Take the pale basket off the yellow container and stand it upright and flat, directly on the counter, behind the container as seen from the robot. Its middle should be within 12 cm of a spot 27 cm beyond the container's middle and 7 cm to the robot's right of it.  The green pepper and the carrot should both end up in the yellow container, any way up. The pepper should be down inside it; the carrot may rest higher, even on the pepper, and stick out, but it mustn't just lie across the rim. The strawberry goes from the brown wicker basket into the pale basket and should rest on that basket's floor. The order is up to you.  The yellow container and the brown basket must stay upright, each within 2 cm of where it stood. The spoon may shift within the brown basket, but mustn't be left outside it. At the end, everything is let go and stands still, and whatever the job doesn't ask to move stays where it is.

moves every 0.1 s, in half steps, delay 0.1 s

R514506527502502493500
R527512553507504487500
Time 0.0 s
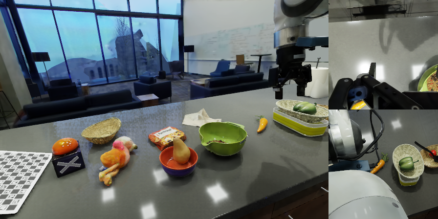C519 R602538378505598480403501477088e641453282

R540516576511506481500
R546518594511508479500
R547516601511508476500
R545516602511508476500
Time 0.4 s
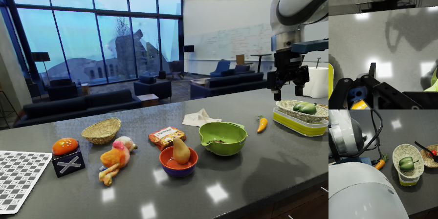C519 R607540386512598484403509479088e639452286

R543514603511508476460
R543514603513508474460
R543512603513508474460
R543514603513508474466
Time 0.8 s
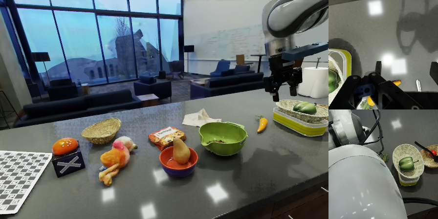C519 R614544400524596490404522482063e635450297

R543514603513508474477
R542514602513508477487
R543516603513510477500
R545516605513510477500
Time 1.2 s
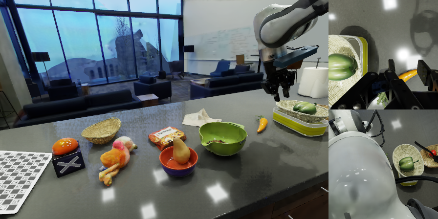C519 R621547413535594494407534487040e632450307

R545518602514508476500
R547522601514508476500
R547526598514508476500
R545528589513508477500
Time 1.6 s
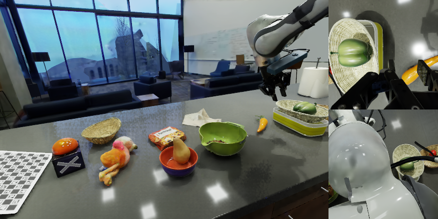C519 R627550424544590498410544491040e630451316

R533520571510506484500
R528520562510506487500
R528516555509504488500
R527512550509504488500
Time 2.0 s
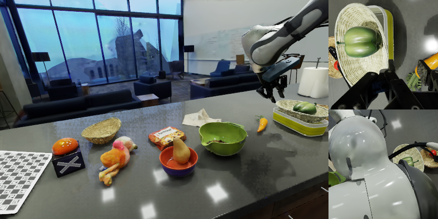C519 R632555432552586500415552495040e629453325

R526512546508504491500
R522510541508504491500
R521508537508504494500
R519506534508504494500
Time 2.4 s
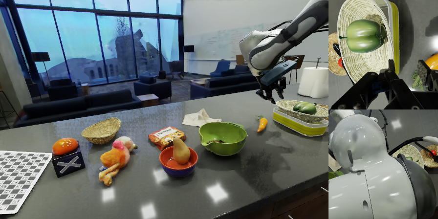C519 R635557436555583501417555497040e628454329

R519504534508502494500
R520504532508502494500
R519504531506502495500
R515502526505502496500
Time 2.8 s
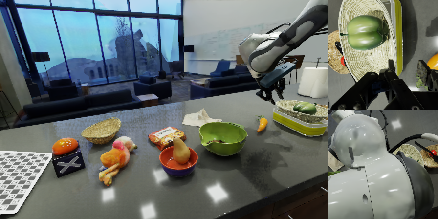C519 R637558438557582502418557499040e628455331

R510500523505502496500
R509496521
R508496519
R506494518
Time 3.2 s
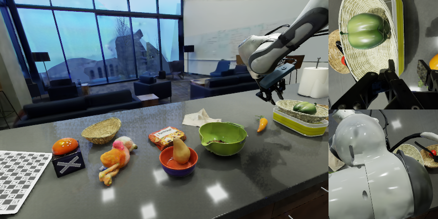C519 R637559439558582502418558499040e628456332

R508494517
R506496513
R505498509
R502500506
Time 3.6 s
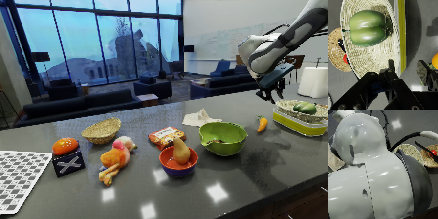C519 R638558441559581503419559500040e628456332

hold
hold
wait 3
R517522502
R532540505501502502500
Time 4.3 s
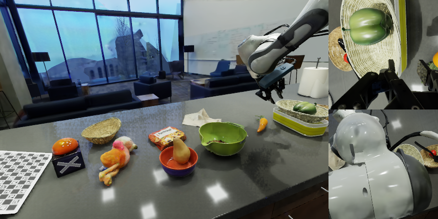C519 R638558441559581503419559501040e628456333

R543552507
R537546501
R530540496
R521534494
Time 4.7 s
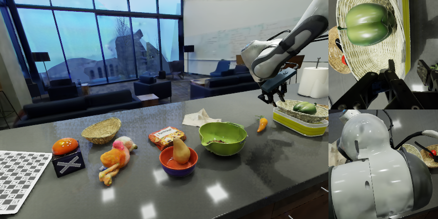C519 R644565444558581503419558502040e629457336

R519530492
R518528491
R517524492
R515522490
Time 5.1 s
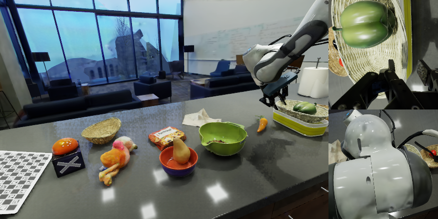C519 R646569444558581503419558502040e629458338

R514520492
R514518492
R514518492
R511514491
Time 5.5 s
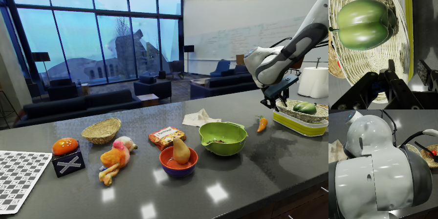C519 R648571444558581503419558502040e629459339

R507510489
R504506489
R504504489
R504502489
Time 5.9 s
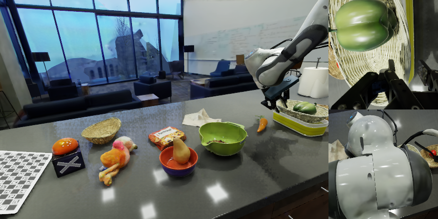C519 R649572444558581503419558502040e629459340

R504502489
R503502490
R501498492
R501496494
R499494496
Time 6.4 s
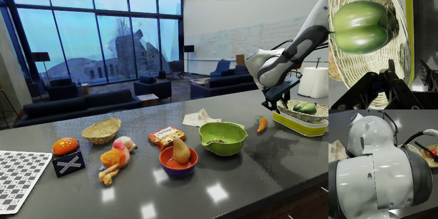C519 R649573443558581503419558502040e630459340

R499492496
R498494497
R499496498
hold
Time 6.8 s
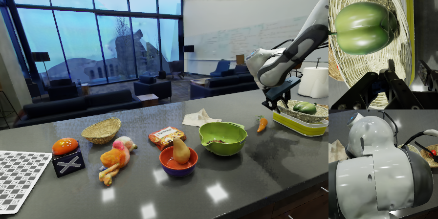C519 R649573443558581503419558502040e630459339

hold
hold
hold
R498500501498500501460
R500500500498500501460
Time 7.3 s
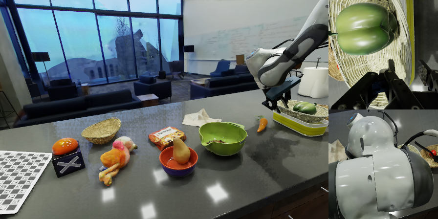C519 R649572443558581503419558502038e630458339

R500500500498500501464
R500500500498500501474
R498502501498500501484
R498502501498500501494
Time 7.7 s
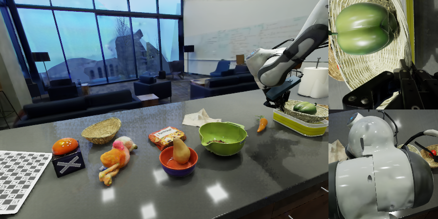C519 R649572443558581503419558502006e630458339

R498502501498500501495
R498500501498500501495
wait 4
R496460508
R492420516
R486414544499492498495
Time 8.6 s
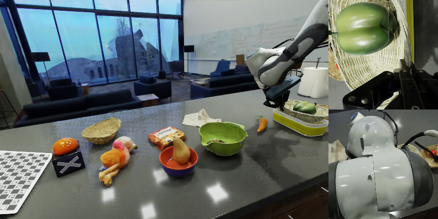C519 R649571443557582503418557501006e630458338

R481424563498486497495
R479448570498482497495
R477476577496480495495
R474496587495476497495
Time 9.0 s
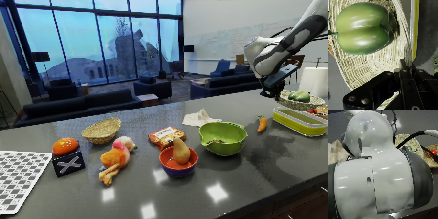C519 R645559453556582509418557494006e629459339

R475508594495474497495
R472512604495472497495
R472512609498470497495
R473510611498470497495
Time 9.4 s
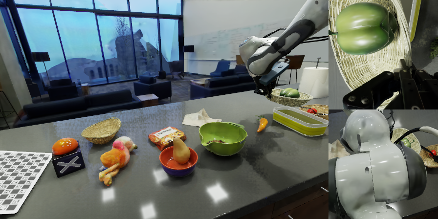C519 R641560465554583514419556482006e628462345

R472508614499468496495
R472506614499468496495
R474506612500470497495
R476518611500472497495
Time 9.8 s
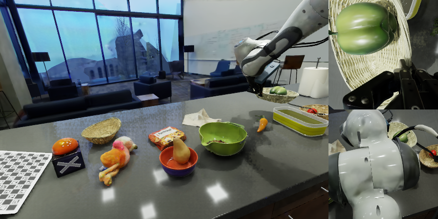C519 R636561478551583522423556469006e626468353

R477532610500474497495
R478540604500476497495
R484564586500484497495
R492578570502490496495
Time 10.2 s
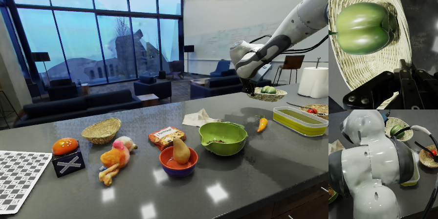C519 R632565490549583527427556459006e625475361

R498584555503494498495
R501564543
R504554535
R508544527505500496495
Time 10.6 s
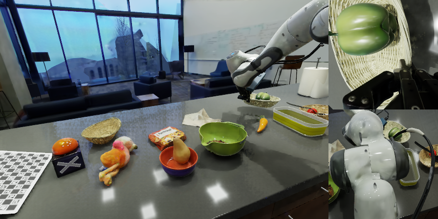C519 R630575494548584527429555457006e624481366

R510538523506502498495
R512536521506502498495
R510532520508504497495
R512528519508504497495
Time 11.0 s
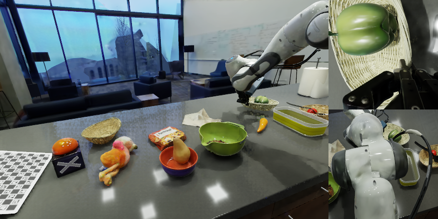C519 R630582495548584527429555456006e624484368

R511524517508504497495
R509522518508504497495
R509522518508502497495
R508520517508502497495
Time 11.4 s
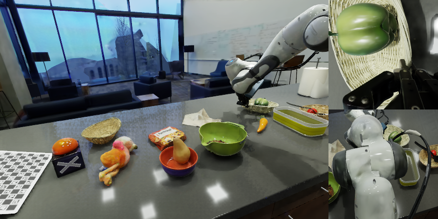C519 R631584495548584527429555456006e624485369

R508516517508502497495
R508510517508504497495
R510506515508504497495
R508506514506504498495
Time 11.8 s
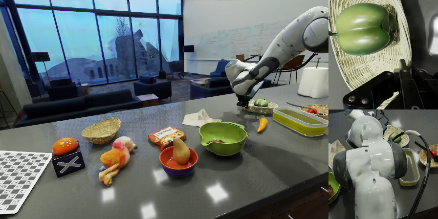C519 R631586495548583527429555456006e624486370

R508506514506504498495
R508506514506504498495
R507506512506502498495
R506504511
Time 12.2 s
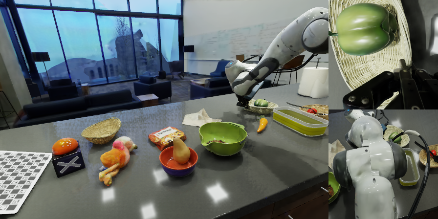C519 R631587496549582528429557458006e624487370

R503502508
hold
hold
hold
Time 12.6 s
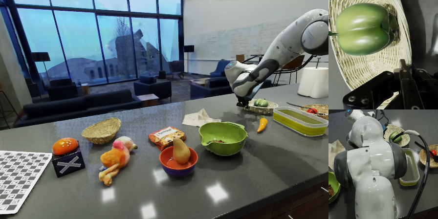C519 R632587497550582529429557459006e624488371

hold
R498500497
R498500497
R498500497
R498500497
R498500497
R498500497
R498500497
R498500497
hold
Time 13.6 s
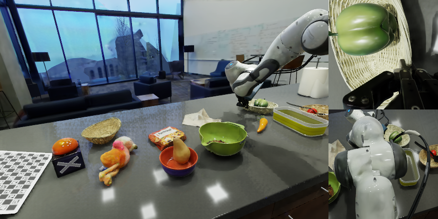C519 R632587497549582529429557458006e624488371

hold
hold
hold
R502500496500500500533
R502500496500500500533
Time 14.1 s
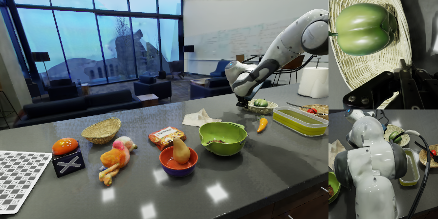C519 R631587497549582529429557458008e624488371

R502500496500500500530
R502500496500500500520
R502500496500500500510
hold
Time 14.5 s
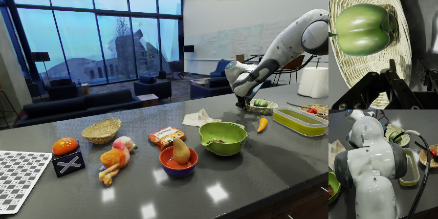C519 R632587497549582529429557458038e624488371

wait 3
R502496499
R502496499
hold
R485470491500506503500
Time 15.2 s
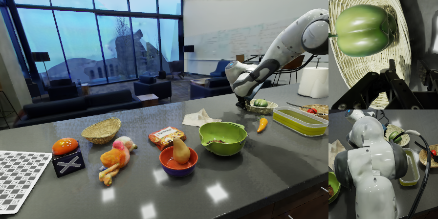C519 R632587497549582529429557458038e624487370

R471444482501510504500
R465434479501524512500
R468434472499536518500
R475444474500542523500
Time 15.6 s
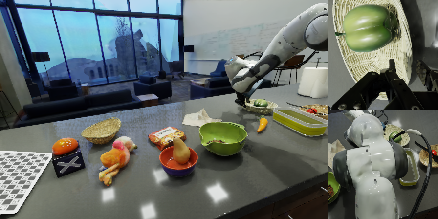C519 R629580496548583529425555464038e624485369

R478450482500546526500
R486456488500546526500
R490458490500548526500
R502464496500548528540
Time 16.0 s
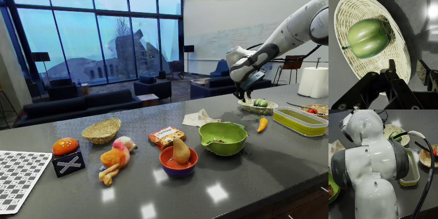C519 R628571493542588520412545485038e625482367

R512468499500548528540
R523476500500548528540
R528484503500548528537
R529494505501546530527
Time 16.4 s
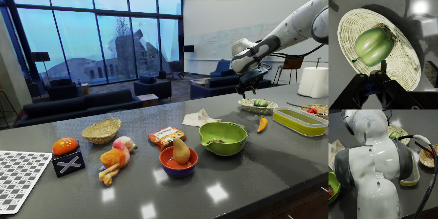C519 R632566493536592514407535504066e627481367

R531502506501546530517
R529508508501546530507
R527510509499546531500
R526510510499546531500
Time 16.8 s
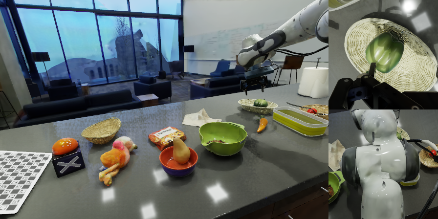C519 R640564492524596510407521530088e632482367

R526510513499546531500
R511512514497532522500
R508512514499528521500
R503512513499528521500
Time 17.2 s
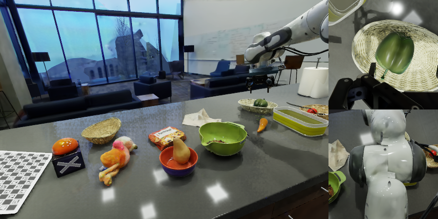C519 R646564493516598508412511546088e636482368

R501510514499528521500
R498510514498520517500
R498510514497516515500
R496510514497516515500
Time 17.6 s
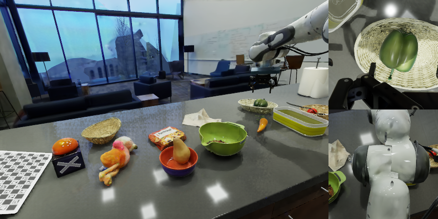C519 R649564493511599508418504556088e638483368

R496510514498516517500
R497510512498518517500
R500510513498518517500
R494510512497512515500
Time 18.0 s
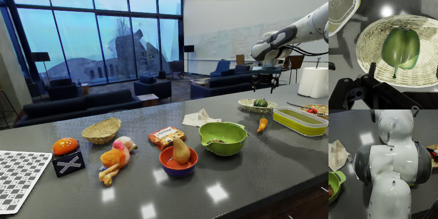C519 R652564493506599508423500564088e640483368

R488510514497508512500
R483510514497504510500
R480510513496502508500
R479510512496500508500
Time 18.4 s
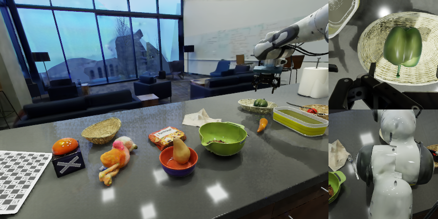C519 R653564493505600508425498566088e641484369

R481510512496500508500
R487506513498500507500
R494498515
R498488514
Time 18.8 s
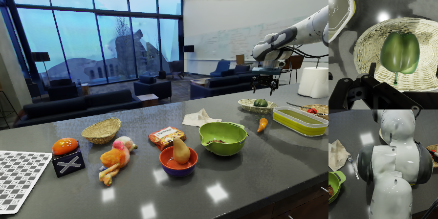C519 R651568494501600506426497567088e641486370

R500484510
R501486504
R500492500
hold
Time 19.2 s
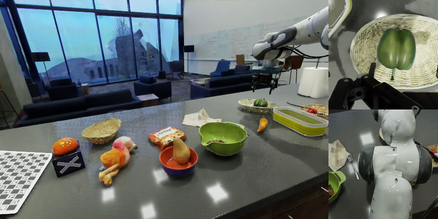C519 R651566495501600507426496567088e641487371

R499502496
R499502496
R499502496
R501502494
R501502494
R501502494
R500502497
hold
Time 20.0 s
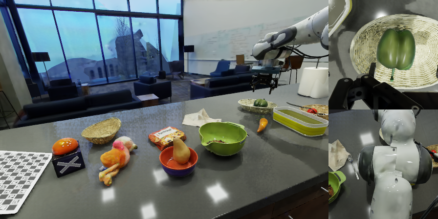C519 R651566495501600507425496567088e641487371

hold
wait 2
R504528499502504499500
R508554501502508499500
R511574501502510499500
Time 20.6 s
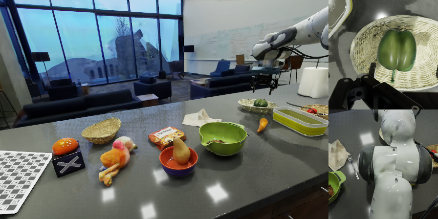C519 R650568494501600506425496566088e641487371

R511564504502510499500
R510558510502510499500
R507550512504508499500
R505544516504508499500
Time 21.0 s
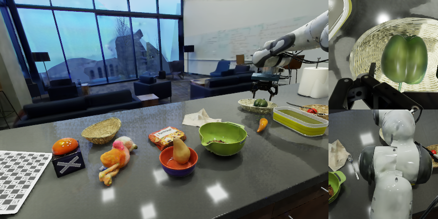C519 R652577493501600505426497567088e642489372

R504540515504508499500
R504536515504508499500
R504530515503508498500
R504528515503506498500
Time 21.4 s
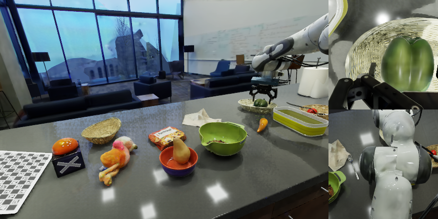C519 R652582494501600505427497568088e642490373

R504526515503506498500
R505526516503506498500
R505524516503506498500
R504518515503506498500
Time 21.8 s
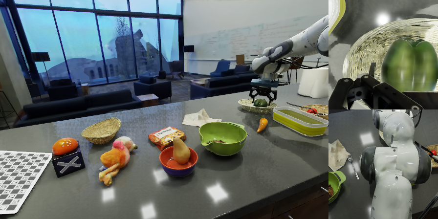C519 R652585494501600505427497568088e642491373

R505512516504506499500
R505508516504506499500
R504506515504506499500
R504506515503506498500
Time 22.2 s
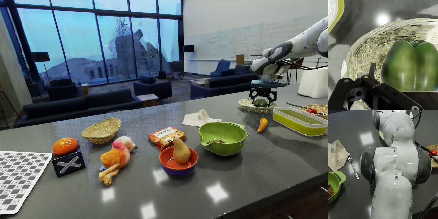C519 R652586494500600505427497568088e642492374

R504506515503506498500
R503506513503506498500
R501504512
R499502508
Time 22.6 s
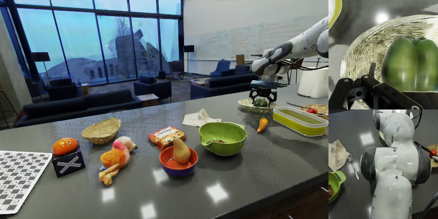C519 R652587495501600506428496569088e642492374

R498498507
R498498504
R500498503
hold
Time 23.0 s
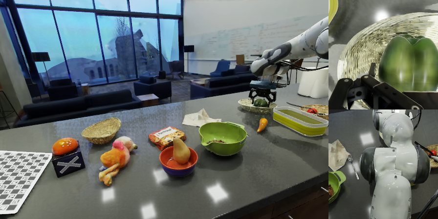C519 R652587496502600507429496570088e642493374

hold
hold
hold
hold
R500500497500498500460
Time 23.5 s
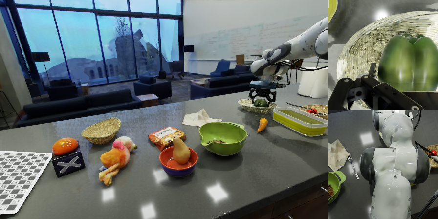C519 R652587496502600507429496570088e642493374

R500498497500498500460
R500498497500498500460
R499500496498498501460
R499502496498498501460
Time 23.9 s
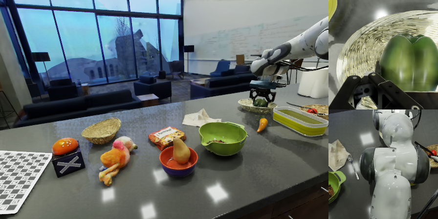C519 R652587496502600507429496570074e642493374

R499502496498498501460
R499502496498498501460
R499502496
R499502496
R499502496
R499502496
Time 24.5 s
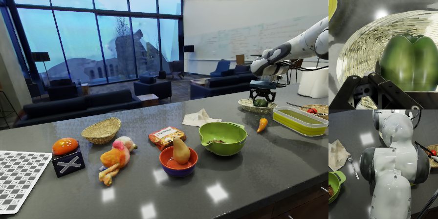C519 R652587496502600507429496570074e642493374

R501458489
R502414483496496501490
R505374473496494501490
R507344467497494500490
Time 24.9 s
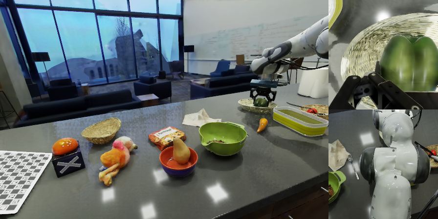C519 R652583495502600505428498569074e642491373

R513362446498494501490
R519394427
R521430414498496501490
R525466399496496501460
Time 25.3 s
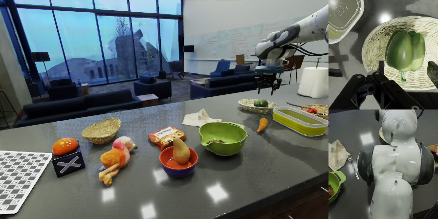C519 R655564490502600504425498567062e642483368

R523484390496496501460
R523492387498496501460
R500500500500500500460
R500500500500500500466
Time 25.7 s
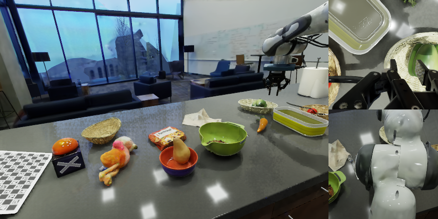C519 R659562476501600499424502565024e643474360

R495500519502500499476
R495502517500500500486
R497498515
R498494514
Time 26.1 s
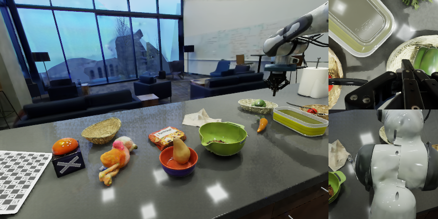C519 R658563476501600499423502564000e643474360

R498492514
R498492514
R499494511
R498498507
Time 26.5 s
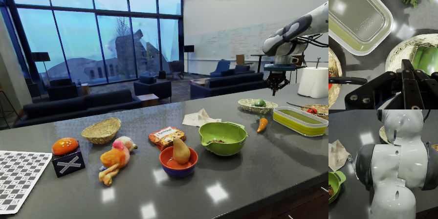C519 R658562478501600500423501564000e643474360

R498500504
hold
hold
hold
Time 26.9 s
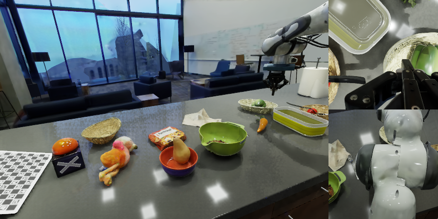C519 R658562478501600500423501564000e643475361

hold
hold
hold
hold
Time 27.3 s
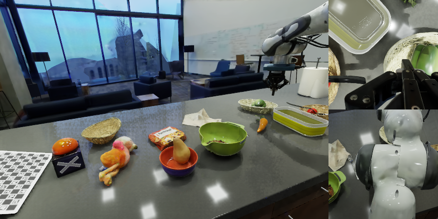C519 R658562478501600500423501564000e642475361

R487504526504504499540
R477508549507506499540
R472512565510508500540
R477512559507508499540
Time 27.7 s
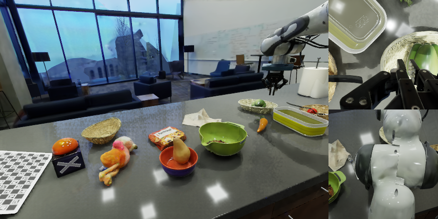C519 R655562482501600501424500565023e642477363

R483514556507508499540
R488512553507508499540
R491510550507508499540
R490508546507506499535
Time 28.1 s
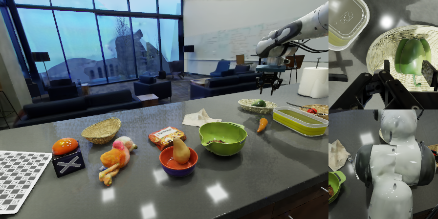C519 R653564487502600503426499567057e641481366

R493506539506506501526
R494504535506506501516
R495504532506506501506
R495504529504506499500
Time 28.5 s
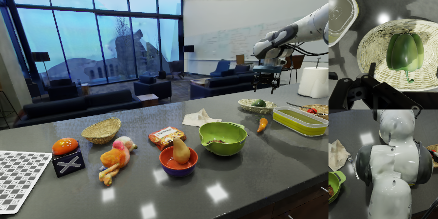C519 R651565492501600505426497568088e640484369

R495504527504506499500
R497504522
R500504516
R501502512
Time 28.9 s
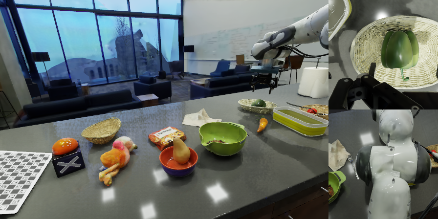C519 R650565495502600507427496569088e640486371

R505500509
R505500506
R505500506
R504502505
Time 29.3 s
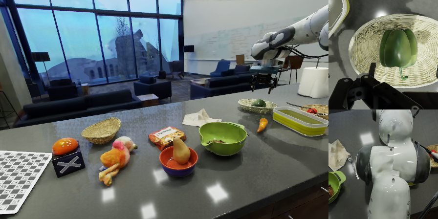C519 R650565496502600507428496569088e640487371

hold
hold
hold
hold
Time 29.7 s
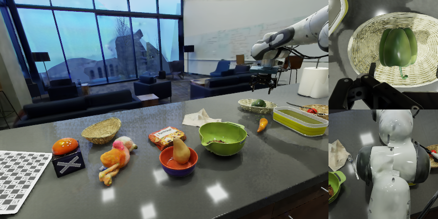C519 R650566496502600508428496570088e640488371

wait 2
R503528498500494500500
R503558498497488500500
R506580498497484500500
R506574501500484500500
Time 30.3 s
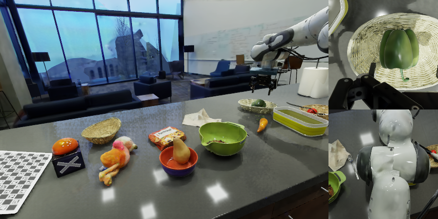C519 R650569496502600506428497569088e640489372

R507568505503488500500
R507556505504490499500
R505546503504492499500
R505540503504492499500
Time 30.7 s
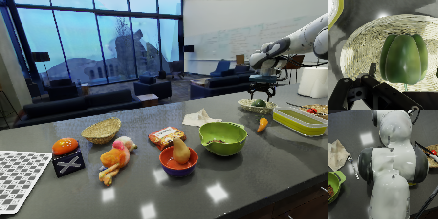C519 R650579496501600504426498567088e640493374

R505534503504492499500
R505528503504492499500
R505526503504492499500
R504524502504494499500
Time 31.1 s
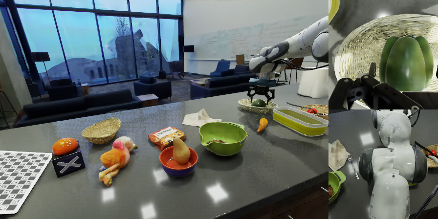C519 R650585496501600504425498567088e640495376

R504524502504494499500
R504522502504494499500
R506518501504494499500
R506512501504494499500
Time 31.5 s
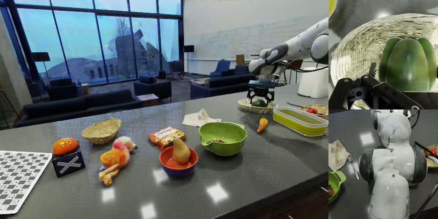C519 R650587496501600504425498567088e640496376

R506506501504494499500
R506504501504494499500
R506502501504494499500
R506502501504494499500
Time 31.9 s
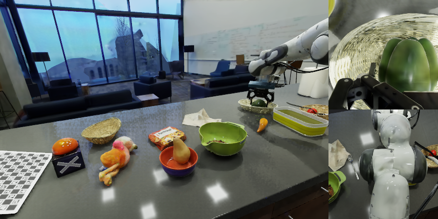C519 R650588497501600505425498566088e640496376

R504502499504494499500
R503500495
R502498493
R501494492
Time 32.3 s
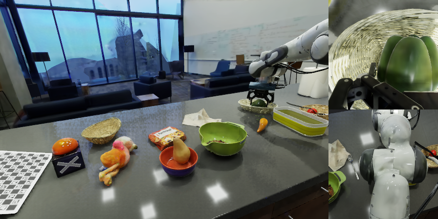C519 R651589497502600507424497565088e641496376

R499490493
R498492494
R498496497
hold
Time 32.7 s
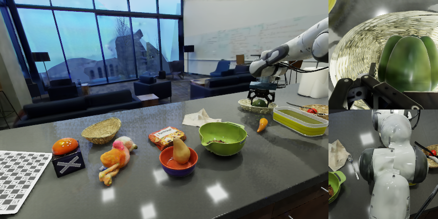C519 R651588496502600507423497564088e641495375

R498502501
R497504502
R498502504
R500502503
R501502504
R501502504
hold
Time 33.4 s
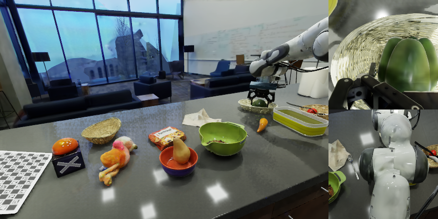C519 R651588496502600507423497564088e641494375

R500502503
R500502503
R500502503
hold
R500502503500500500460
R500502503500500500460
R500502503500500500460
R501504502500500500460
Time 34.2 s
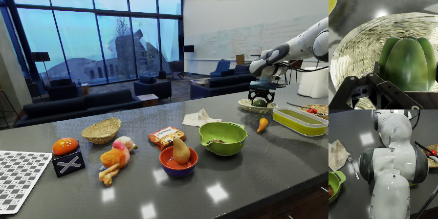C519 R651588496502600507423497564078e641494375

R501504502500500500460
R501504502500500500460
R501504502
R501504502
R501504502
R501504502
R501460494498502501490
R503414488496504501490
R506374475496504501490
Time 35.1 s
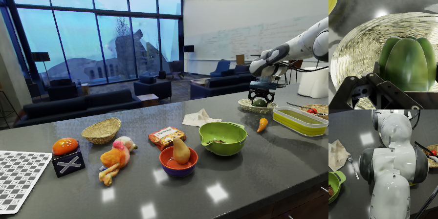C519 R651586497502600507423497564078e641493374

R508342458493504501490
R512356432493506501490
R518386410493506501490
R523422393491506502490
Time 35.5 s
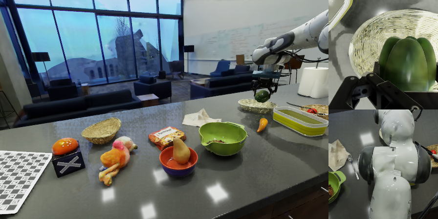C519 R653568494502600507424497565078e641486370

R525456376491506502490
R527472366491504502490
R527480364491504502490
R517480392
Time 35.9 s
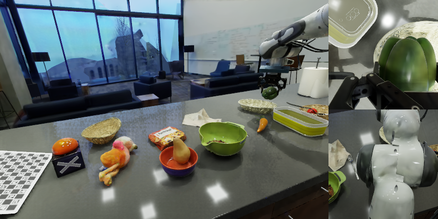C519 R658565482502600503426500567078e642477363

R517482392
R518482391
R520484387
R517482400500500503490
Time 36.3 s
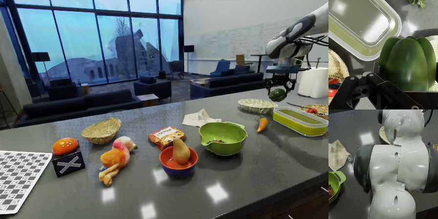C519 R662565471503600501427502568078e642470355

R512488409
R508494420
R505500429501502504490
R504502438
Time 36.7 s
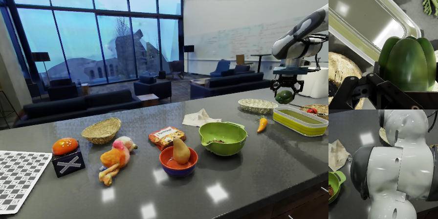C519 R664566462503600499427502568078e642465349

R505498445
R503494452
R502492455
R502490458
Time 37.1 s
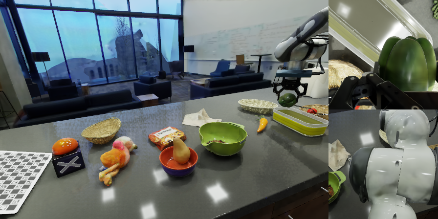C519 R665569458503600499427503569078e642464347

R502490458
R502490460
R500486464
R498484471
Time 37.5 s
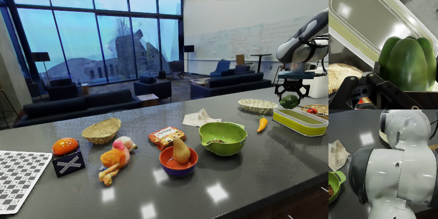C519 R666570455503600499427503569078e642463346

R497480474
R496480475
R497480477
R497482477
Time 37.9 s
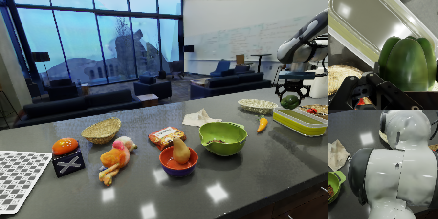C519 R666570455503600499427503569078e642462345

R497482480
R496488485
R495494491
R496500498
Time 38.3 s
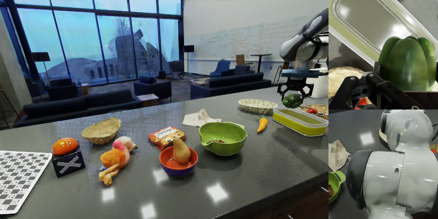C519 R666567452501600500427500569078e642460342

R497504502
R497504505
R498504507
R499502506
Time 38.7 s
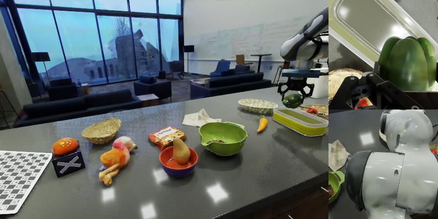C519 R666568451501600500427500569078e642460341

R502502506
R502502506
R502502506
R502502506
R501502507
R501502507
R501502507
R501500504
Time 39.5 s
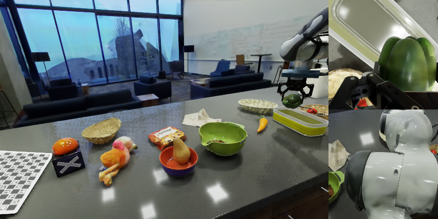C519 R666568452501600500427500569078e642460341

hold
hold
hold
hold
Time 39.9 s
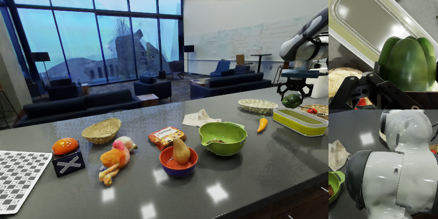C519 R666568452501600501427500569078e642460342

hold
R500530497
R500554497
R502560499
R500566497
R499558496
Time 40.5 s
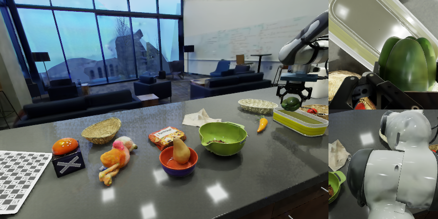C519 R666574453501600500427501569078e642462344

R498550494
R499532493
R498526491
R497522492
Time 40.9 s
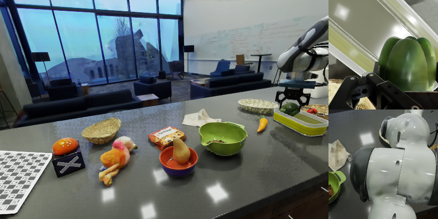C519 R666581453501600499427501569078e643464348

R497522492
R497524492
R497524492
R497524492
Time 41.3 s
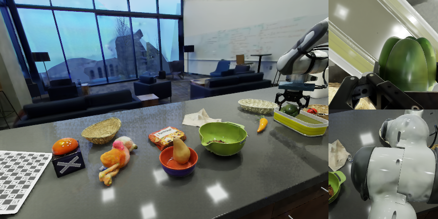C519 R666584453501600499428501569078e643465349

R497522492
R498514491
R498508491
R498504491
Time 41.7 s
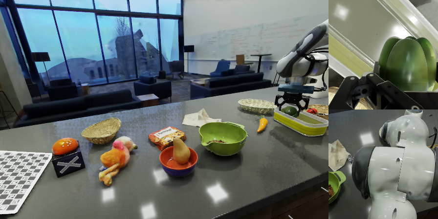C519 R666586453501600499428501569078e643465350

R495502491
R495502491
R497502490
R498500491
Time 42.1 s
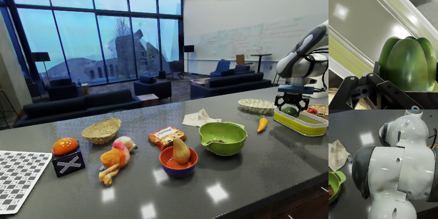C519 R666587453501600500428501569078e643465350

R498496494
R498492494
R499492496
R499494496
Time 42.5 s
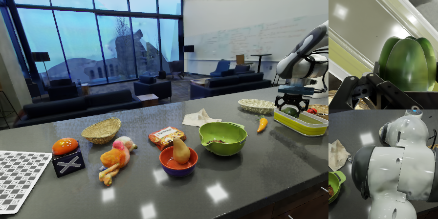C519 R666587452501600500428501569078e643465350

R500496497
hold
hold
hold
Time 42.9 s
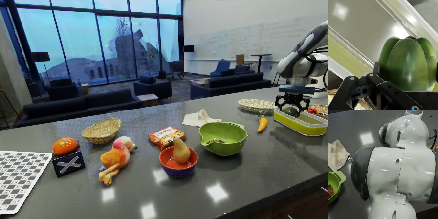C519 R666586452501600500427500569078e643465349

hold
R498502501497500500514
R500502503497500500510
R500502503497500500510
hold
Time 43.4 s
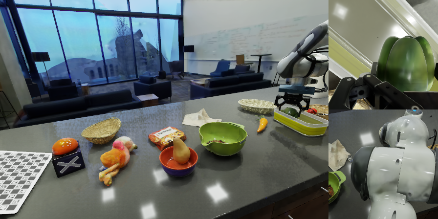C519 R666586452501600500427500569088e643465349

hold
hold
hold
hold
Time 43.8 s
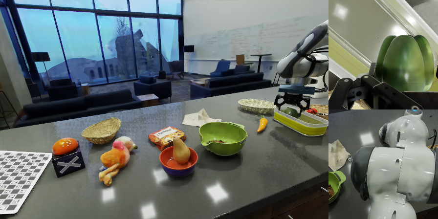C519 R666586452501600500427501569088e643465349

R502502503
R502502503
R502504503
R501462502
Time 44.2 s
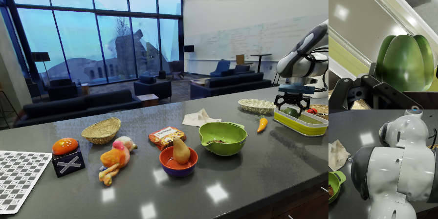C519 R666586452501600499427501569088e643465349

R501420502
R494382499502496499500
R485358494502492499500
R458378485502488499500
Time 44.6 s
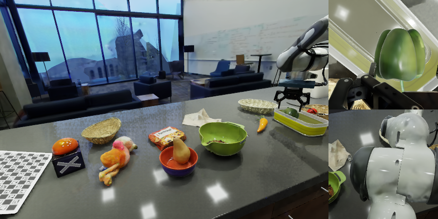C519 R665575454500600499427501568088e642463347

R436406477502486499500
R430442476502486499500
R419472475500486497466
R414492471500488497466
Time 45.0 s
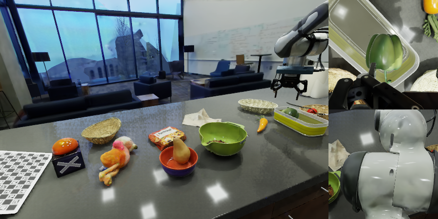C519 R657563454500600500423500564086e639460341

R417502469500490497469
R414504466500490497480
R416502467502490496491
R422500470503492495500
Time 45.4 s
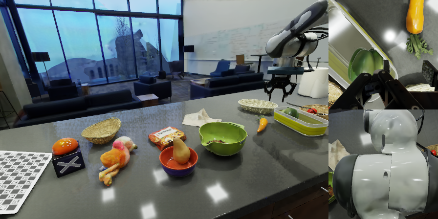C519 R642564452499600498418500557053e636459340

R446498474505496496500
R456498476505496496500
R465498479506498495500
R468498482506498495500
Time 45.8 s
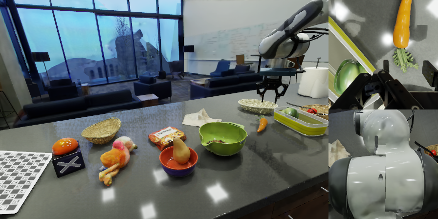C519 R633565450499600497416501554054e634458339

R469498484506498495500
R472498484508498497500
R478498485508500497500
R482498486508500497500
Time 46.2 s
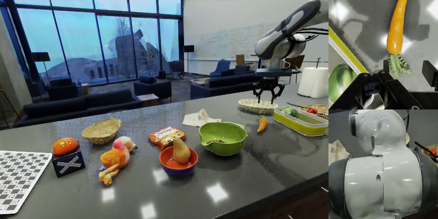C519 R628565450500600497415501552054e633458339

R483496485508500497500
R482496486508500497500
R484496487508500497500
R490496487508502497500
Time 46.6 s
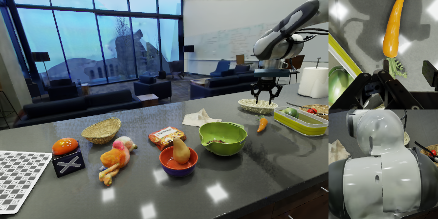C519 R625565449499600497414501551054e633458338

R496496488508502497500
R501496489508502497500
R501496489508502497500
R501496489508502497500
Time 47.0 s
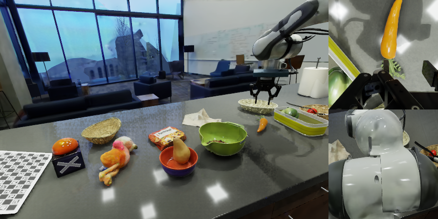C519 R625565449500600498414501551054e632458338

R502496486505502496500
R503498488
R504500492
R503502498
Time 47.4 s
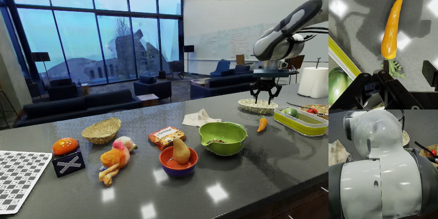C519 R624564447501600500414501552054e632457336

R504502502
R504502505
R501502504
R499502506
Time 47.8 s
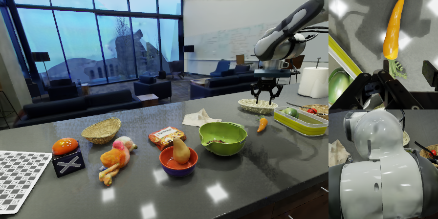C519 R625564447501600500415501552054e633457335

R498502504
R498502504
R499502506
R499502506
R499502506
R499502506
R499502506
R499500506
R501500504
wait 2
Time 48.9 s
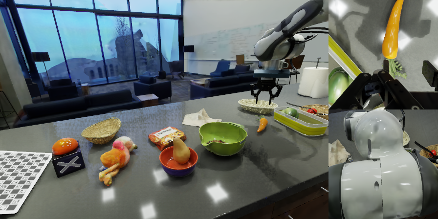C519 R625565448501600500415501552054e633457336

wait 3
R508528491500506500500
R517556486500510500500
R520568484500512500500
R522586483500514500500
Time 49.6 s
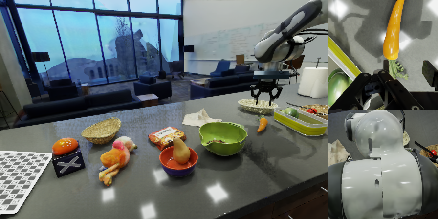C519 R626569447501600499416502554054e633458337

R518588484503512500500
R514582486503512500500
R509558488503508500500
R505548491503506500500
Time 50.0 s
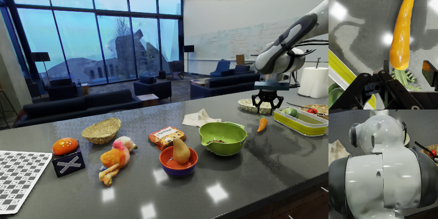C519 R628581446501600498418502557054e633460341

R504538492503506500500
R502536493503506500500
R502534493503504500500
R503532495
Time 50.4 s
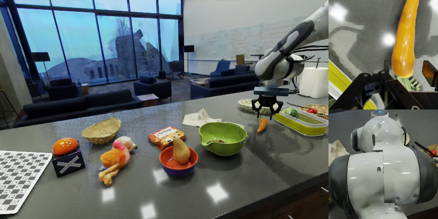C519 R628586446501600498418502558054e633461344

R503528495
R503526495
R505524493
R504522492
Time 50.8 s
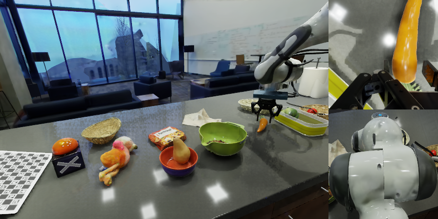C519 R628590446501600498418502558054e633462346

R504518492
R504512492
R503506495
R503504495
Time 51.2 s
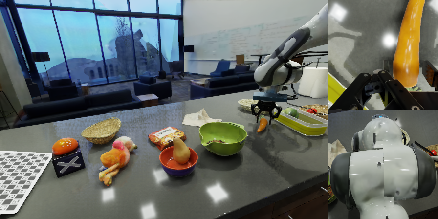C519 R628592446501600498418502558054e633463347

R503502495
R502502493
R501500492
R498498494
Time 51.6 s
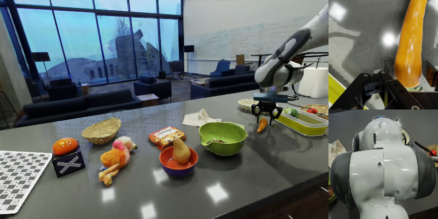C519 R629593445501600499419501558054e633463347

R496494495
R496492495
R498492497
R498494497
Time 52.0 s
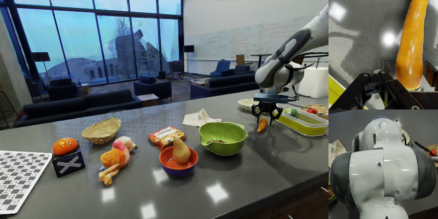C519 R629593445501600500419501559054e633462346

R499496498
hold
hold
hold
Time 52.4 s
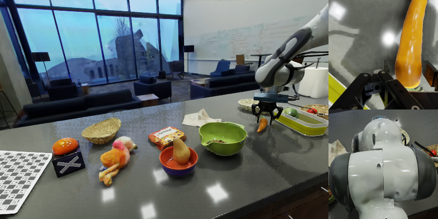C519 R629592445501600500419501559054e633462346

hold
R499502498500502500460
R499502498500502500460
R499502498500500500460
R500500500500500500460
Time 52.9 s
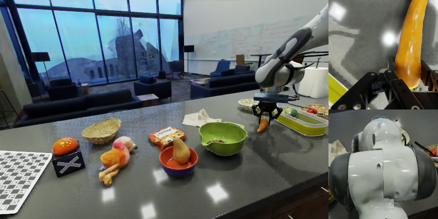C519 R629592445501600500419501559037e633462346

R500502500500500500467
R500502500500500500467
R500502500500500500467
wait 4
R500454500
R500408500500498500490
R500374500510486497490
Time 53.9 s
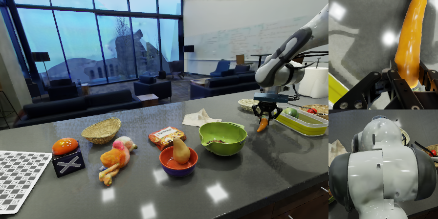C519 R629590445501600500419501559033e633461343

R500354500519472495490
R512356496525460493490
R526368485527454489490
R557390478529450488490
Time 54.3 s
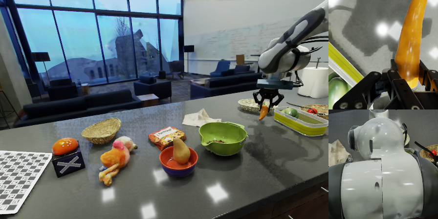C519 R628570447501599512412496548033e633455331

R579408478532450485490
R599436478532452485490
R608458478530454486490
R589476481523462490490
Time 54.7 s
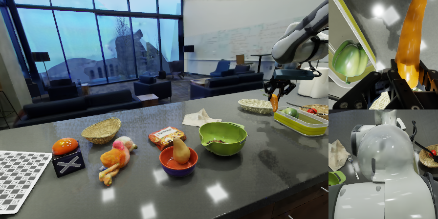C519 R640558445503596528404495527033e635452319

R586486483524462491490
R586488486524462491490
R575488489522466493490
R583488488524464491490
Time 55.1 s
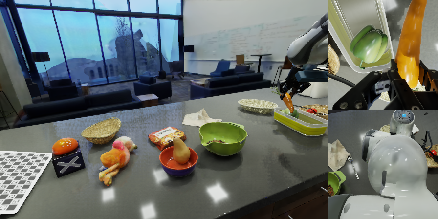C519 R653557443500593538401495511033e637451313

R584488490527462489490
R571488493523466490490
R555516489518474491490
R538542490512480493490
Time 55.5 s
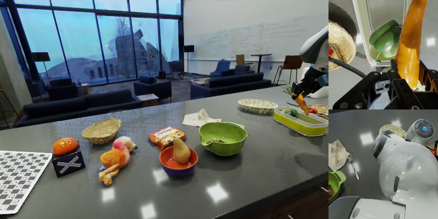C519 R664558441496589546400497498033e639451311

R529560492509484493490
R523548500505488491490
R518548506503492490490
R511542511504494492490
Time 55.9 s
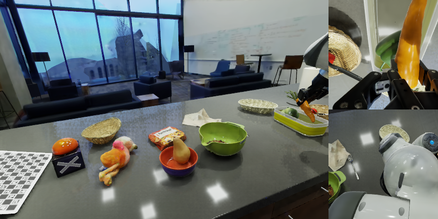C519 R667566438494587549400497493033e640451314

R510542513502494493490
R511540511502494493490
R513534513501494492490
R511526514504494492490
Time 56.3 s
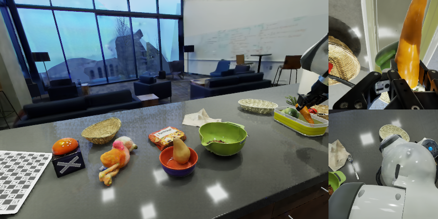C519 R667572437494587549400497493033e639452318

R511520517504494492490
R511516517504494492490
R512514519502494493490
R512514519502496493490
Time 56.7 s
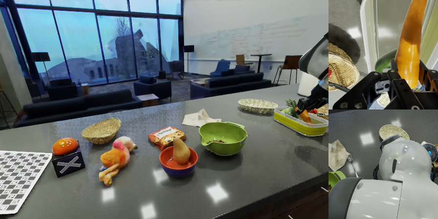C519 R667576436494587549400497492033e639452321

R512510521502496493490
R511504524502496493490
R510500525502494493490
R511496527504494492490
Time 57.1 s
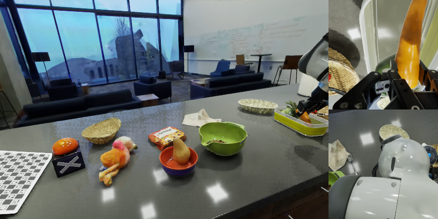C519 R667578435494587549400497493033e638452322

R511496527504494492490
R510496525504496492490
R510498523502496493490
R505500516
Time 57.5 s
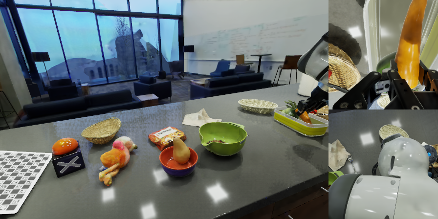C519 R668577437495586550400500491033e638453323

R502500509
hold
hold
hold
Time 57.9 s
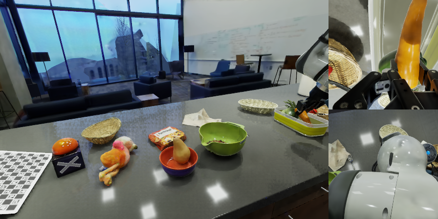C519 R669577439496586550401501490033e638453325

R499498496
R499498496
R499498496
R499498496
R499498496
R499498496
R499498496
R499498496
R499498496
R499498496
R499498496
R500498497
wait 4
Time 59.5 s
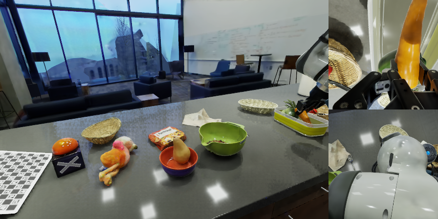C519 R669577438496586550400501490033e638453325

hold
hold
R500502500498500501518
R500502500498500501518
R500502500498500501518
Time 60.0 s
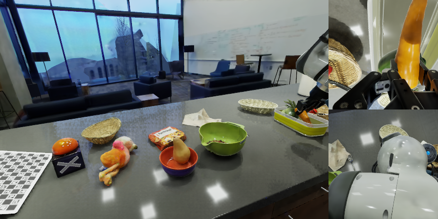C519 R669577438496586550400501490041e638453325

R500502500498500501510
hold
hold
hold
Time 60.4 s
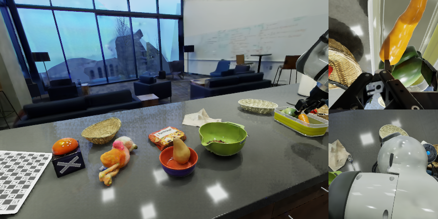C519 R669577438496586550400501490051e638453325

hold
hold
hold
hold
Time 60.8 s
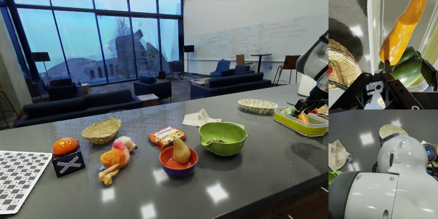C519 R669577438496587550400501490051e638453324

R502462483498500501500
R502422468497500502500
R516388472489502509500
R527368479486504514500
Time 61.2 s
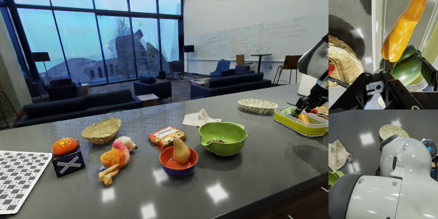C519 R669571437496589546401501490051e639452319

R550396502484504515500
R566432529483504514500
R571472548483504511500
R578502566482502509500
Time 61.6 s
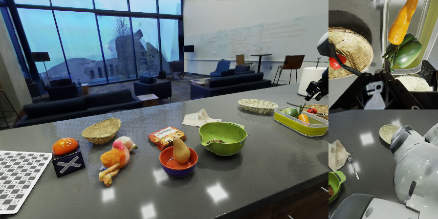C519 R677557436489591539401491492051e642451313

R582518578479502509500
R581524584481500508500
R582522591482500509500
R582520594482498509500
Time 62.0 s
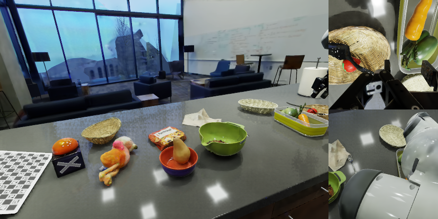C519 R687558440486594531401487495051e643453323

R580518595485496510500
R581518596485496510500
R580518598486496511500
R578518596486494511500
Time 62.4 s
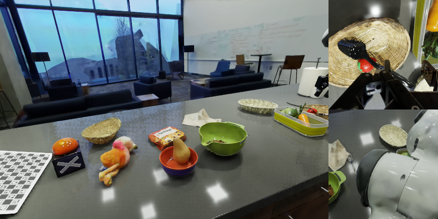C519 R701559449482596520402481499051e648461341

R577524600487494510500
R572528601487494510500
R564532600490494510500
R545528589493494508500
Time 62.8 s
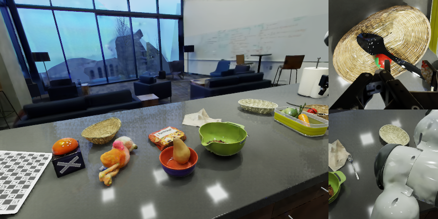C519 R713561456477597511403477501051e655472354

R525538580498496507500
R505542570499496506500
R492540565502496506500
R487536558502496506500
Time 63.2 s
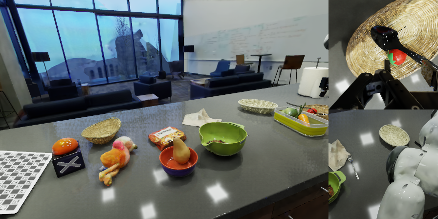C519 R718567461476597507403476501051e661482362

R487530554504498505500
R487526548504498505500
R486522547505498506500
R485522545505498506500
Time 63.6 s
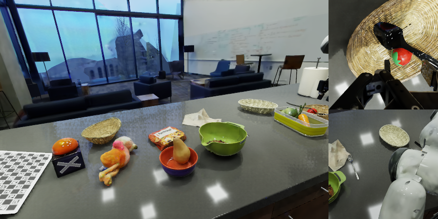C519 R719571463476597505403476502051e663487365

R483522544505498506500
R482520542505498506500
R481514540507498505500
R480510539507498505500
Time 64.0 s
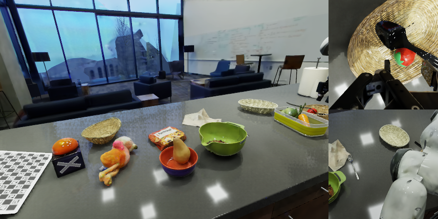C519 R719573463475597505403475502051e664489366

R480506539507498505500
R480504539507498505500
R479504537507498505500
R484506531505498503500
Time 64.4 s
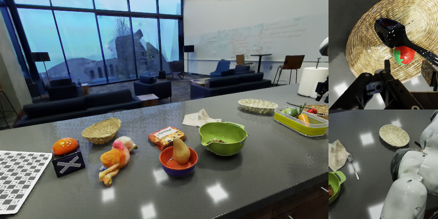C519 R718573466474596506403474501051e664490367

R491506520
R497502510
hold
hold
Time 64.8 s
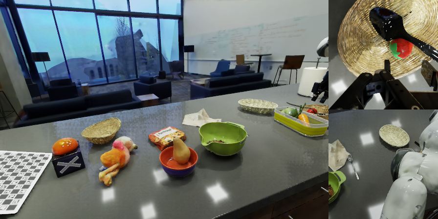C519 R717574469473596507404473500051e664492368

R500496497
R500498497
R499500496
R499500496
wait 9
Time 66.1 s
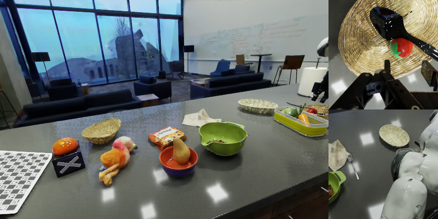C519 R717574468473596507404473501051e664492368

hold
R499496498
R499496498
R491524505497502502500
R486546508495506504500
R481564512495508507500
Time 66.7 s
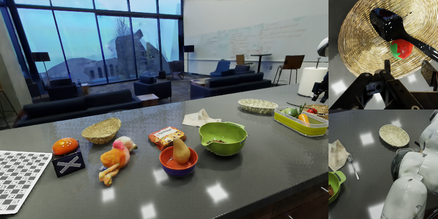C519 R716575468472596507404472501051e664493368

R481570518495508507500
R488556520495506504500
R491548517
R495538517
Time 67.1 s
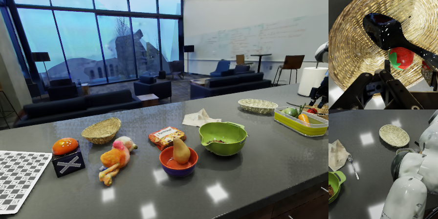C519 R713583467469595504405469504051e665495369

R497534515
R498528517
R497530515
R496532514
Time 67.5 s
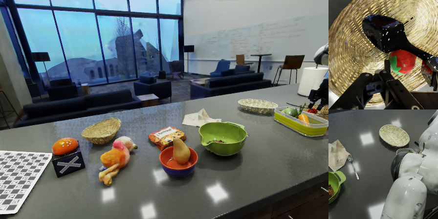C519 R713584467469595504405468505051e665495370

R493536511
R492540506
R490542503
R490542500
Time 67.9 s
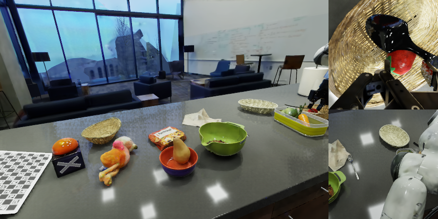C519 R713586467469595505405469505051e664495370

R492530506
R497516510
R500510513
R500508513
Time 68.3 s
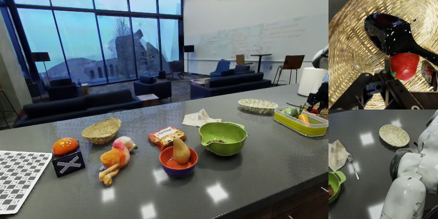C519 R712589466469595504405468506051e664495370

R500508513
R500508510
R501506507
R502504503
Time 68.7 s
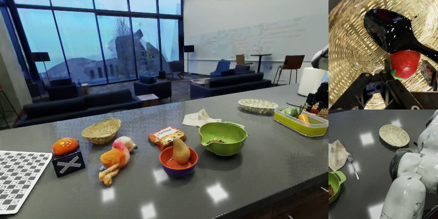C519 R711590467469595505405469506051e664496370

R503504500
R503504500
hold
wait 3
R503502500500500500460
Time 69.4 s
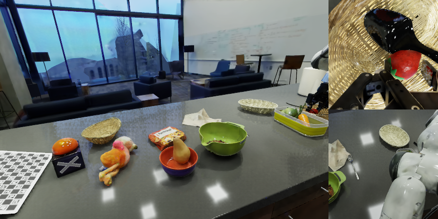C519 R711590467470595505405469506051e663496370

R503500500502500499460
R501500502502500499460
R500500500500500500462
R499500498500500500464
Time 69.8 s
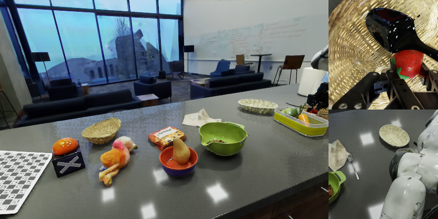C519 R712590468470595506405470505036e664496370

R499500498500500500464
R499500498500500500464
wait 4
R511478511
R526454523
R521410527504500499490
R514374524508500497490
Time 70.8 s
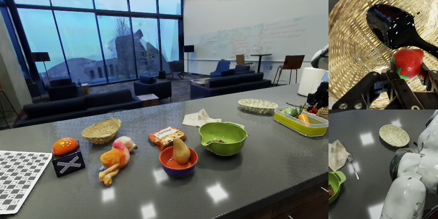C519 R713586470471595508405470504036e663495370

R480366526506502495490
R444366529505504493490
R417402530501504492490
R401442530498504491490
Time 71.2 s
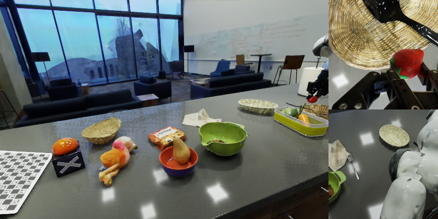C519 R710568476474596514403474501036e661491368

R400476525497506490490
R432494513497506490490
R437498514497508490490
R438496516499508488490
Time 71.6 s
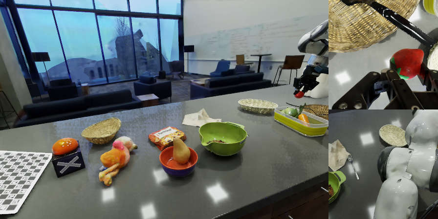C519 R695567482479597514402479501036e653486368

R429492520500508487490
R444488513500508490490
R440488514499508488490
R438488516499508488490
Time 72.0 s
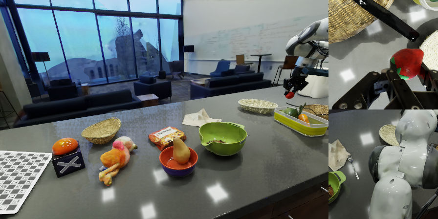C519 R686567486483598515401483501036e648485368

R431488522500510487490
R447488517499508488490
R444490519500508487490
R442490520500508487490
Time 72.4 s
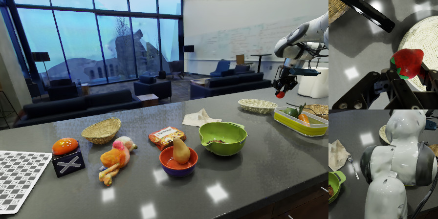C519 R674567491489598516401489501036e642484369

R436490525500510484490
R451490518500510487490
R449496522500510487490
R449502525502510486490
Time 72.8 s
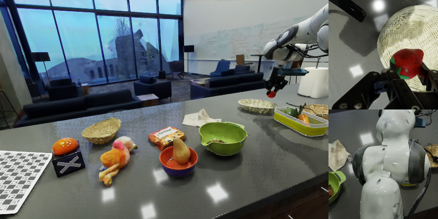C519 R664567495494598517400493502036e637484369

R441508531500510484490
R457508526500508487490
R467532526500508490490
R478552527501508492490
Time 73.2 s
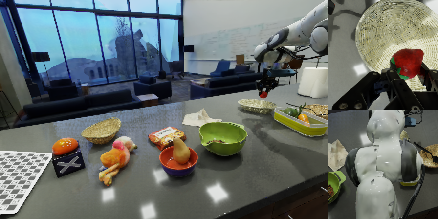C519 R652569498498598517400498502036e632485370

R484566528499508493490
R490556523499508493490
R496552521499506496490
R502544519500506497490
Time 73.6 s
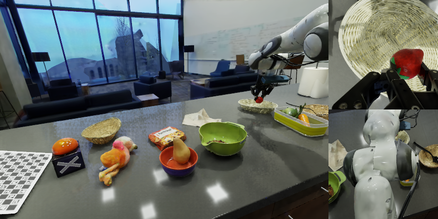C519 R649577499500599517400500503036e630489372

R506538518500506497490
R505534516502506499490
R504528515502506499490
R503522513503506500490
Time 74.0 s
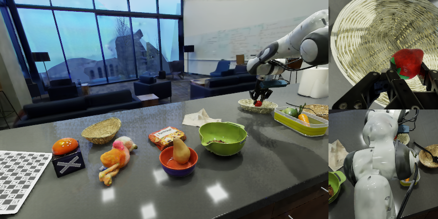C519 R650584500502599517400501503036e629491374

R503520513501508502490
R503518510501508502490
R502518509501508502490
R503518510501506502490
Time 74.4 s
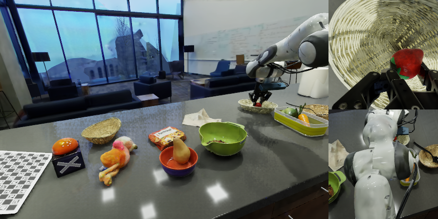C519 R650587500502598517400502503036e629493375

R502514509501506502490
R502508509500506503490
R503502508500506503490
R503498508500506503490
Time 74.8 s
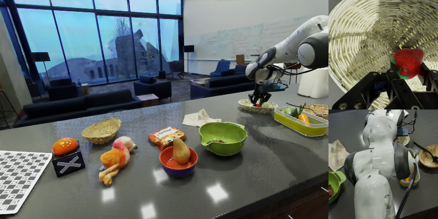C519 R650589500503598517400502503036e629494375

R503498508501506502490
R503498508501506502490
R503498508501506502490
R503498508
R502498509
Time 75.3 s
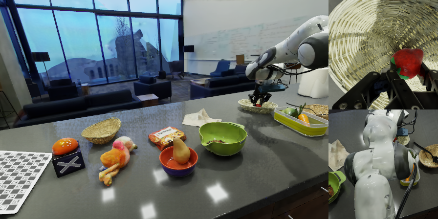C519 R650589500503598517400502505036e629494375

R501500507
R498502504
R497502502
hold
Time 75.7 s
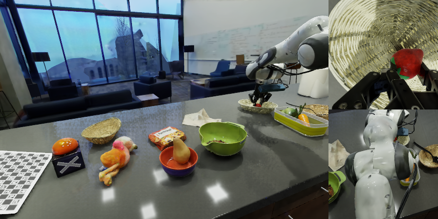C519 R650589501503598518400502506036e629494375

hold
hold
hold
hold
R499500496498500501525
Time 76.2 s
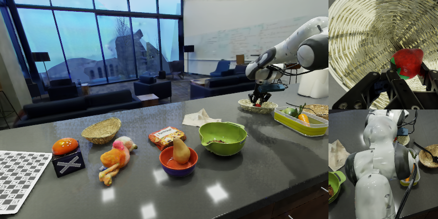C519 R650589502503598518400502506035e629495376

R499500496498500501525
R499500496498500501525
R499500496498500501517
R499500498498500501507
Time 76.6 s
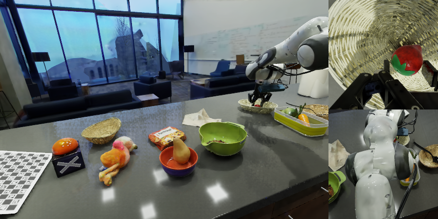C519 R650589502502598518400501506061e629495376

hold
hold
hold
hold
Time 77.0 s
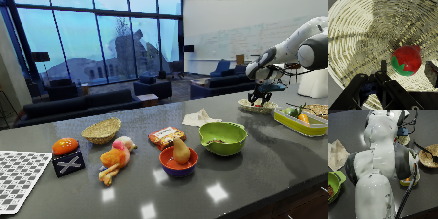C519 R650589501502598517400501506061e629495376

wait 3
R499460493
R499420486
R500384474500500500527
R501358463499500498527
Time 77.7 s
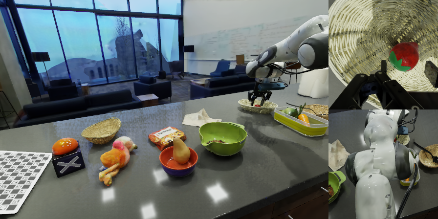C519 R649583502501598518400500506064e630492374

R504350451498500497524
R504354443498500494514
R505402448498502494500
R504448456498502494500
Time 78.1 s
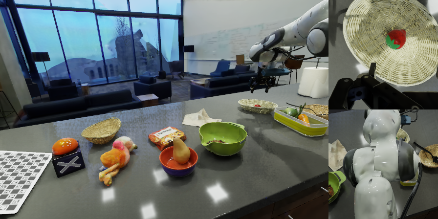C519 R649564500499598519400498505088e630485370

R504488463495502494500
R508506468495502494500
R509508473497502492500
R507504477497502492500
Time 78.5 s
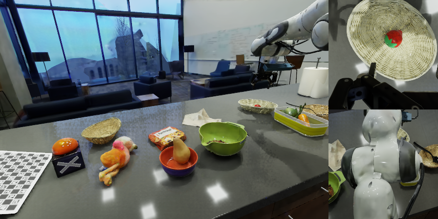C519 R649559497499598519400498505088e630481367

R504500479498502494500
R502498483
R503500490
R505500496
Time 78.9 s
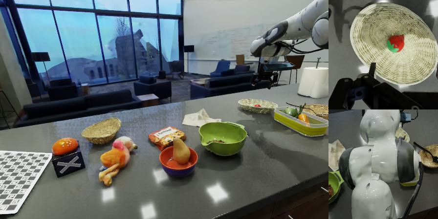C519 R649559494502599517400501506088e629480366

R504502502
R502502503
R499502506
R499502506
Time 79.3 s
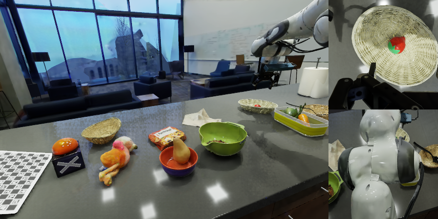C519 R650559494502599517400501506088e629479365

R498500504
R498500504
R498500504
R498500504
R498500504
R500500503
R501500504
R501500504
R501500504
R501500504
R501500504
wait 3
R501504502
R501504502
hold
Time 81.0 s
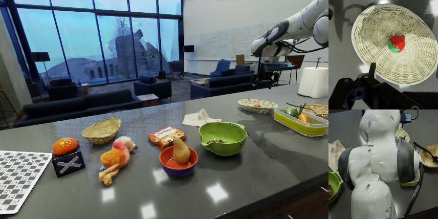C519 R649559494502598517400501506088e629479365

hold
hold
hold
hold
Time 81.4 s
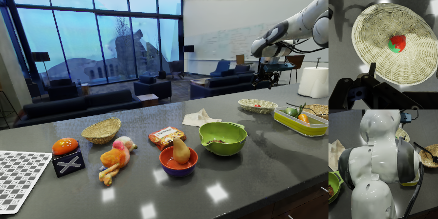C519 R650560495502598518400501506088e629480366

done
